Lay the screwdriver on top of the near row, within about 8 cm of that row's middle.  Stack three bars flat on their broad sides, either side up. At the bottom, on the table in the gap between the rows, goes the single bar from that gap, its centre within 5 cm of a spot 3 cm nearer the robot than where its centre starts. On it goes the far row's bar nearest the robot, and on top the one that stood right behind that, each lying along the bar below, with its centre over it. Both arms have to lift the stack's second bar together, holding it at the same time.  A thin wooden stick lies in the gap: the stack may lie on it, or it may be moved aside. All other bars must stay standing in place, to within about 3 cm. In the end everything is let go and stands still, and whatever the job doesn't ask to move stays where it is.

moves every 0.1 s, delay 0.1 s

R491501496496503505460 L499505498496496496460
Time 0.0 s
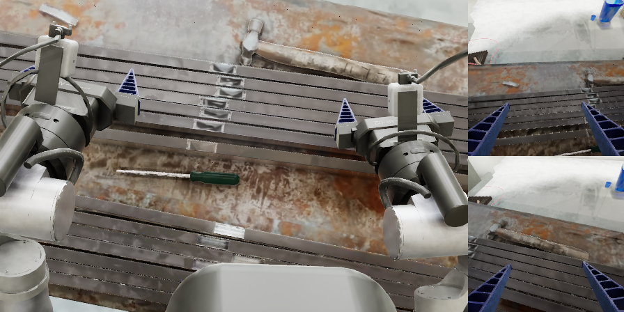C578 R560757328488559580599503513104e570721209 L457728331517560579598499480103e441722226

R483502492493507510460 L497511496493493492460
R472500490489512515460 L495517495489488488460e494498507
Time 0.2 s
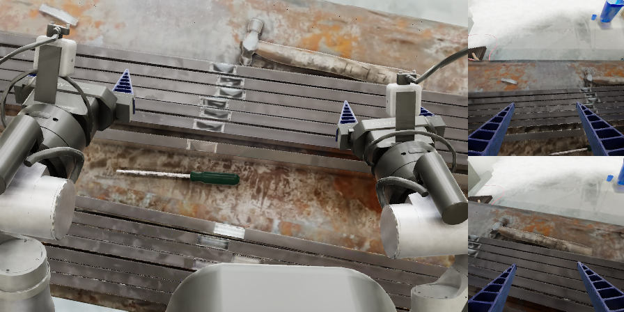C578 R557758326487562577599510508071e566721210 L457730330516563576599492485069e441722227

R465501487485515519460e484502514 L494522493486484485460e491498510
R460500487485517520472e497501517 L494523493485483486471
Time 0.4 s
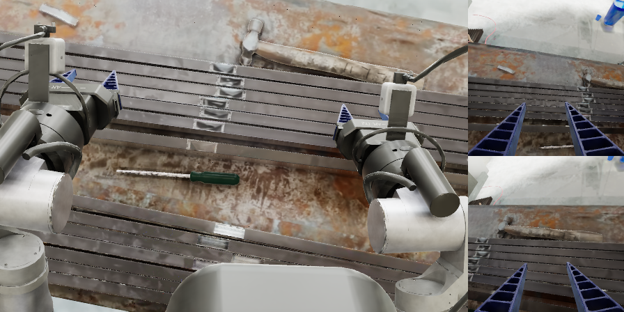C578 R549759323487569571596526493043e562722212 L455735328515569571598480499040e441722228

R462502486485517517488 L494524493485482486488
R459502485485517517500 L495523494486481487500e511499511
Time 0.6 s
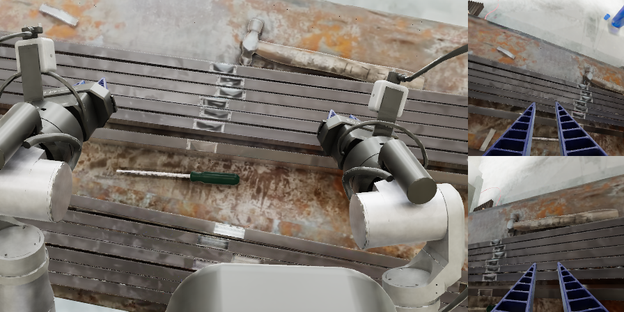C578 R542760320487575564590536476031e561722216 L454740327513575565594471515028e443722230

R460503485485518516500e500500521 L494524493485481487500e510499511
R462505485484519514500e502499523 L494524493486481488500
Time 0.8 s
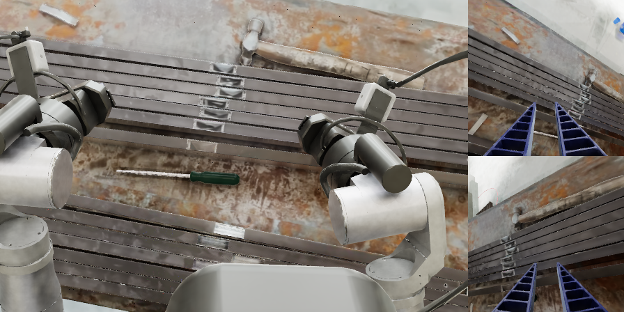C578 R533760317485580557580544459031e560722220 L453745325512580558588464531028e446722233

R462505485484519513500 L494524494486479489500
R477502492491510507500e503498516 L498514496491488494500e509499508
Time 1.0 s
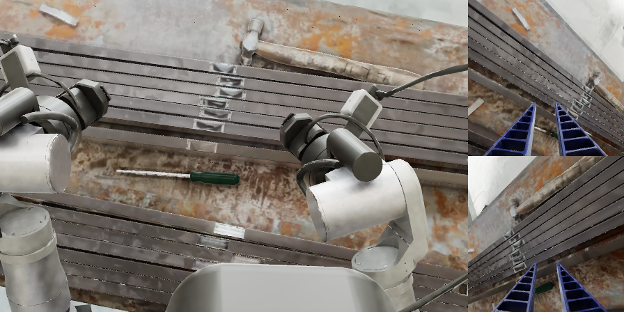C578 R526761313485585550567546442031e560722224 L452750324510585551578461549028e448722235

R493501498498502501500e514499510 L500503500498497499500e503499503
R502501500e516499506 Le501500500
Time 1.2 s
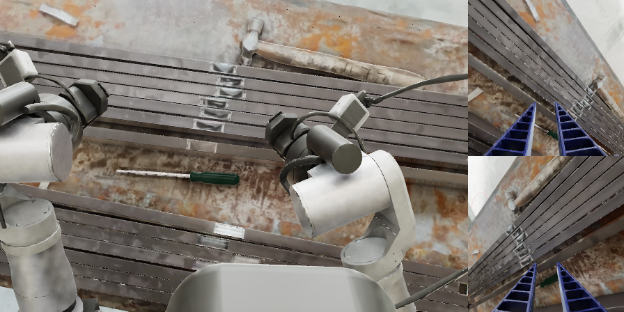C578 R524761313485586548565545439031e562721227 L452751324510586550577462551028e449721236

Re513499506 Le500500500
R484503493493509505500 L498510497494490496500
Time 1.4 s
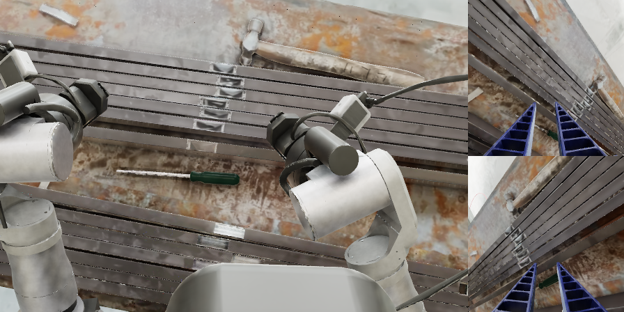C578 R523762312485587547563545437031e562721228 L452751324509587549575462554028e450721236

R483503493493509505500e494499509 L498510497494490496500e499499504
R493501498497503502500e511498511 L500504499498498498500e496500501
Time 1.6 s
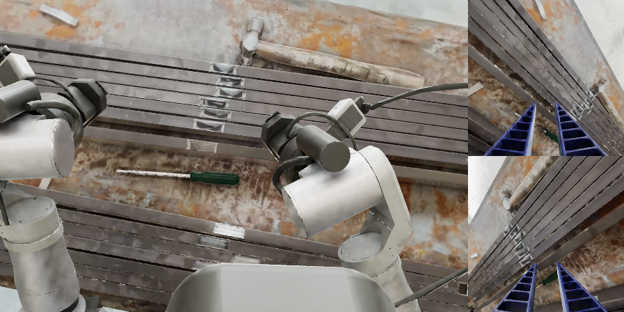C578 R519762311484588544558545432031e563721230 L452753323508588546570462560028e450721237

R487504494492510505500 L497510497494491496500
R484503493493509505500e496498509 L497511497494490496500e500499504
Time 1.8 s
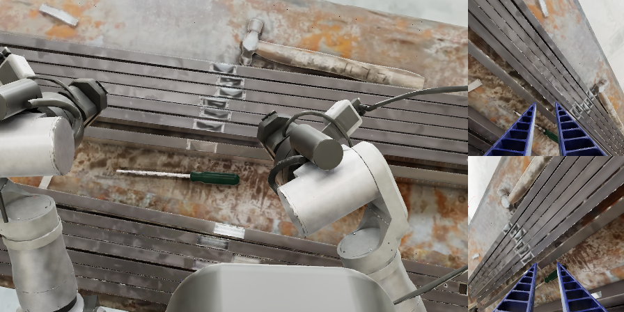C578 R518763310484590541552543426031e562721231 L451755323508589544566462565028e450721237

R494501498498503501500e511498510 L500504499498497499500e497500501
R503502500e517497509 Le498500500
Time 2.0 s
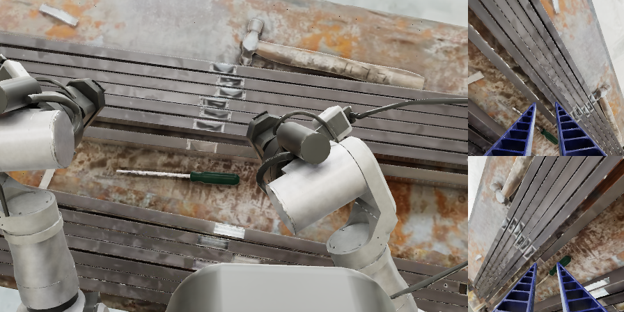C578 R516763310484590540550542424031e562720233 L451756322508590542564463567028e450721238

R484505493493510504500 L498511497494490497500
R485505493493510504500e495498509 L498510498494490497500e500499505
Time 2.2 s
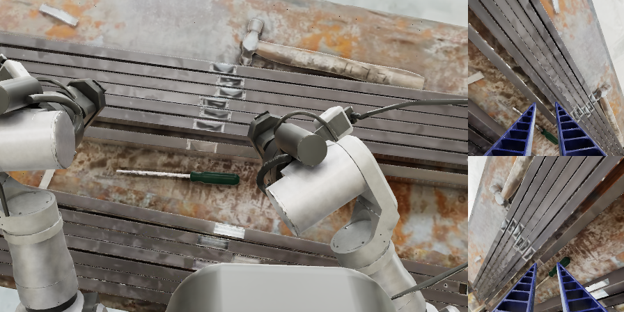C578 R512764308484592536543540419031e562720235 L451758322507592539558464573028e450721239

R494501497497502501500e509497511 L500504499498498499500e497499502
R504501501e516497510 Le498500500
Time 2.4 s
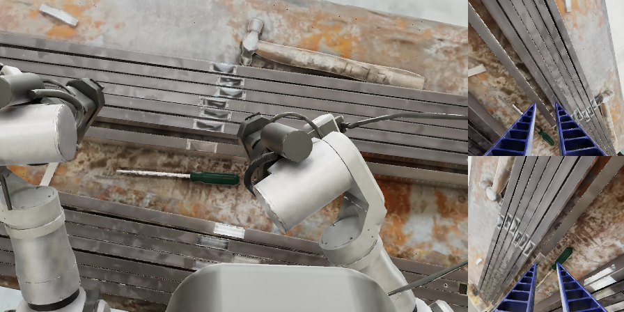C578 R512764308484592535542539418031e563719237 L451758322507592538557465574028e450721239

R485505493493511504500 L498511497494490497500
R486505493493511504500e496498508 L498510498494490497500e500499505
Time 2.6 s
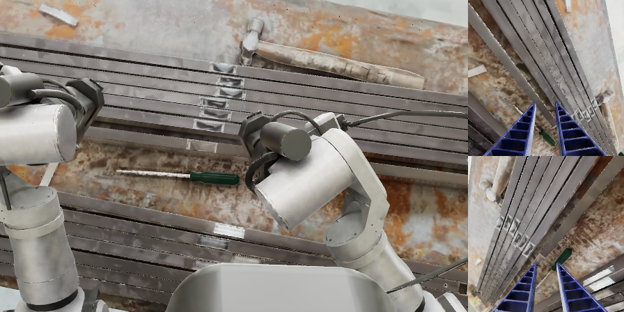C578 R509764307484593533535536414031e563719238 L450760321506593536552466579028e450720240

R495502497497503501500e510496511 L501504499498497499500e497499502
R505502501e515496511 Le497500499
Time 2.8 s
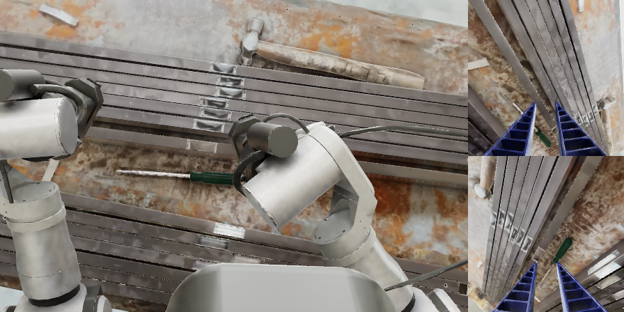C578 R508765306483594531532535412031e563719240 L450761321506594534549467581028e450720240

R486507493493510502500 L498510498495490498500
R487507493493511502500e494497509 L497510498495490498500e500498505
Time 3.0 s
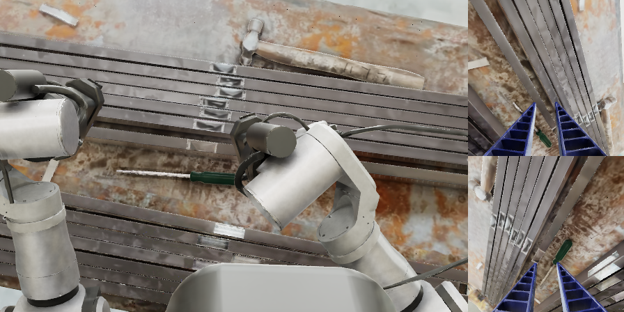C578 R506766305484595528526532409031e562718241 L450762321505595532544469584028e450720241

R495502497497503501500e508496511 L500504499498497499500e498499502
R489507494492511502500 L498510498494490498500
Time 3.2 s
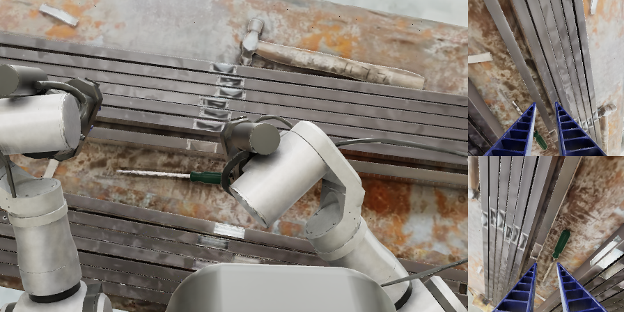C578 R504766304483595526524530407031e560717243 L450763321505595531541470586028e450720242

R487507494493511502500e494496509 L499511497494490498500e500498506
R496503497498503500500e508495511 L501504499498497499500e497499502
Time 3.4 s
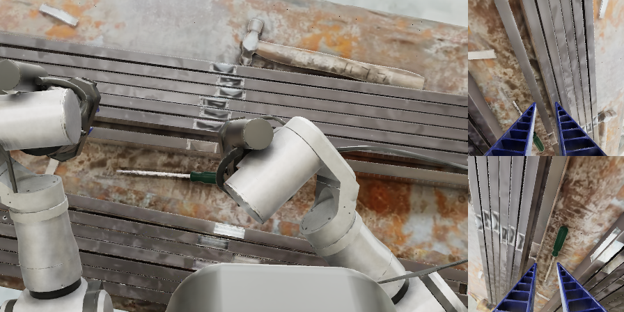C578 R499767302482596522514524404031e561717244 L450766320504596527533474591028e450719242

R495510496494509500500 L499509499496491499500
R491509495494509501500e498496509 L498509498496492499500e499498505
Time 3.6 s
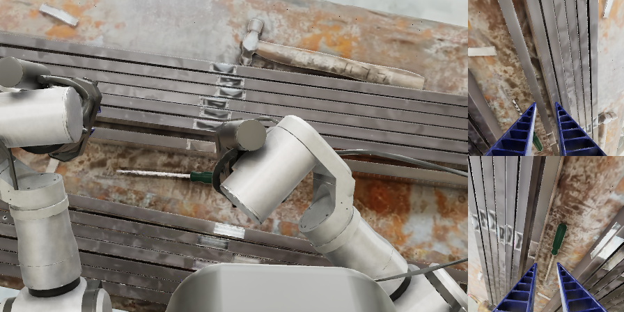C578 R498769302483597519509521403031e560716246 L449767320503597524527476593028e450719243

R488512494492512502500 L500512499494490498500e501497508
R495509497494509500500e499495509 L498508499495491499500e502498507
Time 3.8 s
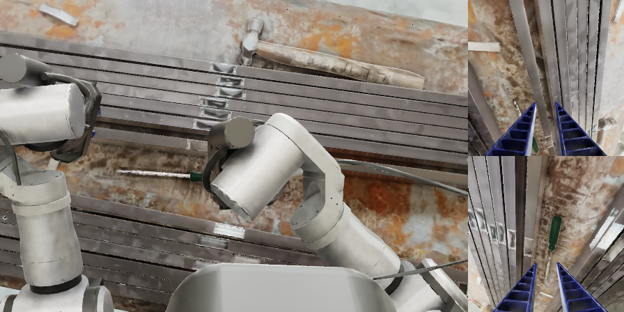C578 R496770301483597516501516401031e558715247 L449769319503598521520479596028e450719244

R497509498495506500500 L500506500497494499500
R501511501496507500500 L500506500497493499500
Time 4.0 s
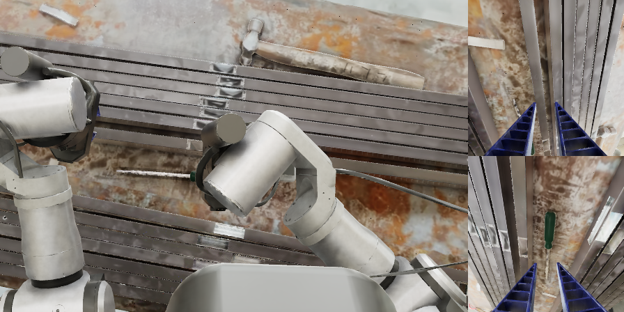C578 R494772301483598513498513401031e557715248 L449770319503598519516481597028e451718245

R501508498497506500500e505497506 L500505500498496500500e493499502
R503504499499503499500e508497507 Le491500500
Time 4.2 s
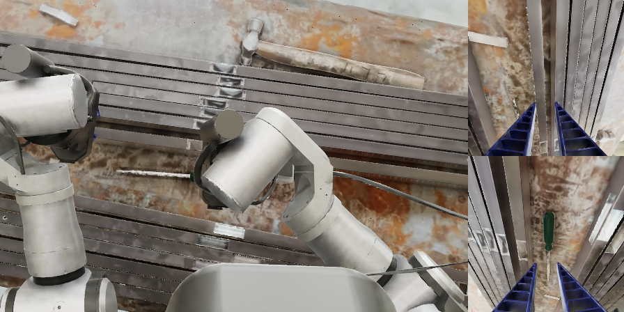C578 R493773300482598511493510401031e558714249 L449771320503598517512483598028e450718246

R504502501
R503502501
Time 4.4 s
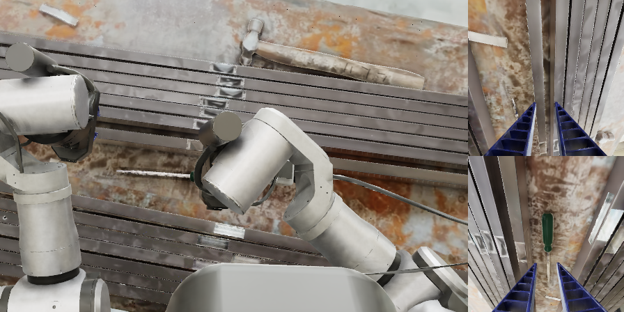C578 R493773300483598512493511401031e558714250 L449771319502598517513483598028e449718246

R503502500
R503501500
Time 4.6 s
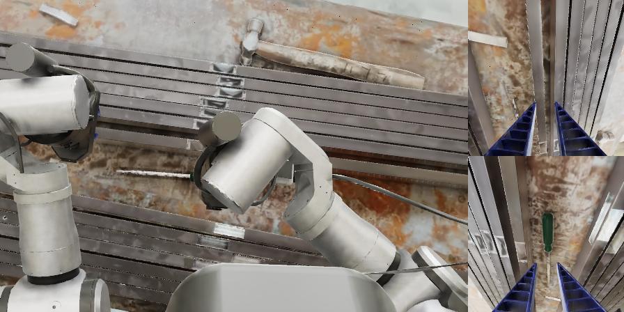C578 R494774300483598512493511401031e559714250 L449772319502598517513483598028e449718246

R502501500
hold
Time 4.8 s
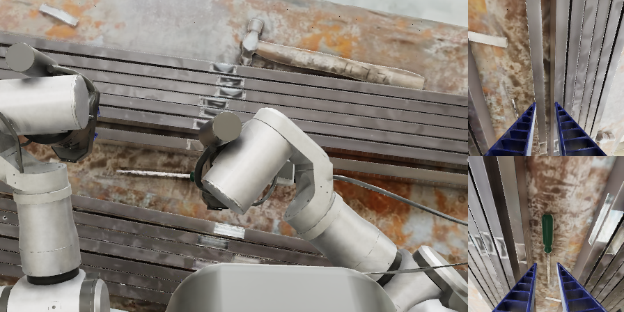C578 R494774300484598512493511401031e559714250 L449772319502598517513483598028e449718246

hold
hold
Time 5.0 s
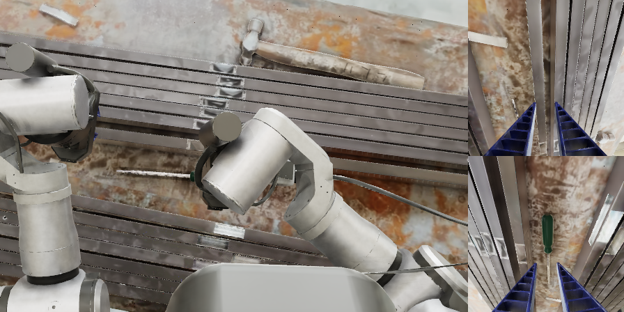C578 R494774300484598512493511401031e559714250 L449772319502598517513483598028e449718246

R500505501
R499511501499500500500
R498519500498499500500
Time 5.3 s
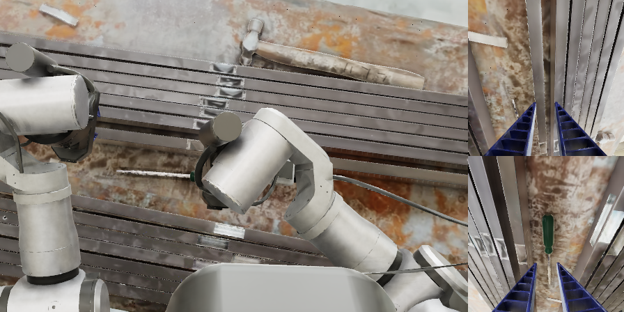C578 R494776301484598511492510401031e559714250 L449772319502598517513483598028e449718246

R496524500498499500500e504494511
R496526500497500500500e505492514
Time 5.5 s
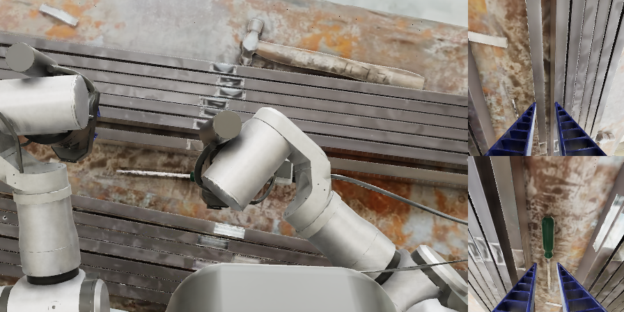C578 R492781300482598509493508401031e559713252 L449772319502598517513483598028e449718246

R499526503
R499520502
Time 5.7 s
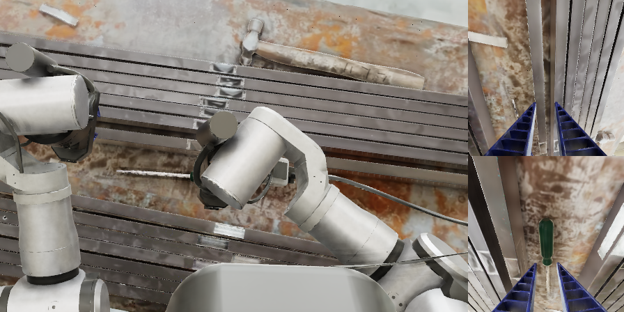C578 R492786301483598508493507401031e559712254 L449772319502598517513483598028e449718246

R499515500
R499510501e503493510
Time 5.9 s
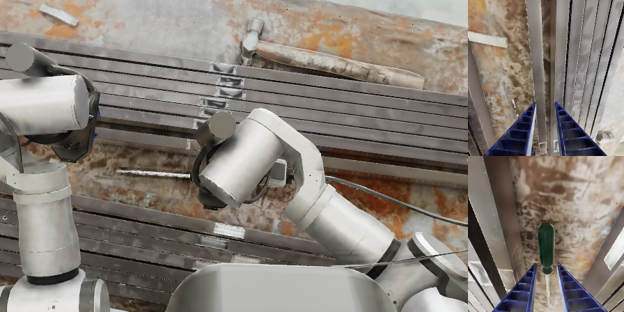C578 R492789301483598508493507401031e558711255 L449772319502598517513483598028e449718246

R499507500e505492513
R502504502
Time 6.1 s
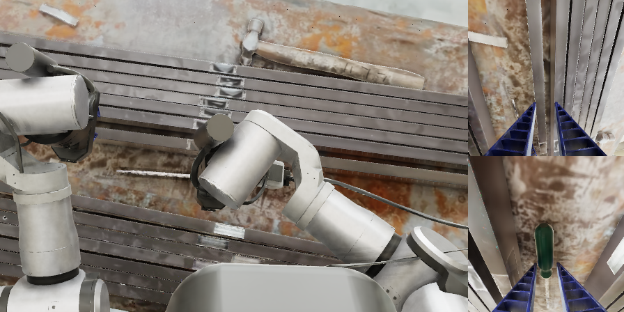C578 R491790301483598508493507401031e559710256 L449772319502598517513483598028e449718246

R500503500
R500501500500500500480
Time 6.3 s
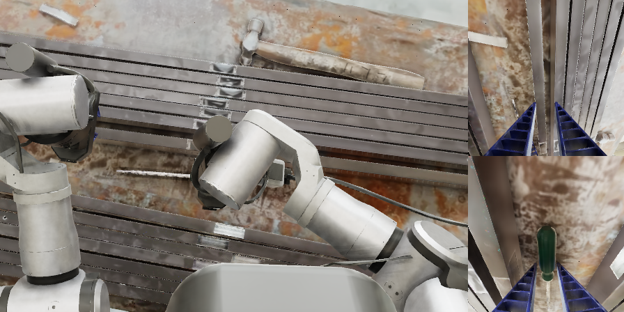C578 R491791301483598508493507401031e559710257 L449772319502598517513483598028e449718246

R501501499499500500480e505494509
R502499499499500500487e507492511
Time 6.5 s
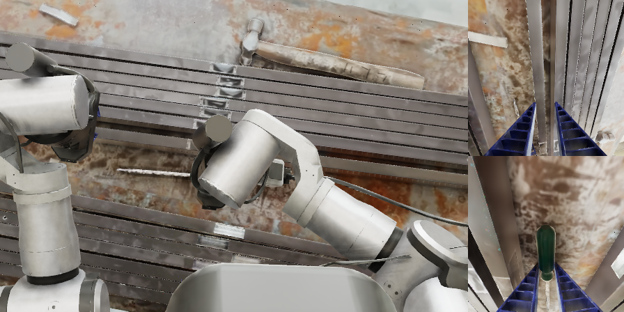C578 R491791301482598507492506400024e560709258 L449772319502598517513483598028e449718246

R503497501501499499487
R502487499500500500487
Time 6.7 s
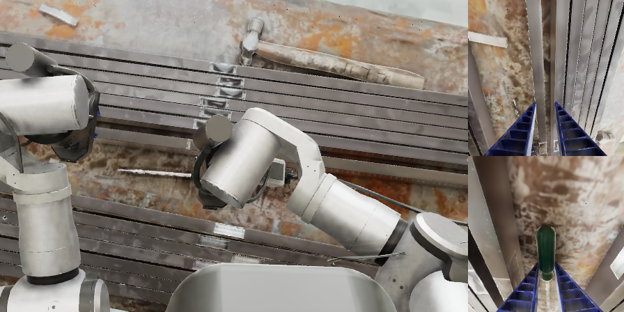C578 R492790301483598508493507400024e561708259 L449772319502598517513483598028e449718246

R502477498
R503471499
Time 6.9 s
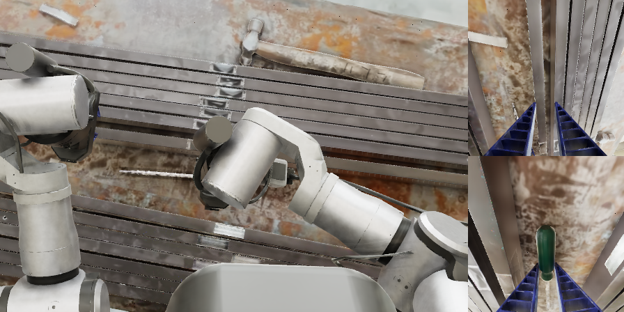C578 R493786301484598508493507400024e563708260 L449772319502598517513483598028e449718246

R502468498e515490511
R500480499e510491509
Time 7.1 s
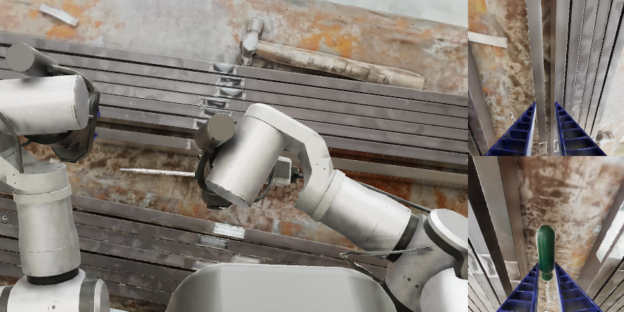C578 R494780300483598507492506400024e565706261 L449772319502598517513483598028e449718246

R499494499
R499500497
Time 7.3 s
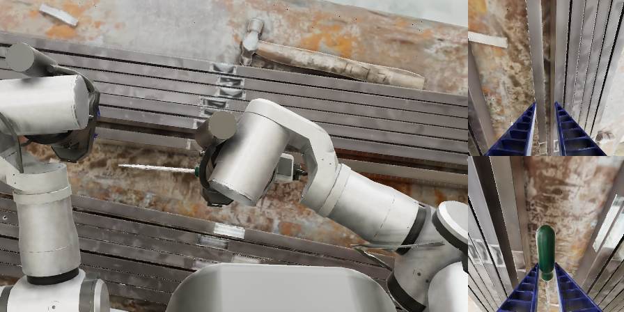C578 R494778301483598508493507400024e566705263 L449772319502598517513483598028e449718246

hold
hold
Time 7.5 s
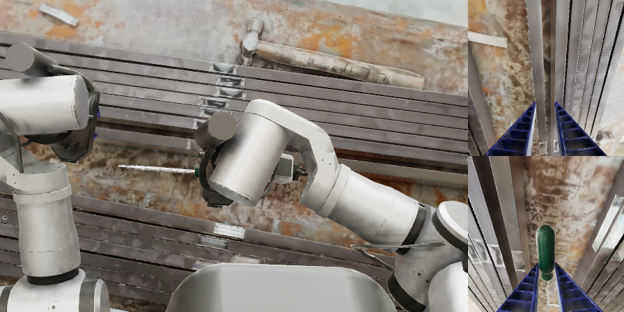C578 R494778301483598508493507400024e567705263 L449772319502598517513483598028e449718246

hold
hold
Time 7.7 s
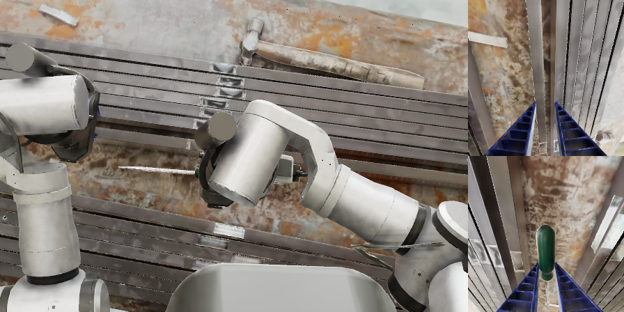C578 R494778300483598508493507400024e567705263 L449772319502598517513483598028e449718246

hold
hold
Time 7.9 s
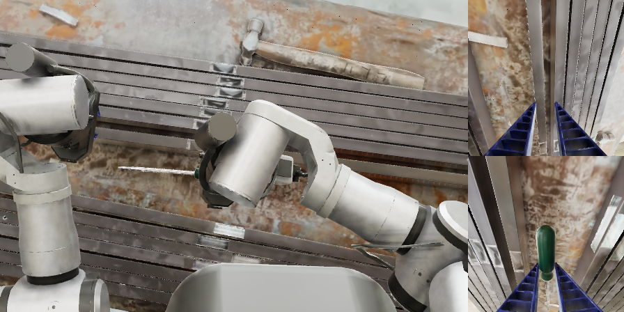C578 R494778300483598508493507400024e567705263 L449772319502598517513483598028e449718246

R504494493
R508488485
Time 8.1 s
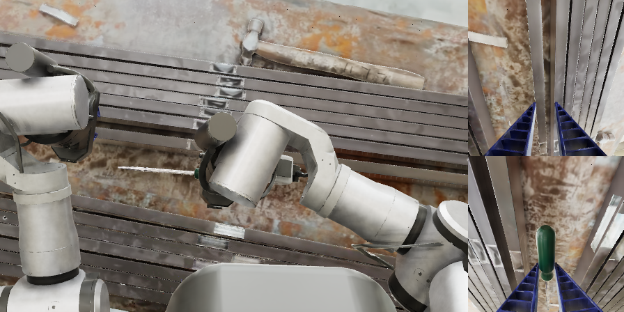C578 R495776299483598508493507400024e569705262 L449772319502598517513483598028e449718246

R515489470498499500490
R520491460
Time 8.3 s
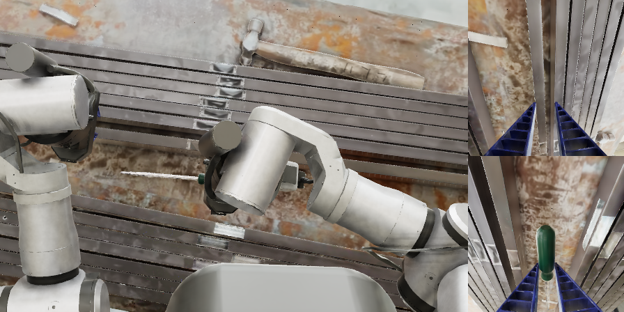C578 R497774294483598507493506400024e572706260 L449772319502598517513483598028e449718246

R522495455498499500490
R521497455498499500490
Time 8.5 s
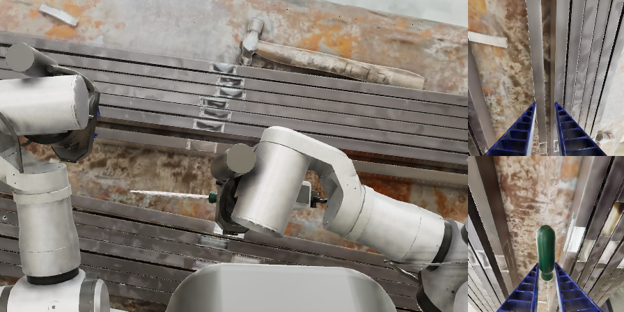C578 R502773285483598506493504400024e578707256 L449772319502598517513483598028e449718246

R522502455498500500490
R522504455498500501490
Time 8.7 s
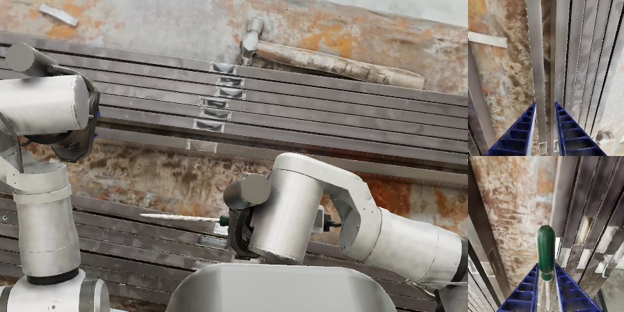C578 R506773276483598505493503400024e584709251 L449772319502598517513483598028e449718246

R520513457497499500490
R517521462e518507465
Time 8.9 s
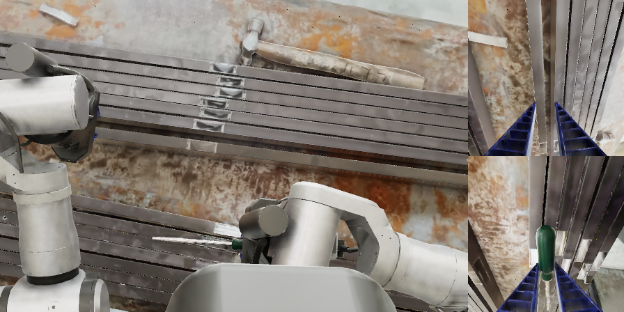C578 R511776267483598503494502400024e589710245 L449772319502598517513483598028e449718246

R510517478e509506475
R503511491
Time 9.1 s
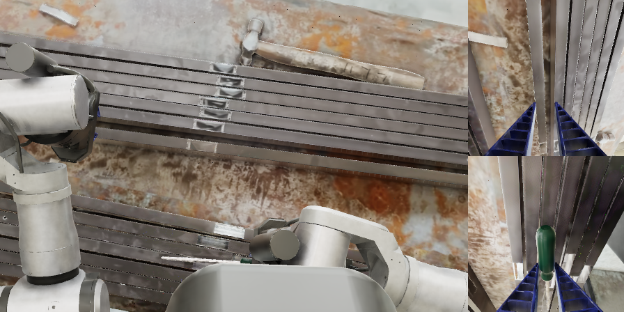C578 R513780261483599501494500400024e591711241 L449772319502598517513483598028e449718246

R500505501
R501504499
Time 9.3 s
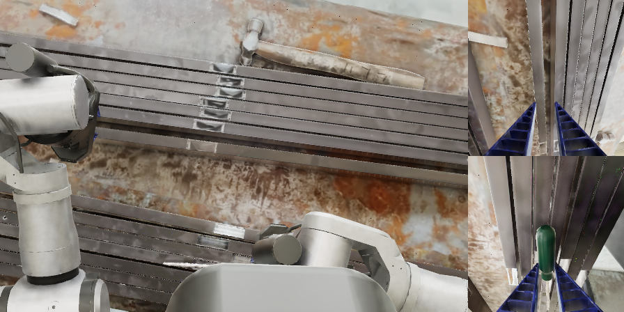C578 R513781262483599502494501400024e591711239 L449772319502598517513483598028e449718246

R501503499
R502502500
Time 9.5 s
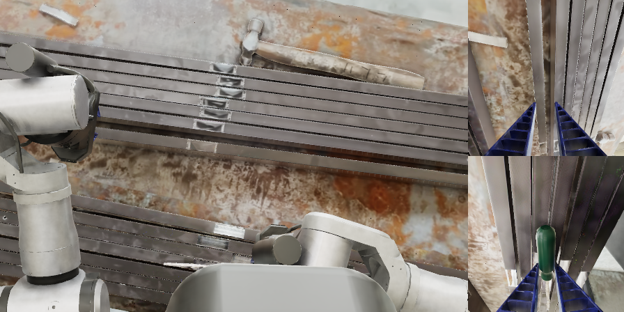C578 R513781262483598502494501400024e591711239 L449772319502598517513483598028e449718246

R501501500499500500514
R500500500499500500511
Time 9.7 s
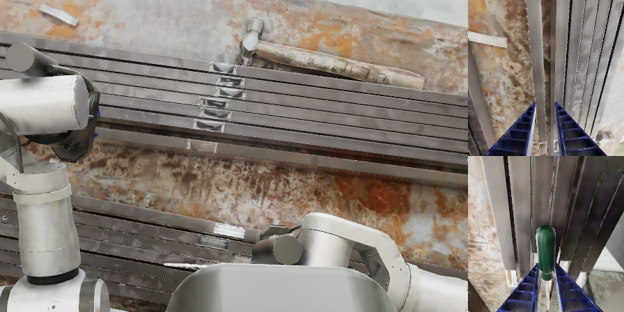C578 R513781261483598501494500400030e591711239 L449772319502598517513483598028e449718246

R500500501500501500507
hold
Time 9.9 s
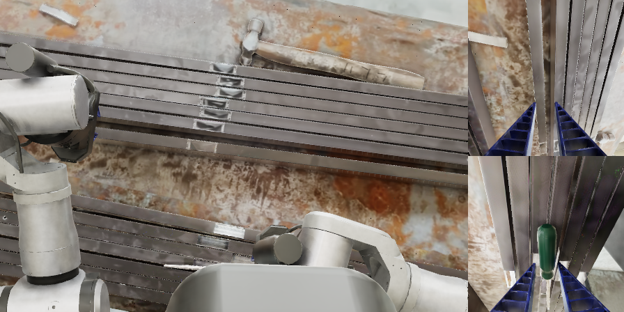C578 R513781261483598501494500400034e591711239 L449772319502598517513483598028e449718246

hold
hold
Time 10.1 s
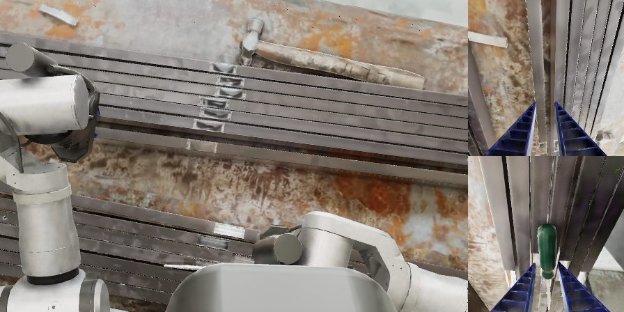C578 R513781262483598501494500400034e591711239 L449772319502598517513483598028e449718246

hold
R501489500 L500501499499500500500
R501478500 L500502499498500500500
R513476518500500499500 L501504500497500500500
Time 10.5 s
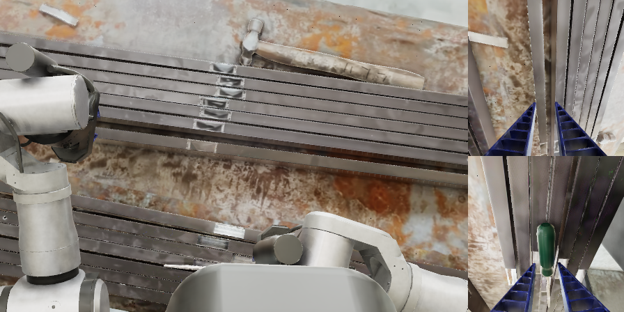C578 R513777261483599501493500400034e592710240 L449772319502599516513484598028e449718246

R527480534500501496500 L501506500496500500500e482496507
R537488546501502495494 L500506499495500500500e478495508
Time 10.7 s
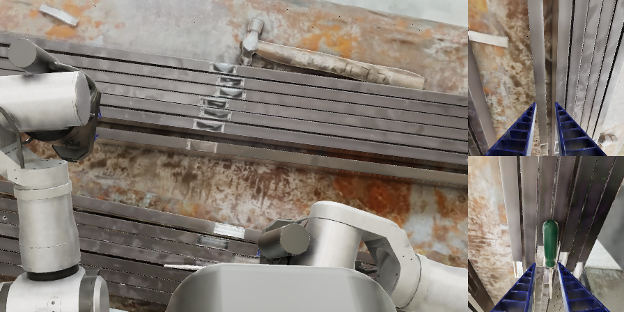C578 R519772267485599500493499400034e594708244 L450773319503599513512486598028e446717248

R538496546500502495494 L498506498495501502500
R540501547500503495500 L501506499496501501500
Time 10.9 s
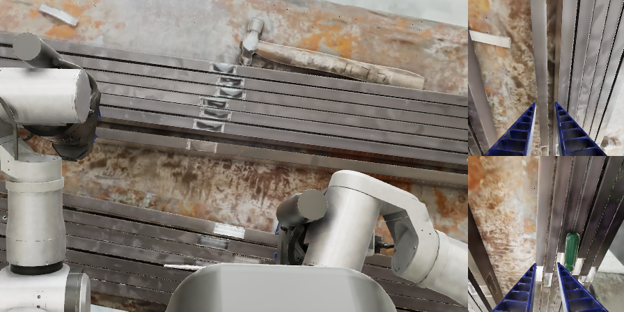C578 R527771276489599500492499400029e597704247 L449775319502599510513490599028e444716249

R538502546500502495500 L500506499496500500500e488494509
R539505545500503495500 L499506500495500500500e484493510
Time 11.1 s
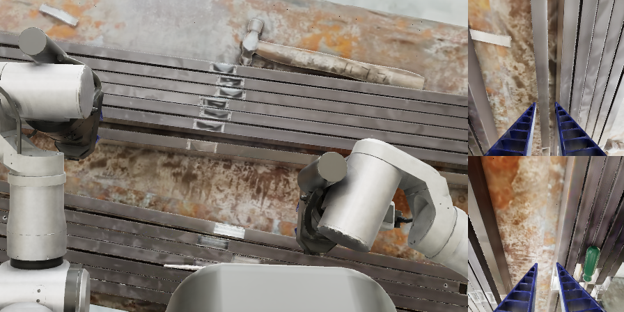C578 R535772286492600500491499400029e599701250 L449776318502600507512493599028e442715251

R538507545500503495500 L498506500495501502500
R536510540500503495500 L501505500496500501500
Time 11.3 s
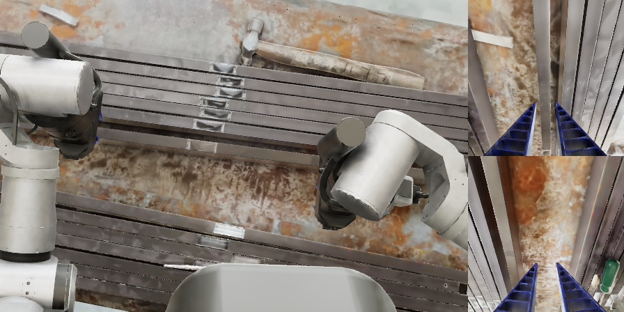C578 R542774295496600500489499401029e599698253 L449777318501600503513497599028e440714253

R532511537500502496500 L500505500497500500500
R521512524500502497500 L500503500e486494506
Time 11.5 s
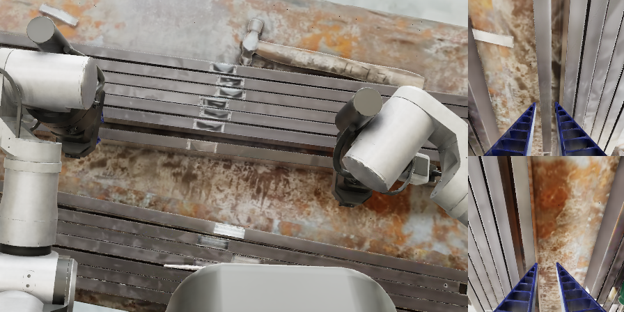C578 R549776302499600500489500401029e599697255 L449778318501600501513499599028e439713254

R512512514e493504502 L500502500499500500500e483493505
R504508505e495505499 L498501500
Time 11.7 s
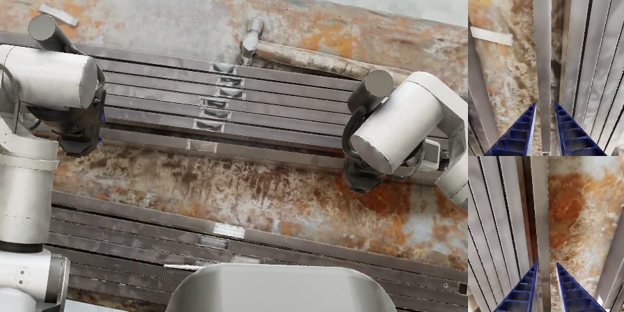C578 R551778305500600501487501401029e598697256 L449779318501600500512500599028e437712255

R502503501
hold
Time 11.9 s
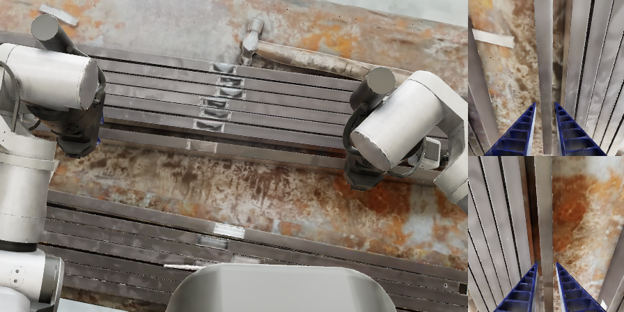C578 R552779306500600500487500401029e597698256 L449779318501600500513500599028e436712255

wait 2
R501505500 L499504501499500501500
R501509500 L499509501
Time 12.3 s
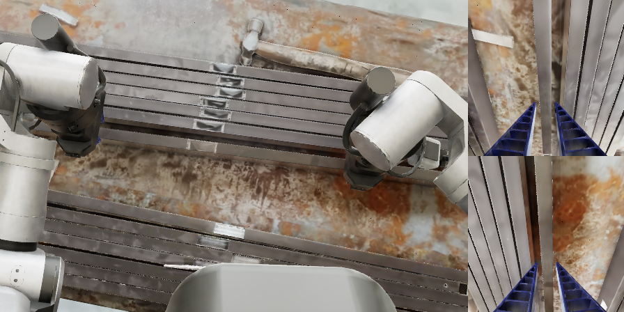C578 R552779306500600501487501401029e597698256 L449779318501600499513501599028e436711256

R501511499 L499510501
R500510498 L500510499e492498501
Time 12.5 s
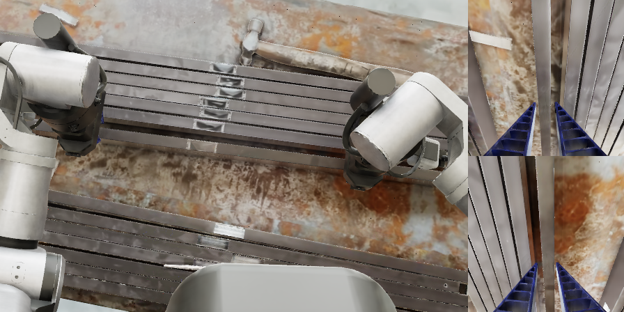C578 R552781306500600501487501401029e597698256 L448781319500600499512501599028e435711256

R500510498 L501509500e491497501
R501510499 L498509499
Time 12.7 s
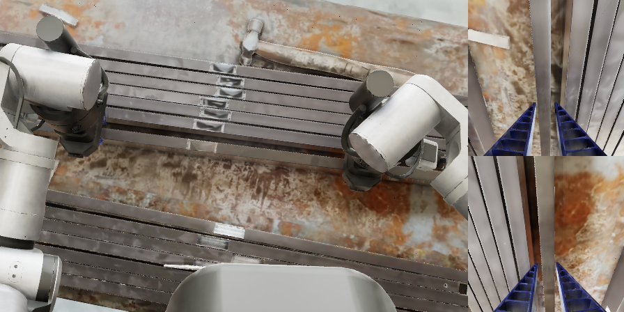C578 R552783306500600501487501401029e596699255 L449783319500600499513501599028e434711256

R501507499499500499494 L500506500500500501494
R501504499499500499494 L500504500500500500494
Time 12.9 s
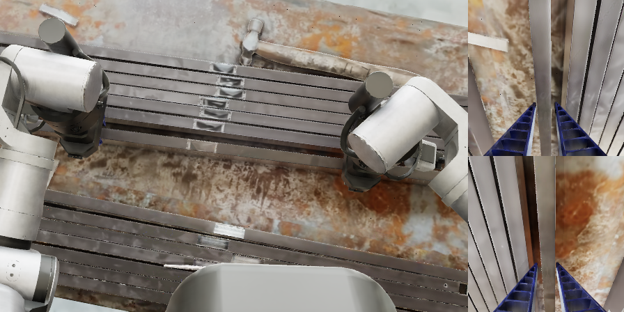C578 R552785306500600500486500401025e595699255 L448785319500600499513501599024e434710256

R500501500500499500483 L501501500500500500483
R500499500500499500486 L501499499500501500486e493497501
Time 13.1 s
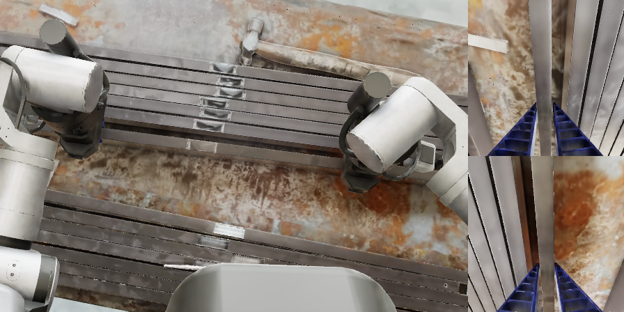C578 R552785306500600500487500401019e595700255 L448785319500600499513501599018e434710256

R500497500500500500491 L501498499500500500491e491496501
R500496500500500500491 L501496500500501500491
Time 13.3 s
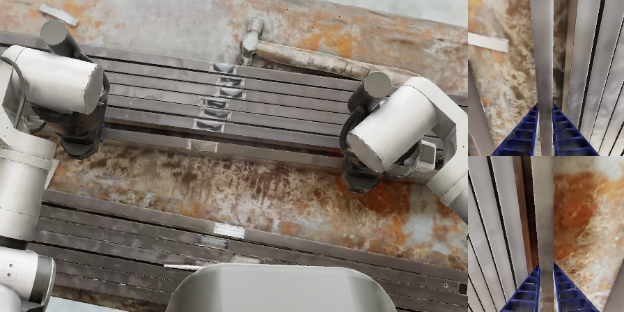C578 R552785305500600500487500401019e595699255 L448785318500600499512501599018e432710257

R499495495511500499491 L500494497511501499491
R498493490522500497490 L500493492522500497490
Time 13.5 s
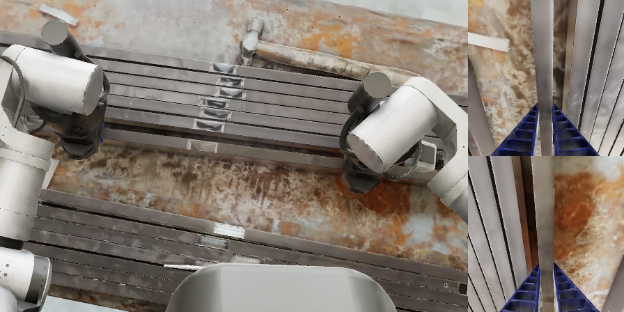C578 R553784306502600507486507401019e598700252 L449783320500600507513493599018e430712251

R495496476524498497490 L498498479525500497490
R494497472524498498490 L496498477525500497490
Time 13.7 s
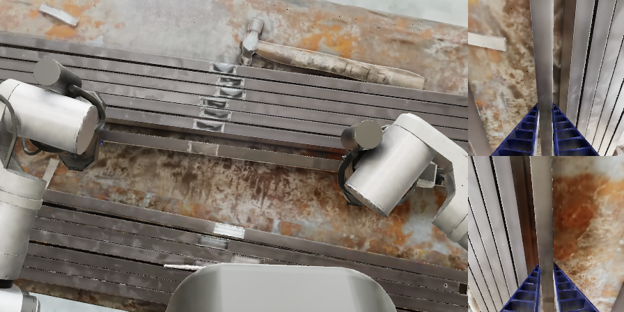C578 R553783303505596526486527405019e603702243 L449783316503597525512475596018e426716237

R493501470522498498490e508515442 L496500477523501497490
R493503471520499498490e500515442 L496501478521500498490
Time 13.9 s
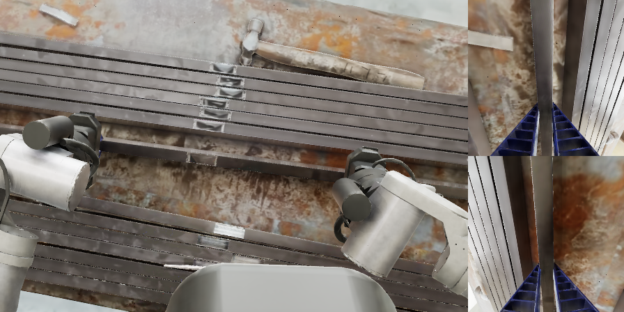C578 R552782298507590543489544411019e604704232 L448783312506591542512458590018e424717220

R495505478514500499490 L497503484515500498490
R497507483508499500490 L499506488510500498490
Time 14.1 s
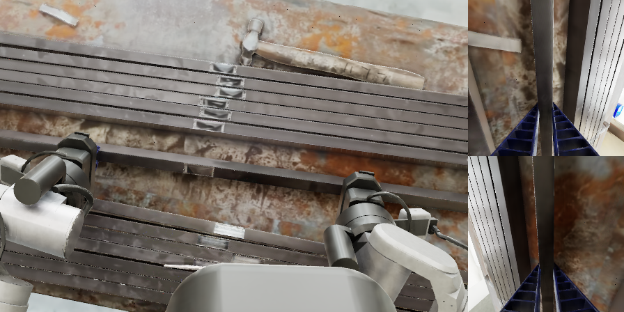C578 R551783293508583555489555418019e604707222 L447784308507584554511446583018e424716208

R499505493501499500514 L500502496503500500514
R500505494494500500512 L500501496495500501512
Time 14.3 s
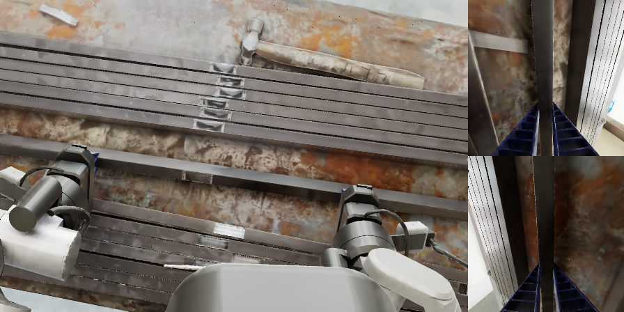C578 R550785291507584553489554416025e604707221 L447785306507584553511446584025e424716206

R500502500491500501518 L501497500491500501518
R500503500488500502511 L501497500488500501511
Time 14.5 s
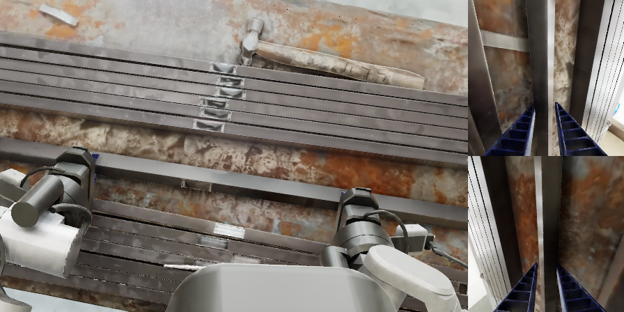C578 R550786290506587548489549413034e604706223 L447785306506587548511451587034e424717209

R501502500489500501508 L500497499488500502508
R502503498489500501500 L499498497489500502500
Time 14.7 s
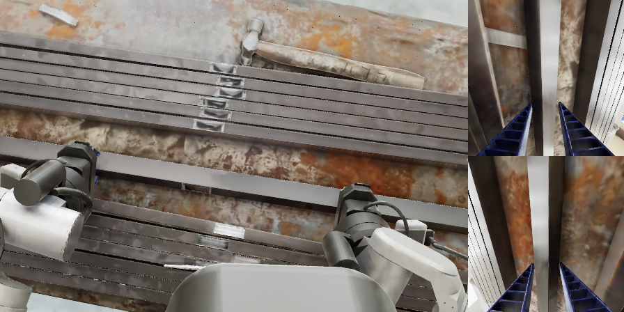C578 R550786290505591540488541409040e605706227 L447784306505591540512460591040e423717215

R501501496491500501500 L499498495491500501500
R502498497493500500500e498500505 L498496495492500501500
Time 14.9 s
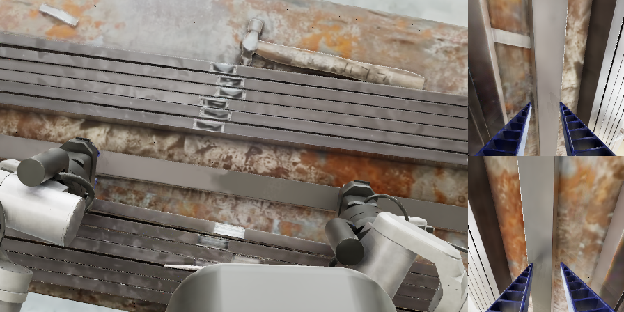C578 R550787289504594534488534407041e604705229 L447784304504594534513466593041e423717219

R500492497493500500500e499500506 L498496496493500501500
R500485500494501501500 L499496500493500501500
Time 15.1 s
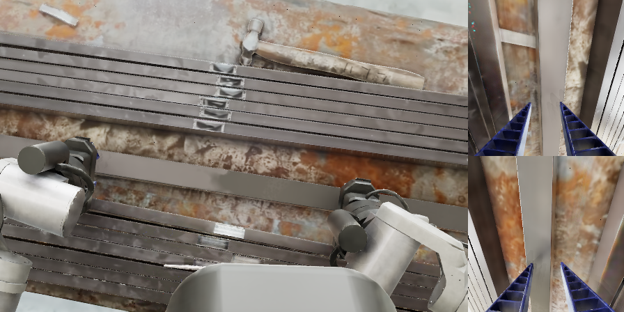C578 R550786287504596528487528405041e604705231 L447783303504596528513471595041e423717222

R500488503 L500498501496500500500
R501496503 L500498502
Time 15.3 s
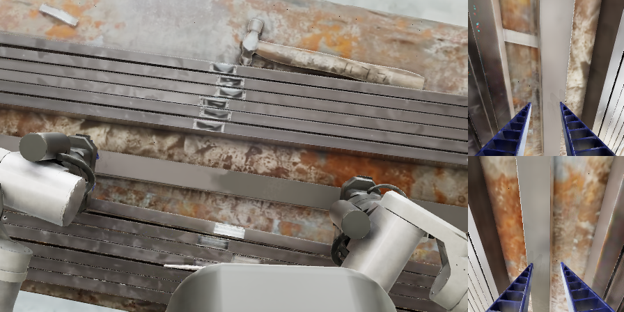C578 R550783288504596526487526404041e604705232 L447782304503597525513475596041e422717224

hold
hold
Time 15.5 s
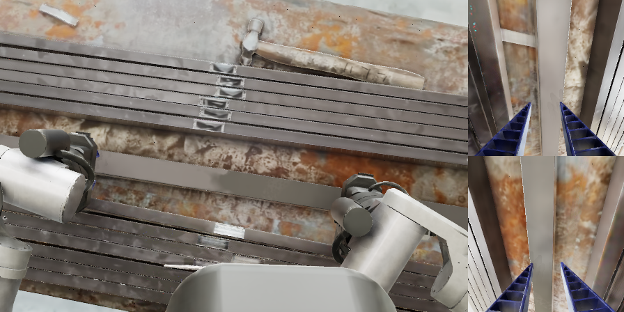C578 R550783288504596526487526404041e605705232 L447782304503597525513475596041e422717225

R501493509502499500487 L500494508502500500486
R502487518504499499487 L501488517505499500486
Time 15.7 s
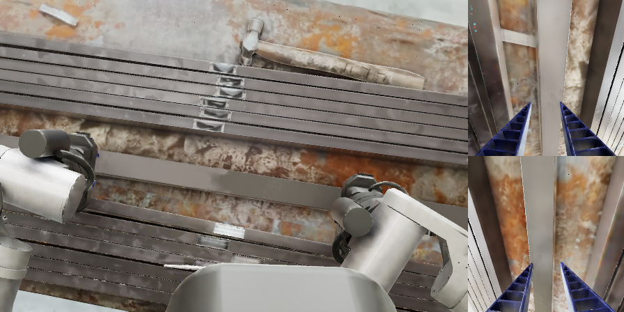C578 R550782289504596527488527404036e605704233 L447782304503597526513474596035e422717225

R503488537508500499492 L504488534509499499493
R505492549510500499500 L506492546511500498500
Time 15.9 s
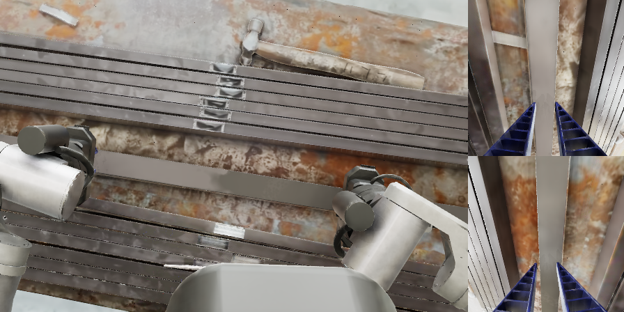C578 R550779296504595532488532406029e604704235 L448779311504595532512468594028e423717227

R507504551511500498500 L506505546511500499500
R506514548511500498500e485511504 L505515543511500499500
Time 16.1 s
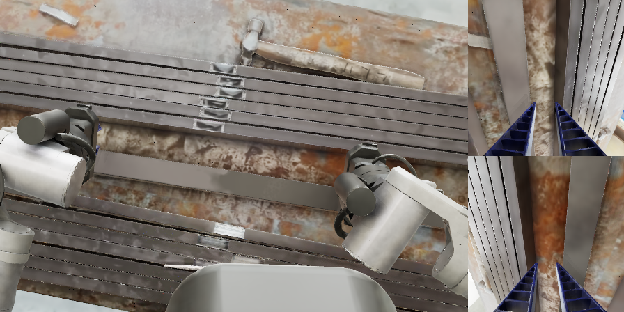C578 R552780310505591542489542410029e602705238 L449780324505590542511457590028e425717231

R504515524506500499500e488510499 L504515522505500499500
R503510506 L501509505
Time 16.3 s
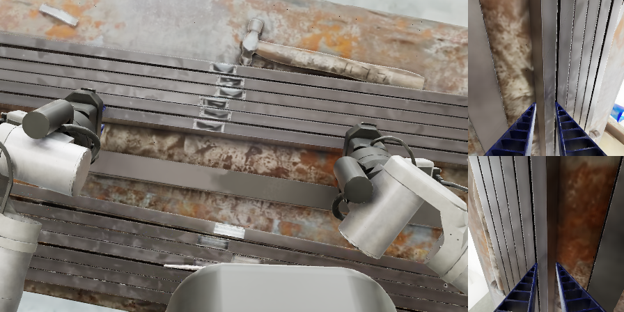C578 R552782313505589545489545411029e600706238 L449783327505589544511455589028e426718232

R502506498 L501506498
R500505495 L501505496
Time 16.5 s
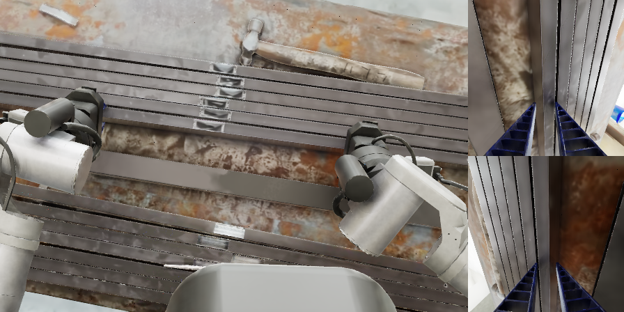C578 R553783314506589545489545412029e600707237 L449783327505589545511455589028e427718232

R500505494 L500505495
R499505493 L500506493
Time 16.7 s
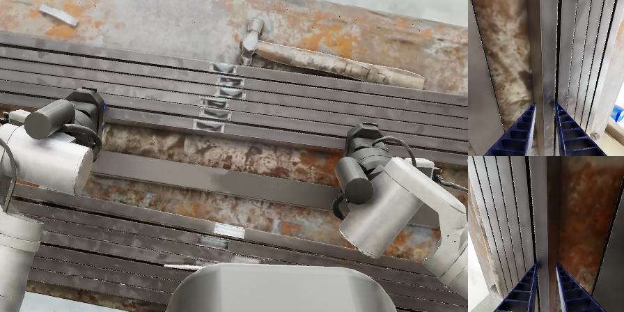C578 R553784313506589545489546412029e600707236 L449784327506589546511454588028e427718232

R498503495 L500506493
R498502497 L500505494
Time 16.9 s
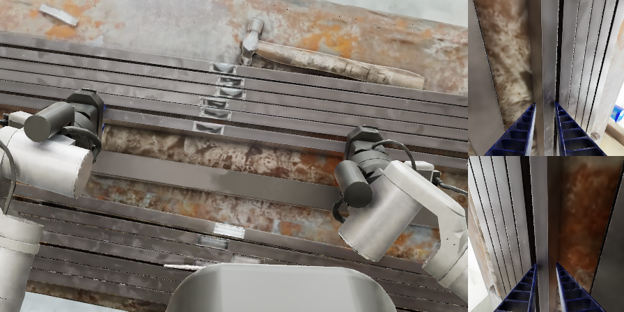C578 R553785312506589545489545412029e600707236 L449785326505589545511455589028e427718231

L501501498
hold
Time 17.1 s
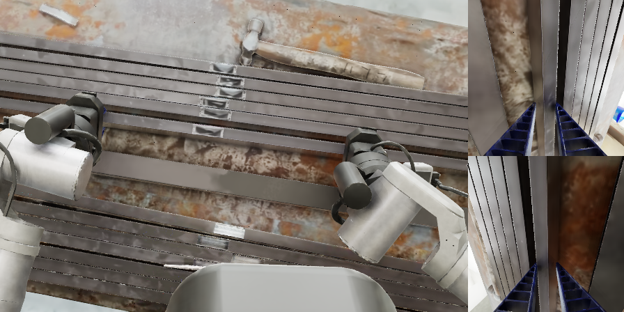C578 R553785312506589545489545412029e600707236 L449785326505589545511455589028e427718231

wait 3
R500502500 L501502500
R500503500 L501503501
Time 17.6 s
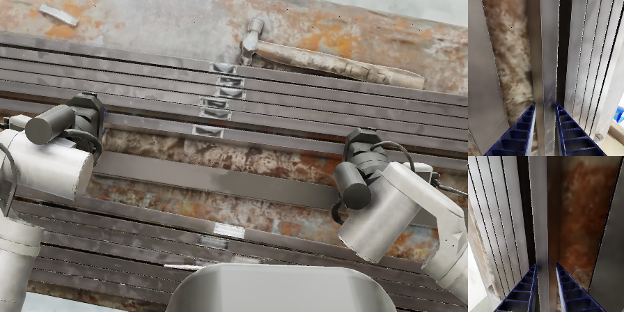C578 R552785312506589545489545412029e600707236 L449785325505589544511455589028e427718231

R501502500 L500502501
hold
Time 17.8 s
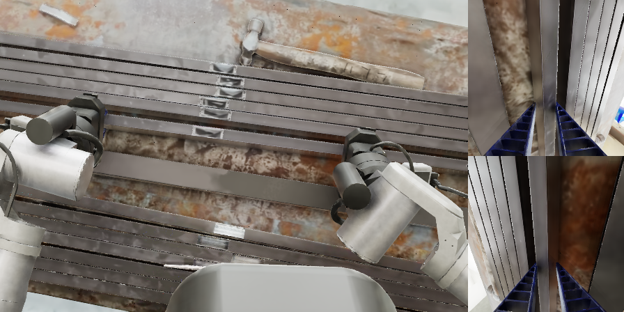C578 R552785312506589545489545412029e600707236 L449786325505590544511456589028e427718231

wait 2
R501502500 L500501501
R501503500 L500502501
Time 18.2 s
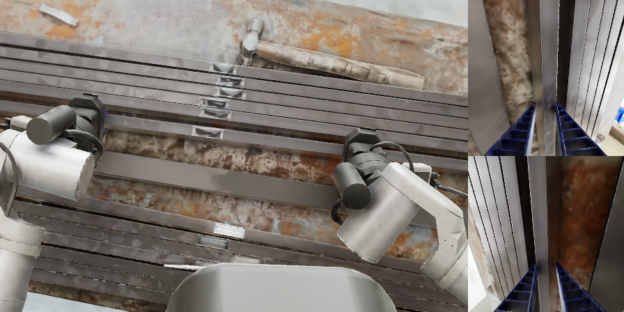C578 R553786312506589545489545412029e600707236 L449786325505590544511455589028e427718231

R500502500
hold
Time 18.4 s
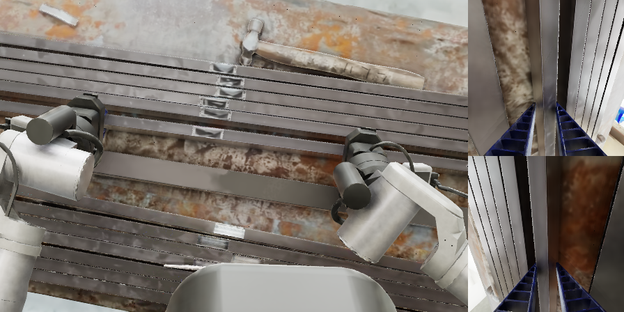C578 R553786312506589545489545412029e600707236 L449786325505590544511455589028e427718231

hold
hold
R500500499493500501500 L501499500494500501500
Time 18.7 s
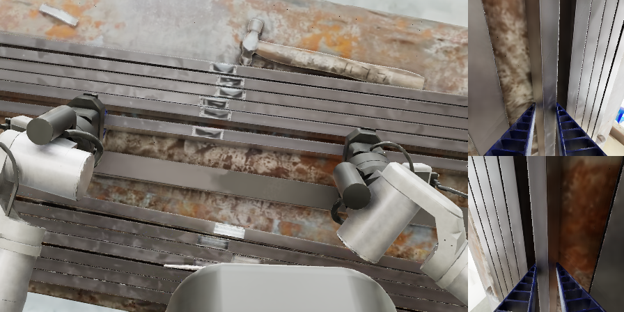C578 R553786312506589545489545412029e599707237 L449786325505590544511455589028e427718232

R501499499486501502500 L501498499487501501500
R503494504482501502500 L501495501482501502500
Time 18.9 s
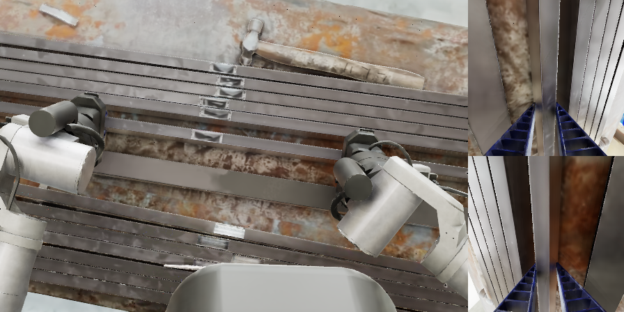C578 R552787310504594534488534407029e599706241 L450786324505593535512464593028e428717237

R502493505479501502500 L498495501479500503500
R501494507480501502500 L499496503479499503495
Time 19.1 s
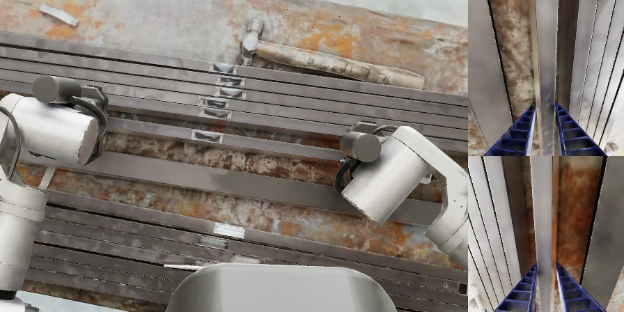C578 R552786309502598518488518402029e597704248 L450785324503598520513479597028e429714247

R501496506482501502500 L498498502480500503495
R502498504489501501494 L500500500487500501500
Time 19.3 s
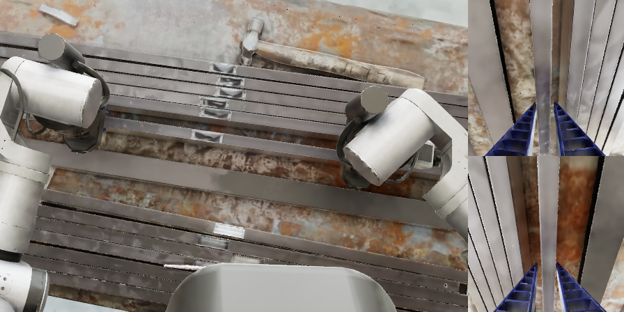C578 R552786310501600504487504401029e594702254 L450785325501600506514494599024e432709257

R502500504495501501494 L500501500494499501500
R501500501497500501483 L500502497497499500485
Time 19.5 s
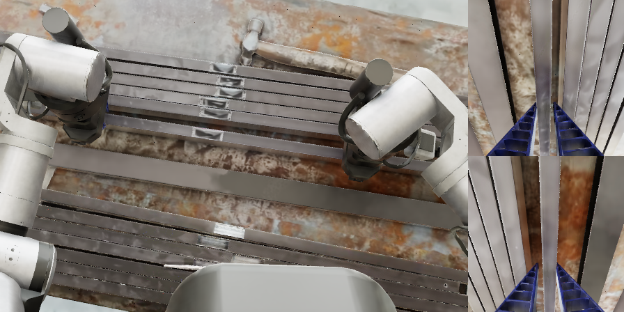C578 R553786310500600500487500401024e592701257 L450785325500600501513499599024e434707261

R500497502499500500486 L501499499499500500485
R499496502501500500491 L500498499499500500491
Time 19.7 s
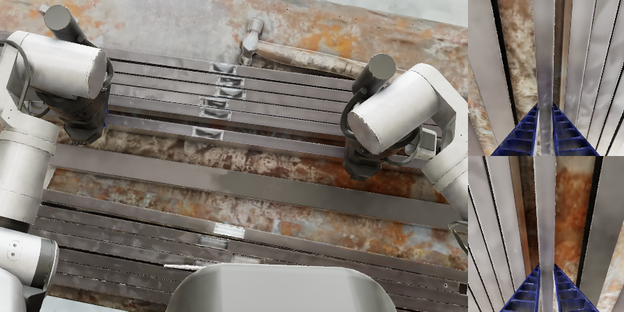C578 R553786310500600499487499401019e591701258 L450785325500600501513499599018e434707262

R499495502501500500491 L500496500500500500491
R498488501505500500491 L500489500505500499491
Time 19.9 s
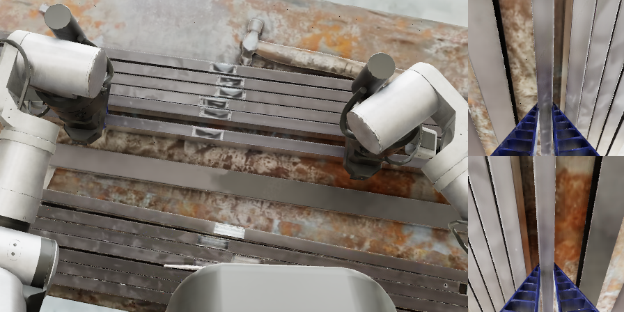C578 R553785310501600499487499401019e592700257 L450785325500600500513500599018e434707261

R498481500510500499490 L499483500510500498490
R495474491516500499490 L497476492516500498490e471515459
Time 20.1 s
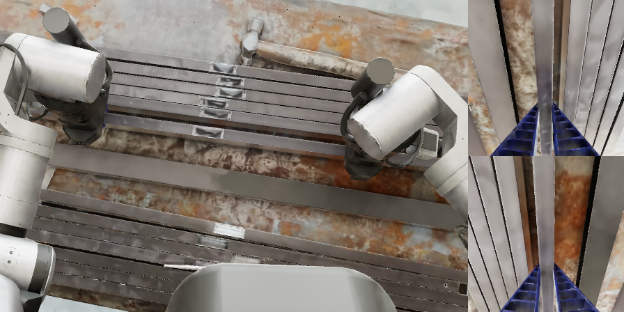C578 R553782311502600506487506401019e595700254 L450782325501600507513493599018e431709256

R492470484520499499490e523508461 L495471486520500498490e467515445
R489479472520498498490e518513453 L492479476521501498490
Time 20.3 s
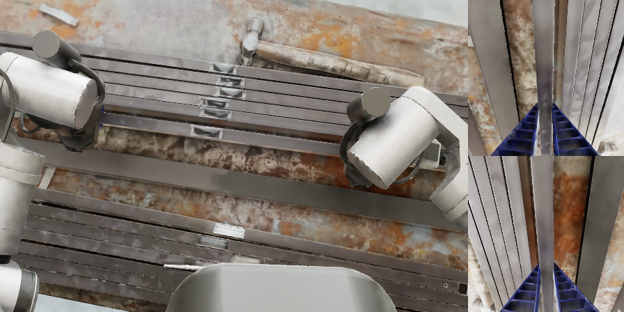C578 R552776308504598521487521403019e600702247 L449776322503598521513479597018e425712246

R487486467521499498490 L490486472521500497490
R486498466518499499490 L490498470519500497490
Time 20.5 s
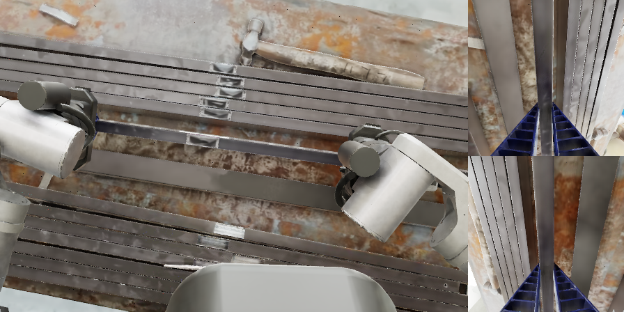C578 R551773302507593537487537408019e602705237 L447773317505593536512463592018e420715231

R487507469516499499490 L490507473517500498490
R491511479511499500490 L493510483512499499490
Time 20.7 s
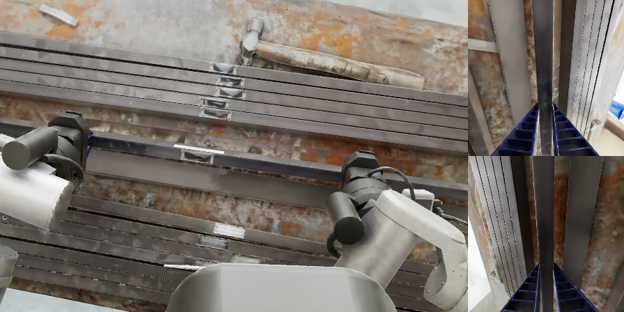C578 R549774297508587549488550414019e603707228 L445774312507587549512451586018e419715217

R494511487506499500490 L496510491507499499490
R498505496503499500490 L500503499504500499490
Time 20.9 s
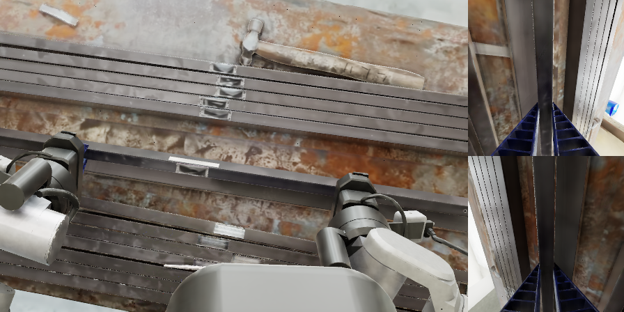C578 R547776295508584554489554417019e603708224 L444776310507584554511446583018e419715210

R499503496
L501498502
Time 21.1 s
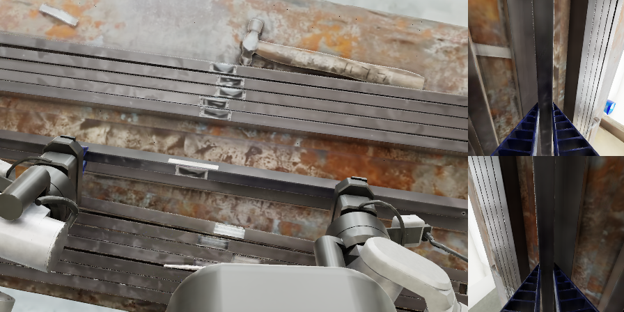C578 R547776294507584554489554417019e603708223 L444777309507584554511446583018e419714209

L501498501
L501498501
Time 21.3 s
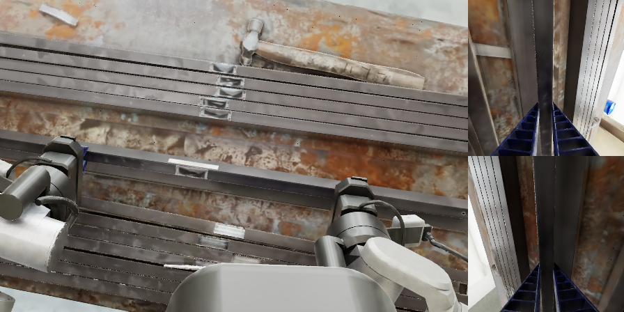C578 R547776294507584554489554417019e603708222 L444777309507584554511446583018e419714208

L501498501
L501498501
L501499501
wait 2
R499505499502500500490 L500504500502500499490
R499509498504500499490 L500508499504500499490
R499510496503500499490 L500510496503500500490
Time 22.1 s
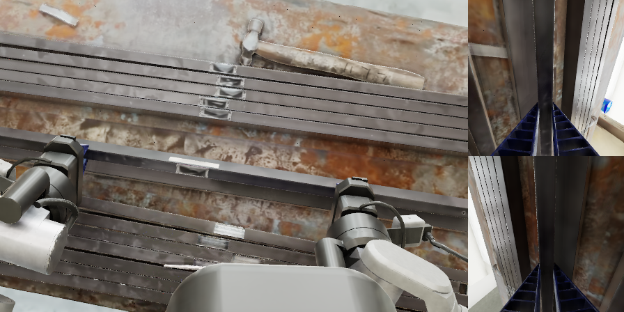C578 R547778294508582557489557419019e602708221 L444778310508582557511443581018e420714207

R500507497 L500507497
R499503498500500500514 L500503498500500500514
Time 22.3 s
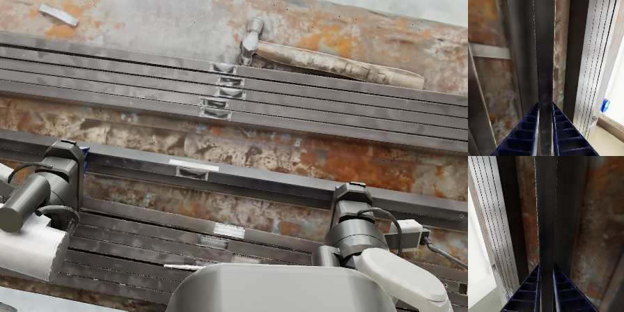C578 R547779293508582557490558419019e602709220 L444779309507581558511442580018e420714205

R499500498499500501512 L500501498498500500512
R500500499497500501518 L499503496496500500518
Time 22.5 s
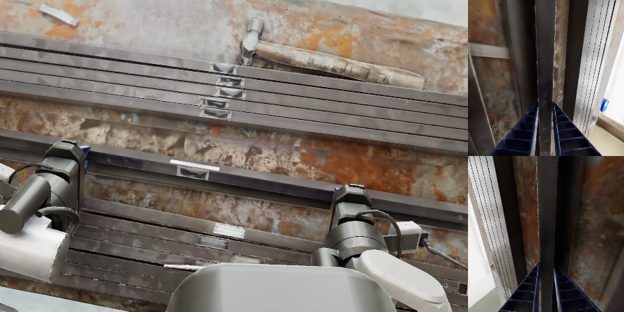C578 R547780292507582556489557418029e602708220 L445779309508581558510442581029e420714206

R501500500497501500511 L497504495495500501511
R501500501494501500508 L496506493491500502508
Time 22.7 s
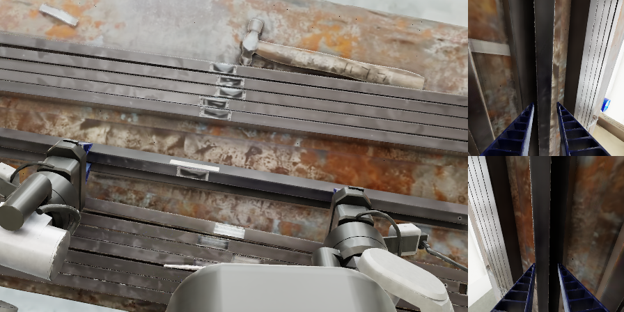C578 R547780291507584553489554416039e602708221 L445779309508583556510444582039e420715207

R500503499490500501500 L496507493488500502500
R501498502490501501500 L496505494487500503500
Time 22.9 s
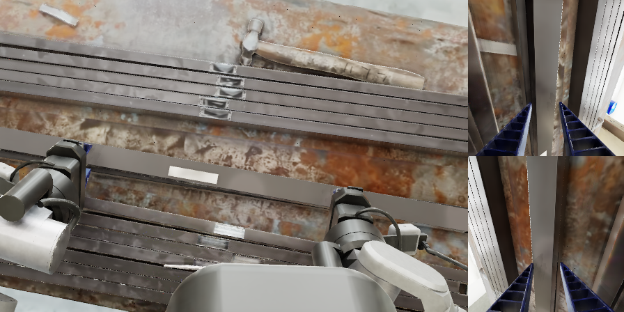C578 R546781289505589546489546412041e602708223 L445780308508587549511451586041e419715211

R503497501488501501500 L496503492485500503500
R502491504489501501500 L497496495486500502500
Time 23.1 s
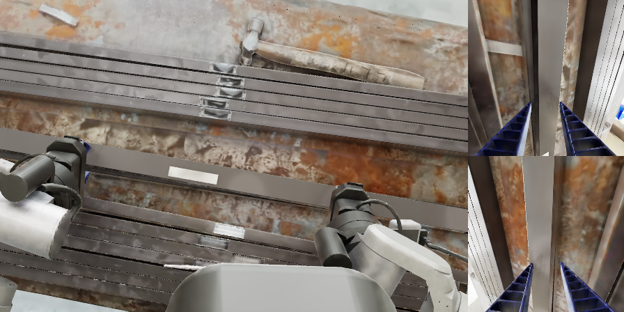C578 R546781288504593536488537408041e602708227 L445780306506592540511460591041e419715216

R504485507491501501500e498498518 L496490498487500503500
R502489507495500501500 L496494499493500502500
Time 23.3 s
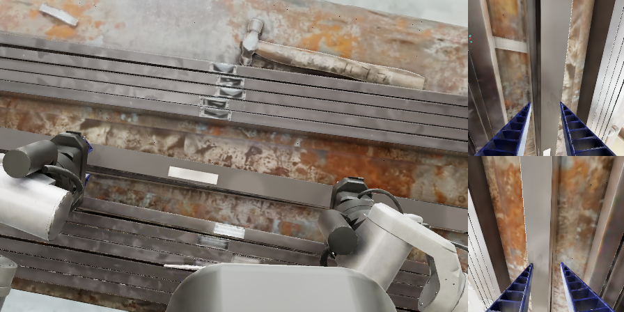C578 R546779288504596528488529405041e602707231 L445778306505595531512469594041e418715222

R501495507 L497499500
R501499503 L496503496
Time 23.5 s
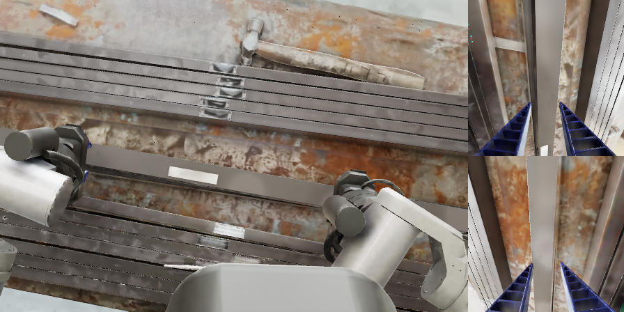C578 R546778289503596528488528405041e602707232 L445777307505595531512469594041e418715224

R502499503 L496503496
R502499503 L496503496
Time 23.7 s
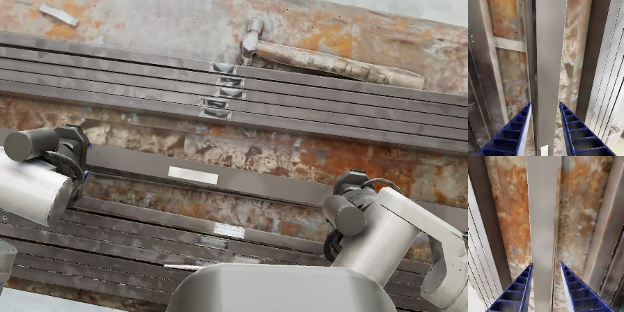C578 R546778289503596528488528405041e602707232 L445777306505595531512469594041e418715224

R502499503 L496503497
R501500503 L497502498
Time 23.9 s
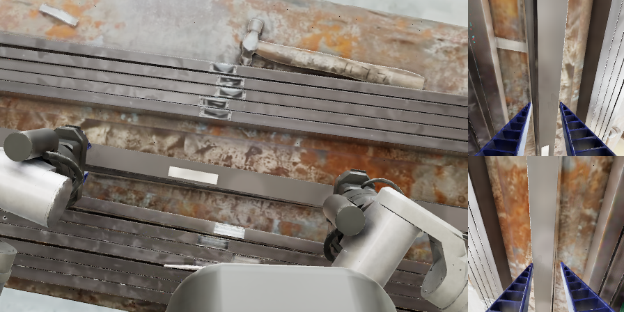C578 R546778289503596528488528405041e602707232 L445777306504595530512469594041e418715224

R501500502 L498501498
hold
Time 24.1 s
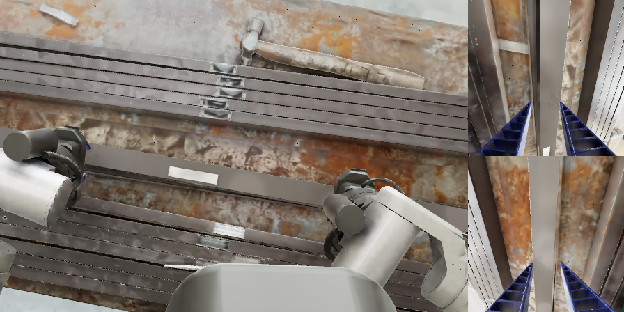C578 R546778289503596528488528405041e602707232 L444778306504595530512470595041e418715224

hold
hold
R502494508502501499487 L501494506501500500486
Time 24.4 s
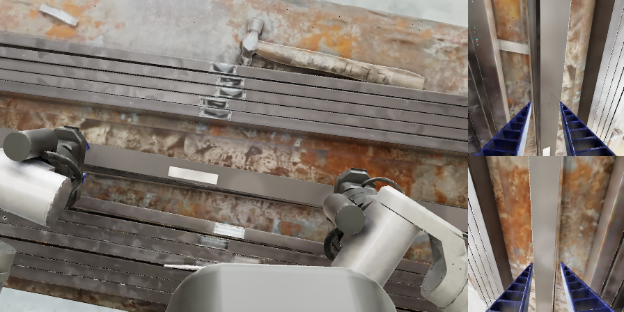C578 R547777290504596528488529405039e602707232 L444777306504595530512470595038e418715224

R503488515504501499487 L503489513502500500486
R505489529506500500492 L507489528505500499493
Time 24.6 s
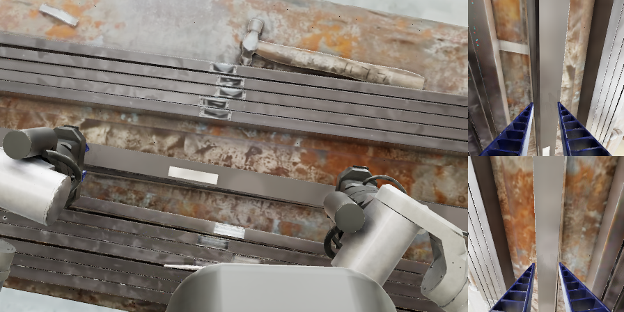C578 R547776292505595530487531406030e602706233 L444776308504595531512469594029e418715226

R509493539506500499500 L510493538506500499500
R512500543506500499500 L511501542507500499500
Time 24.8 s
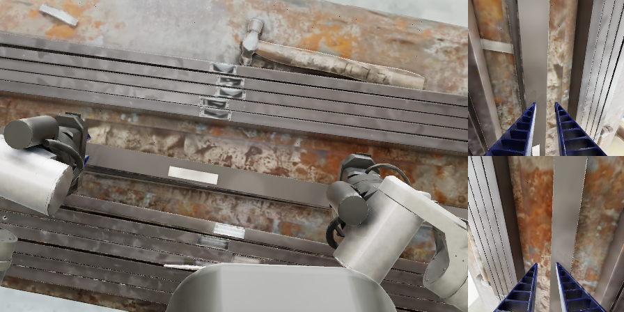C578 R549774300505594535487535407029e602706236 L446774315505594534512465593028e419715230

R511506542507500499500 L512506541507500499500
R510513535506500499500e491505503 L509513533505500500500
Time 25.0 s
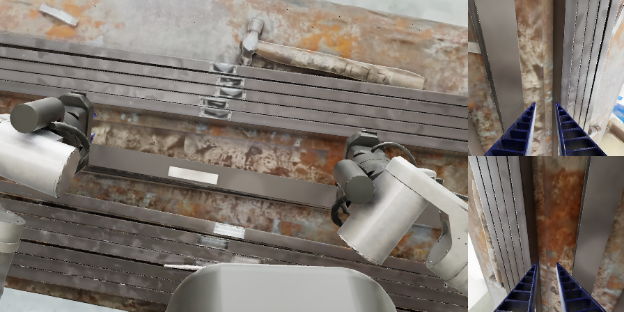C578 R552775312506591541488542410029e600706238 L449776326505591540512459591028e422715236

R508516531505500499500e489507501 L508516529505500500500
R506517517503501500500 L505516516503500499500
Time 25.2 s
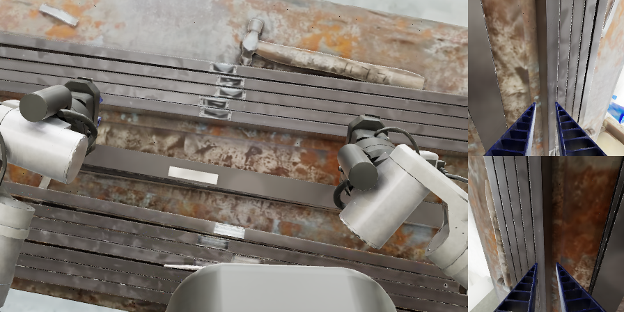C578 R553778316506590544488544411029e599707239 L449778330505590543512457589028e424715237

R504515507502501499500 L504514506
R501509500 L502508502e507503498
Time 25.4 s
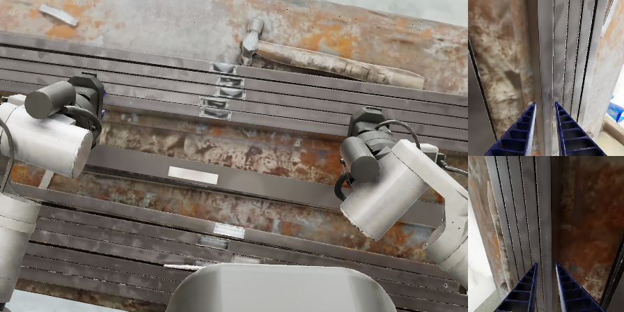C578 R554780319507589546488546412029e598707239 L450781332506590544511456589028e426716238

R499505497 L503502501e506503498
R500502498
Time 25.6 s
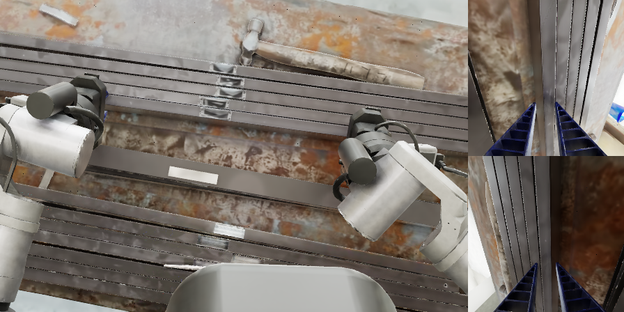C578 R554781319507589546488546412029e598708238 L450782332506590544512456589028e426716238

R500502498
R500501499
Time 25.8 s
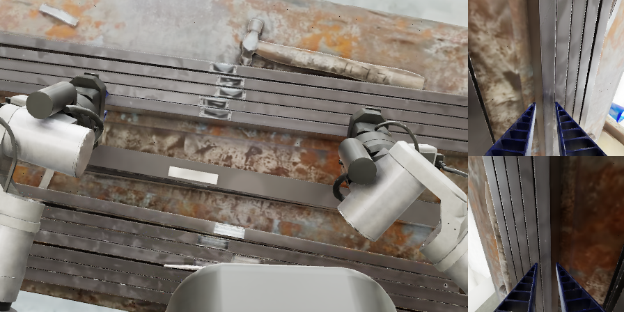C578 R554781318507589546488546412029e598708238 L451782332506590544512456589028e427716238

R500501499
R500501499
hold
R499504499500499501500 L500502501502500500500
R499508499 L501504501
R500508496 L501505497
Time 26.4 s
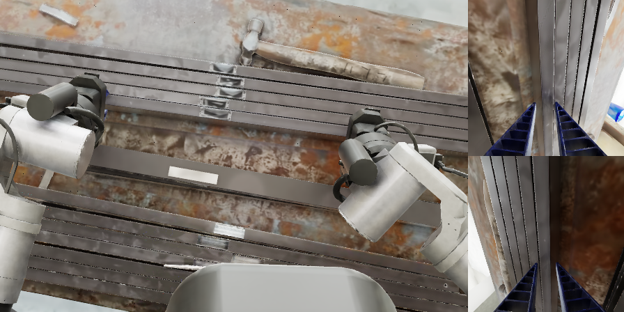C578 R554783318506589546488546412029e598708238 L450782332506589545511454588028e427717238

R499506495 L500505495
R499504494 L500505493
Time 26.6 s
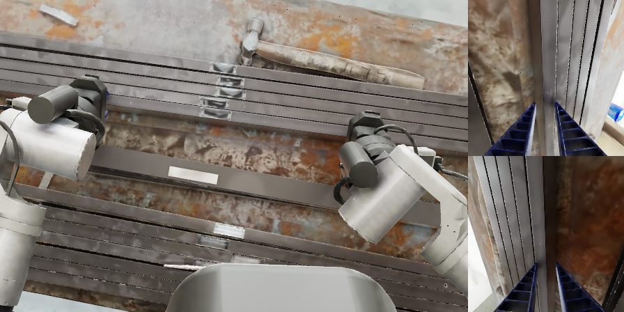C578 R554783318506588546488547412029e598708237 L450783331506589546511454588028e427717236

R498504490 L500504492
R498504488 L500504490
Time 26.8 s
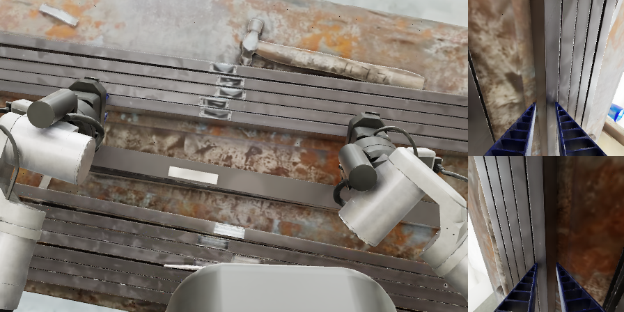C578 R553784317506588547488547413029e598708236 L450783331506589546511453588028e427717235

R498504487 L500504489
R498504487 L499504489
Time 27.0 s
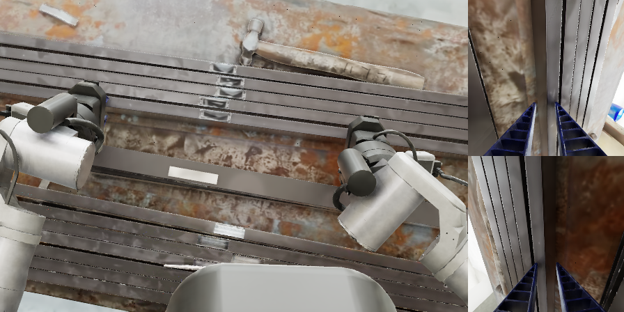C578 R553784316506588547488547413029e598709235 L450783329506588546511453588029e427717234

R498504487 L499504489
R499501493 L500501494
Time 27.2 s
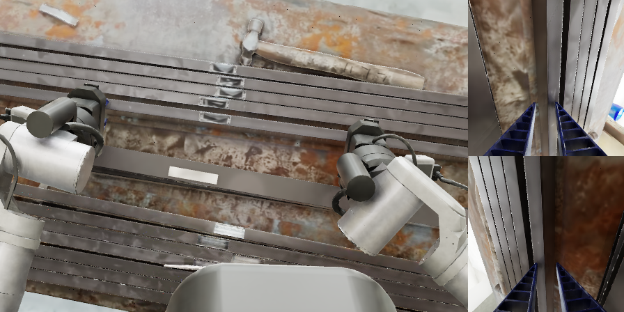C578 R553784314506588547488547413029e598709234 L450783328506588546511453588029e426717233

R500498498 L500498499
R500495499489500501500 L500494501490500501500
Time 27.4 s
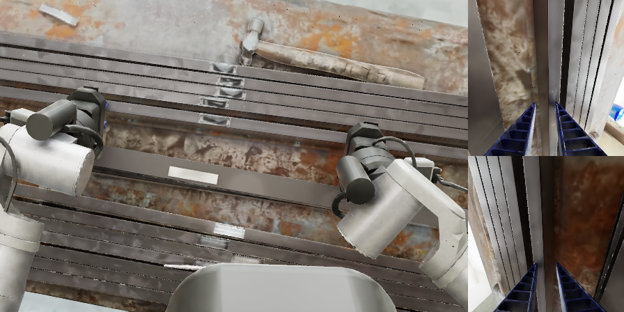C578 R553783314506589546488546412029e598708236 L450783327506589545511454588029e426717234

R500492500481500502500 L500491501482500502500
R502491507478500503500 L500491506479500503500
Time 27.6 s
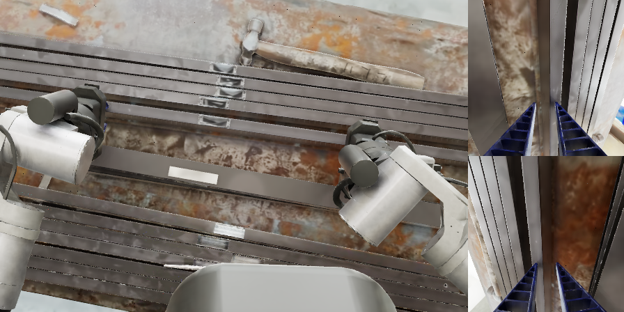C578 R553783312503596527488527405029e597706244 L450782327504596529512471595028e428714245

R502492512477500503500 L499494509476500504500
R503494512481501502500e476489539 L500497508479500503500
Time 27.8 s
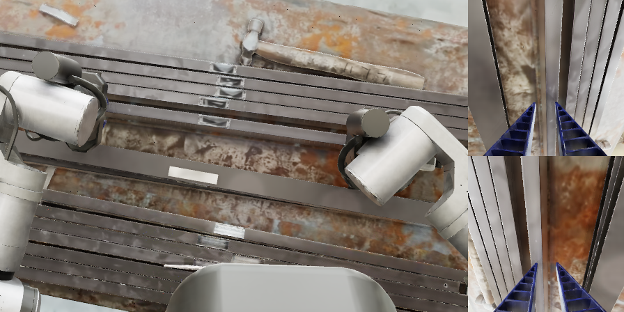C578 R553782313501599514488514402029e594704250 L450781328502599515513484598028e430710254

R502496509484501502500e476491532 L501498506483500502500
R501499504491501501500 L500501500490500501500
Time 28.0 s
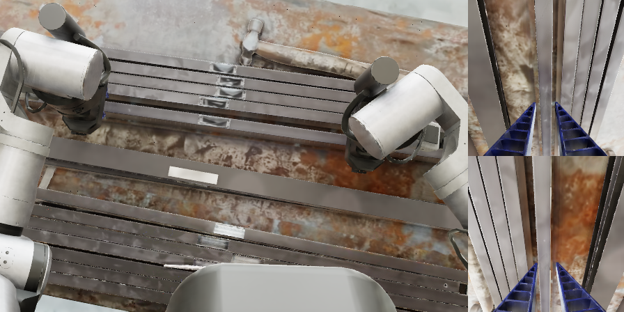C578 R553781314500600502488502401029e590702257 L450780329500600503513497599028e434705264

R501498505
L500502498
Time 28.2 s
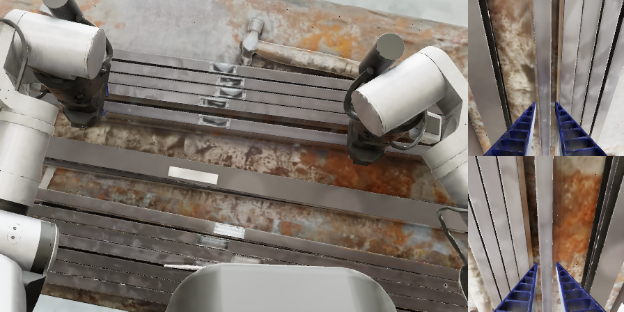C578 R553781316500600500487500401029e589701259 L450780330500600501513499599028e435703267

hold
hold
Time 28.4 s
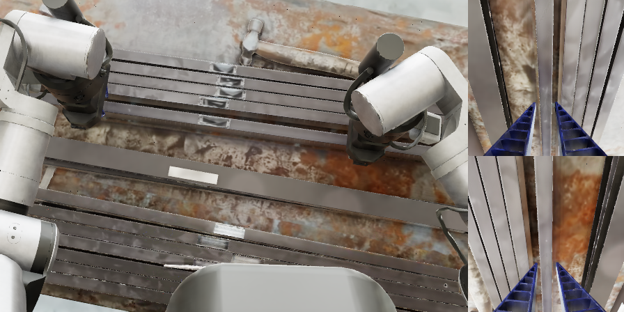C578 R553781315500600500487500401029e589701259 L450780330500600501513499599028e435703267

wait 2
R500504501 L501506501
R500509502 L501512502499500500500
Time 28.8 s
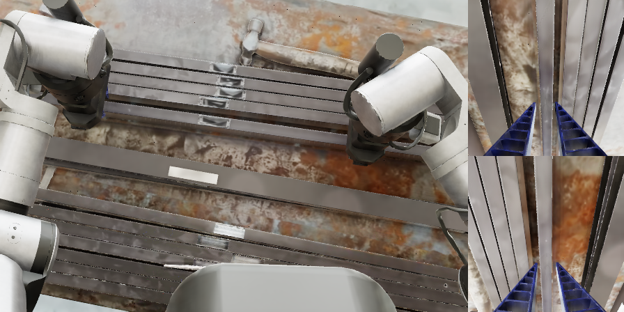C578 R553781316500600500487500401029e588701259 L450781330500600501513499599028e436703267

R500511501 L500511500499500500495
R500509500 L499509499499500501495
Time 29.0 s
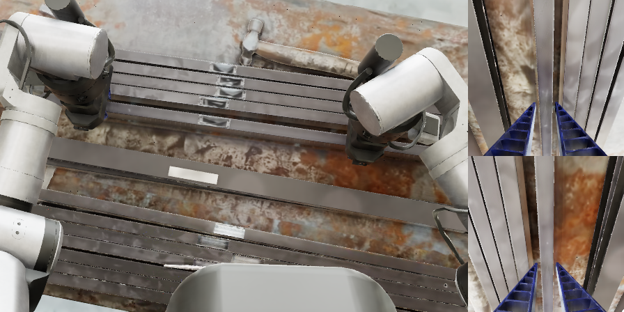C578 R553784316500600500487500401029e588702259 L451784330501600500513500599026e437702268

R500506500499500500494 L499506499500500501495
R500504500499500500494 L500503500
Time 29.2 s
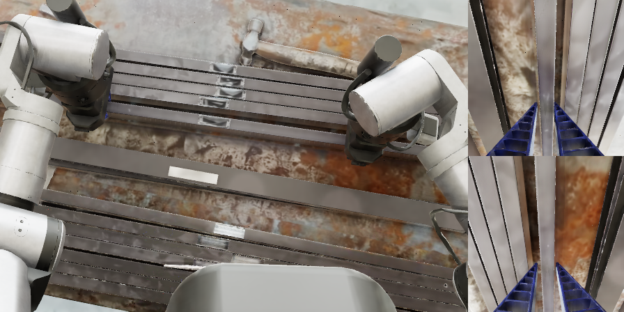C578 R554785316500600500487500401026e587702259 L451785329500600499513501599023e437702268

R499500501500500500483 L499500501500500500486
R499499500500500500486 L499499501500500500487
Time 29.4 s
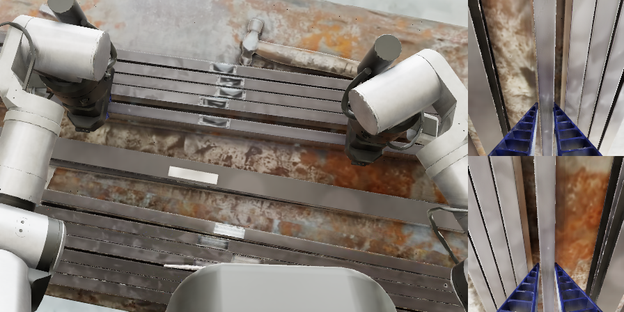C578 R554785316500600500486500401019e587702259 L451785329500600499513501599018e437702268

R499497500500500501491 L499497501500500500491
R499496500500499501491 L499496501500500500491
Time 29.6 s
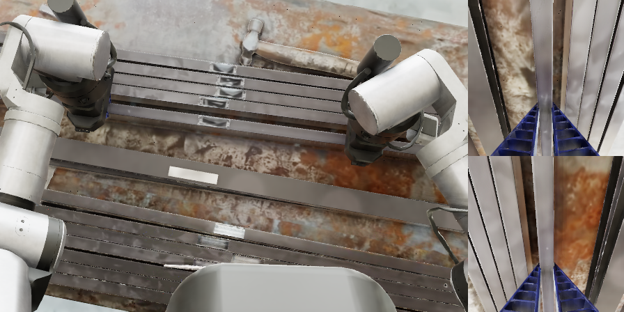C578 R554785316500600499486499401019e587702259 L451785329500600499513501599018e437702268

R498490500504500500491 L499490500504500500491
R498484499508500499490 L499484500508499499490
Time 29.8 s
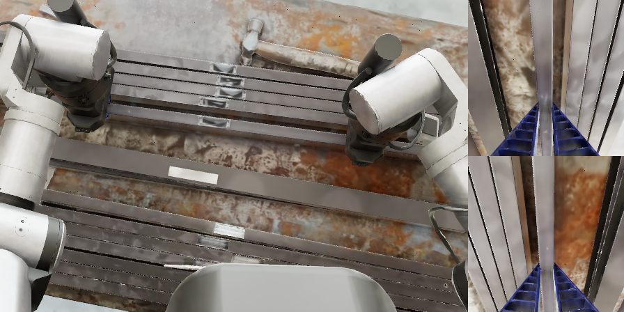C578 R554783316501600501486501401019e588702258 L451783329500600501513499599018e436704266

R495480491513499499490 L496480493513500498490
R492477484516499499490 L493477487516500498490
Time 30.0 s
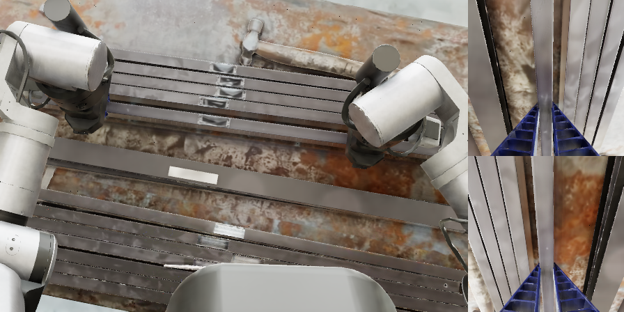C578 R553779315502599510486511402019e592703253 L451780329502599510513490599018e431708259

R488481475516499499490 L491481479517500498490e467518445
R487485473517499499490 L490484478517500498490e470513442
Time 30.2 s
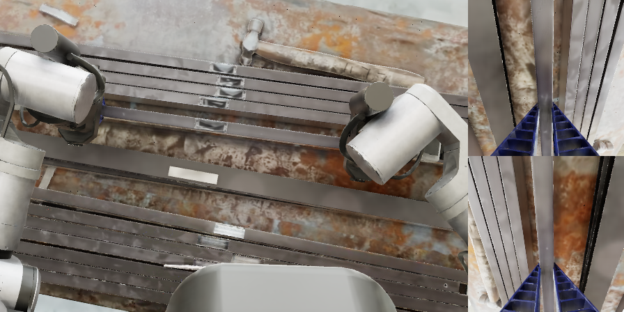C578 R552775311504597523486523404019e597705246 L449775325504597522512478597018e425712248

R487491469516498499490 L489489474517500499490
R487493469516498499490 L489491473517500498490
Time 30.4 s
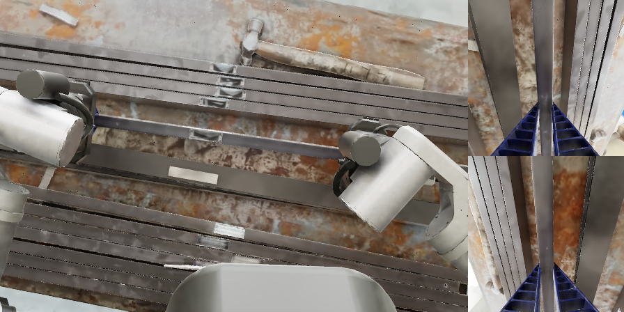C578 R550773305505593535487535407019e600706238 L447773320505594534512466593018e420714235

R487497469514499499490e500512455 L489495475515500498490
R487499471512499499490e496511456 L489497477514500499490
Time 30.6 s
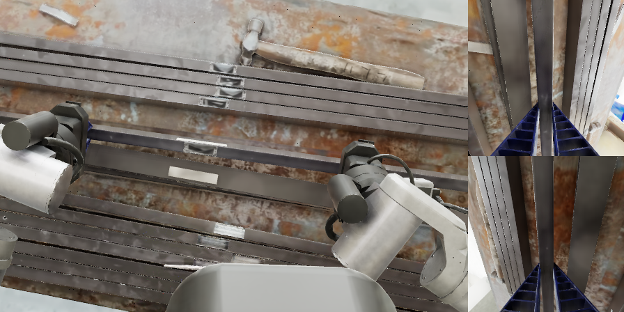C578 R547772299507587548488548413019e600709227 L445772313507588547512453587018e417714219

R490502478508499500490 L492500484510499499490
R493504485505499500490 L494502490506499500490
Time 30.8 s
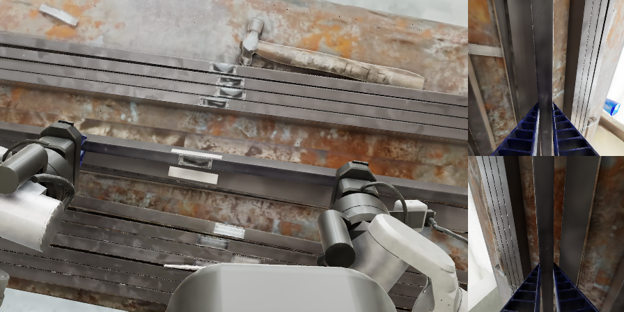C578 R546772295507585551489552415019e599710222 L443773310507586551511449585018e417714213

R496502494 L498499498503500500490
R497502496
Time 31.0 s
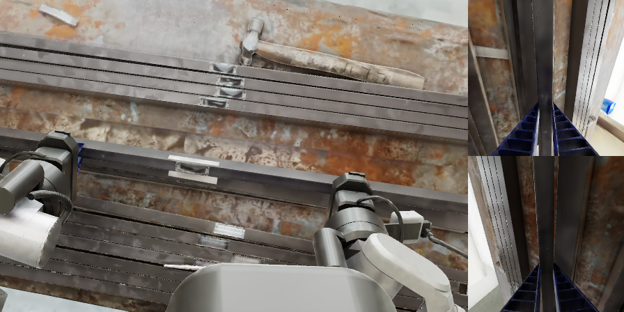C578 R545773294508584554489554417019e599710220 L443774309507585553511447584018e417714210

L500497502
L500497502
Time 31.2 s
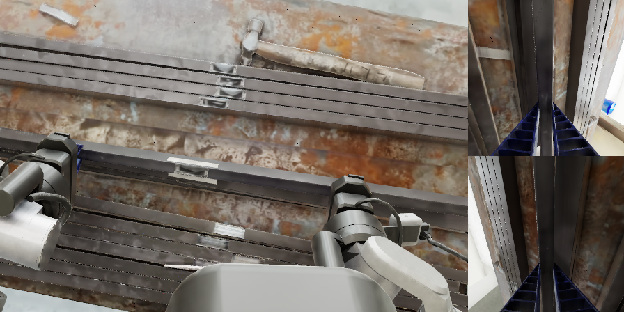C578 R545773294507584554489554417019e599711220 L443773309507585553511447584018e417713209

L500497502
L500498502
L500499501
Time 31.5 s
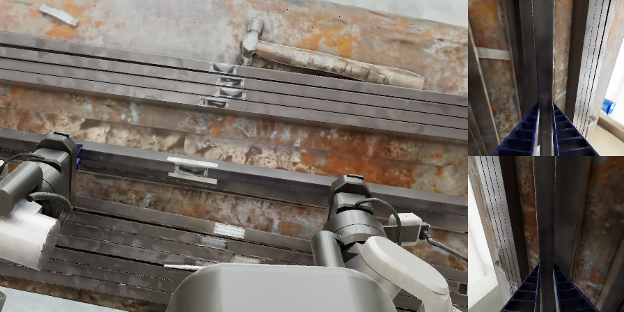C578 R545773294507584554489554417019e599711220 L443773309507585553511447584018e417713209

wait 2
R500502499502500500490 L500502501503500499490
R500505498504500500490 L500504500505500499490
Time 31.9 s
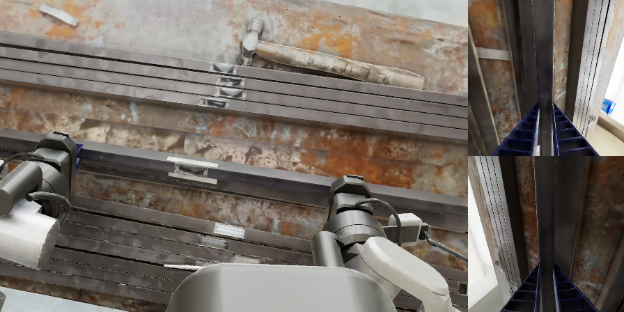C578 R545772294507583556489556418019e599711219 L443773310508583555511445582018e417713208

R499507497 L500507497503499500490
R500506498502500500490 L500507497502499500490
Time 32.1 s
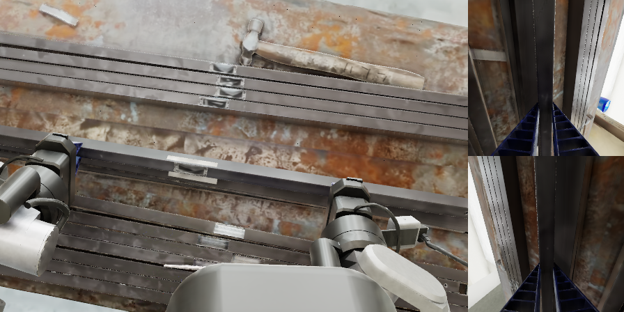C578 R545774294507582557489557419019e599711217 L442774310507582557511443581018e418713207

R501502499501500500514 L500503498500500500514
R500501497498500500512 L500502496497500500512
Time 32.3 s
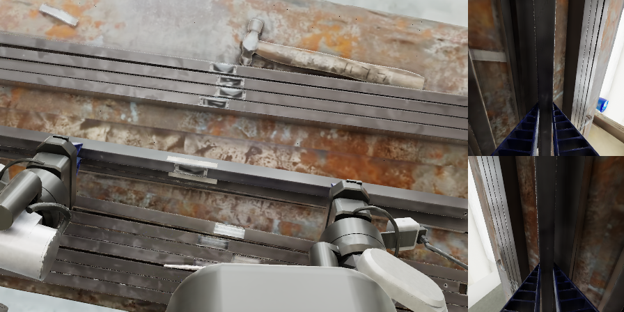C578 R545775293507581558489558419021e599711217 L443774310508581558510442581021e418713206

R501499499497500500518 L500502497496500500518
R501499500496501500511 L498504496495500501511
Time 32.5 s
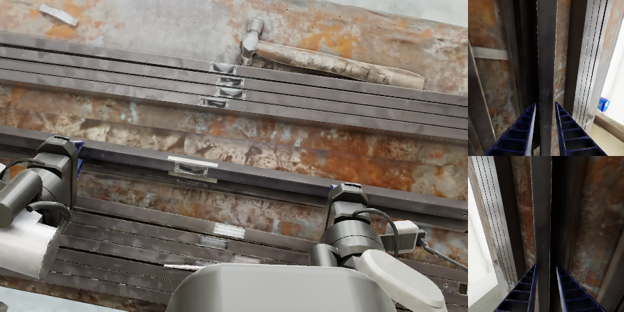C578 R544775292506583555489556418034e599711217 L443774309508583556510444582034e418713207

R502501499493501501508 L497506494492500502508
R501502498490500502500 L497507493489500502500
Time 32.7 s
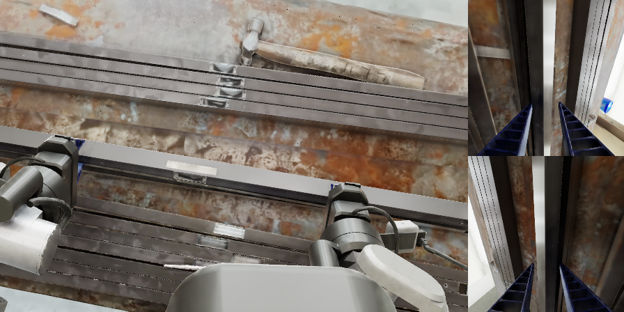C578 R544776291506586550489551415040e599711219 L443775308507585552511448585040e417713210

R502499500489500501500 L498505493487500502500
R503497500488501501500 L497503493486500502500
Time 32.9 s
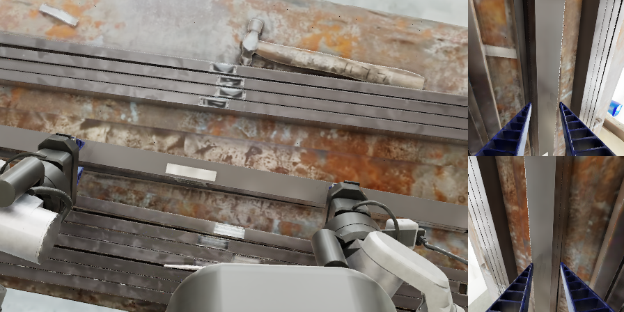C578 R544777289504591542489542410041e599710222 L443775307507590544511456589041e416714214

R502491502488501501500 L497496496486500502500
R503485505489501500500e494500522 L497490499487500503500
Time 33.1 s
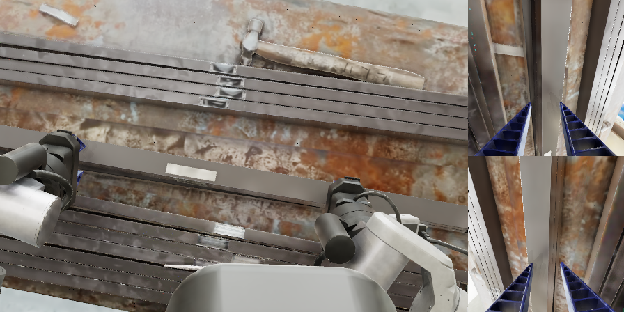C578 R544776288504594533488533406041e598710227 L443775306506594534512466593041e416713221

R502489507495501500500e495501512 L497493501494500502500
R502496506 L497499500
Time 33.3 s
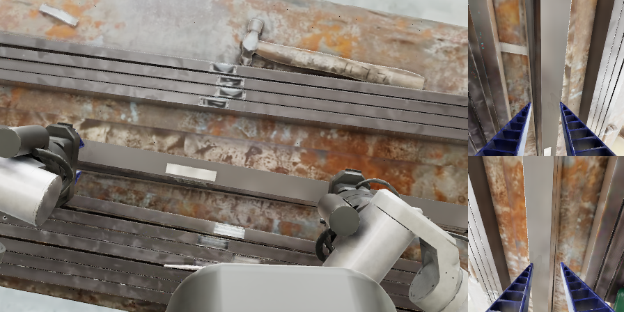C578 R544773290503596528488529405041e597711229 L443772307505595530513470594041e415713225

R502500502 L497503497
R502499501 L497503498
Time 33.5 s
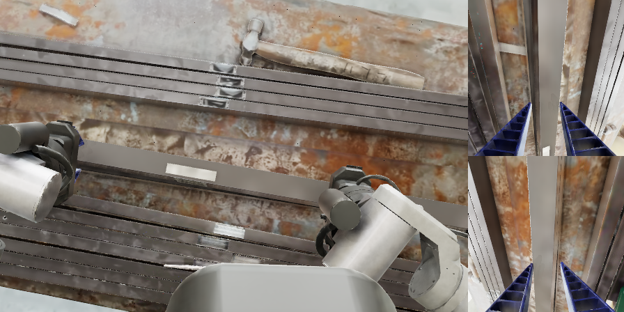C578 R544773290504596528488529405041e597711230 L443772307505595529513470595041e415713226

R502499501 L497503498
L497503498
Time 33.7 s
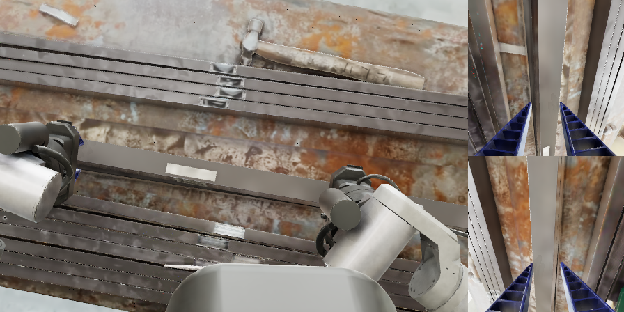C578 R544773290504596528487529405041e597711230 L443772307505596529513470595041e415713226

L498502498
L499501499
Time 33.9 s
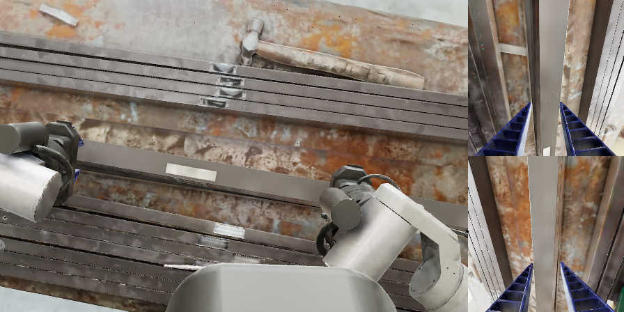C578 R544773290504596528487529405041e597711230 L443773306505596529513471595041e415713226

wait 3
R500485500 L500485499
R500470500 L500471499
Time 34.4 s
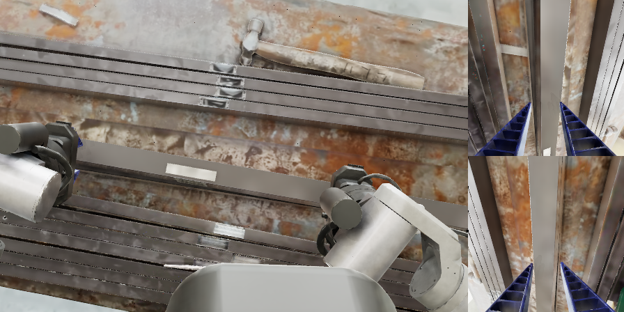C578 R545771289504596527487528405041e597710231 L442771305504596527513472595041e415713226

R499456504 L501455504
R499449503 L502448503
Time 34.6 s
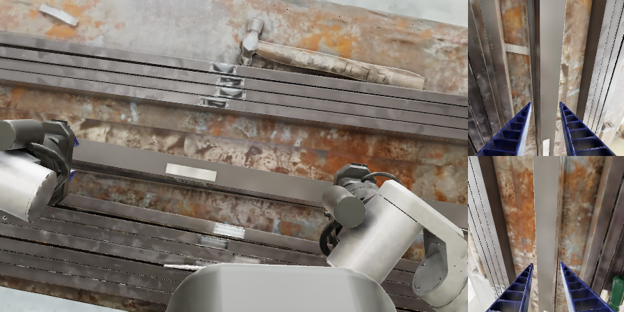C578 R545763289504596527487527405041e597709234 L442763305504596527512473595041e413711229

R498460504 L502458504e483484519
R497473504e513481525 L502472504e481482515
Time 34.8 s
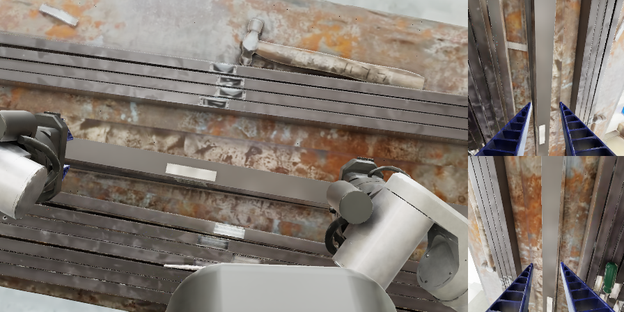C578 R545752289504596528487528405041e599706240 L442752306504596528512471595041e409708233

R500488502e512484516 L501488501
R500496502 L502496501
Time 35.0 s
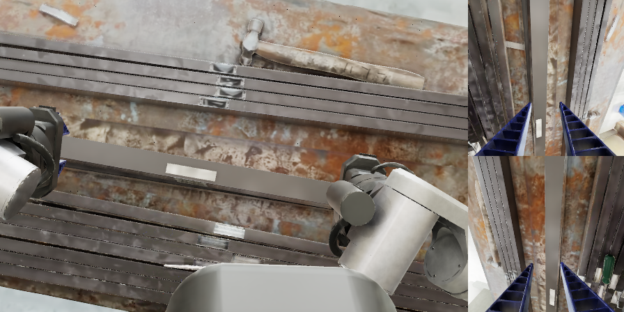C578 R545750290504596528487529405041e600705242 L442750306504596529512471595041e408706234

hold
hold
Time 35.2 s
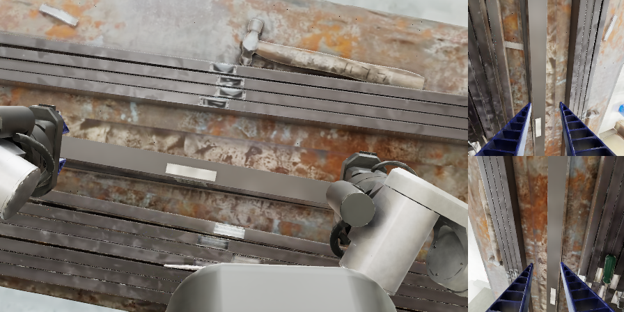C578 R545750290504596528487529405041e600704242 L442750306504596529513471595041e407706234

hold
hold
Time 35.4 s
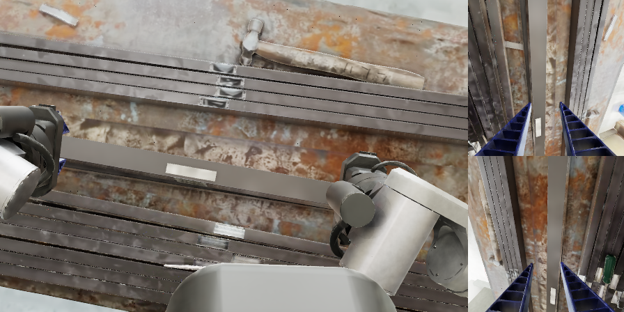C578 R545750290504596528487529405041e600704242 L442750306504596529513471595041e407706234

hold
hold
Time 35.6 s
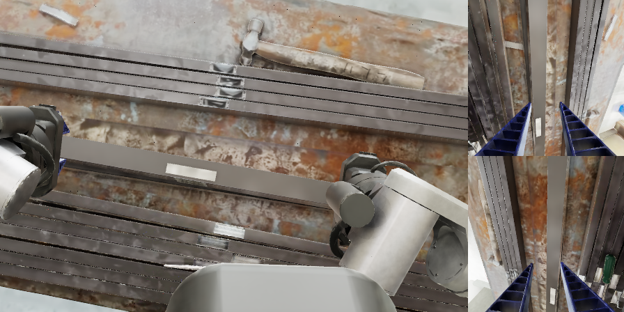C578 R545750290504596528487529405041e600704242 L442750306504596529513471595041e407706234

hold
hold
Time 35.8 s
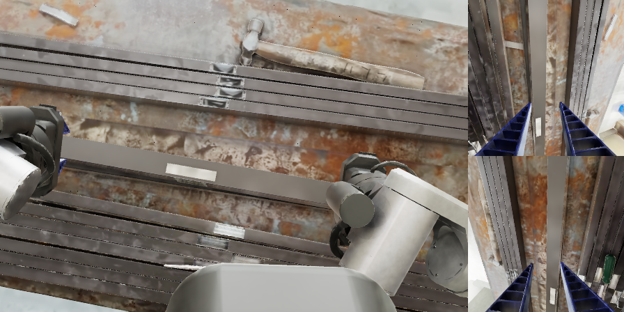C578 R545750290504596528487529405041e600704242 L442750306504596529513471595041e407706234

hold
hold
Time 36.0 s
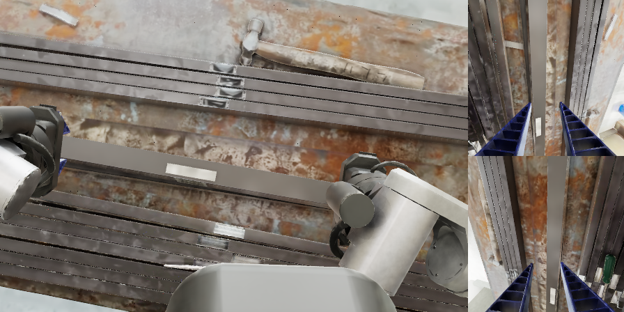C578 R545750290504596528487529405041e600704242 L442750306504596529513471595041e407706234

hold
hold
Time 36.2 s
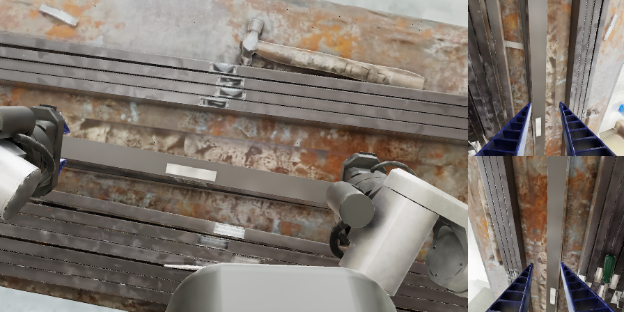C578 R545750290504596528487529405041e600704242 L442750306504596529513471595041e407706234

done
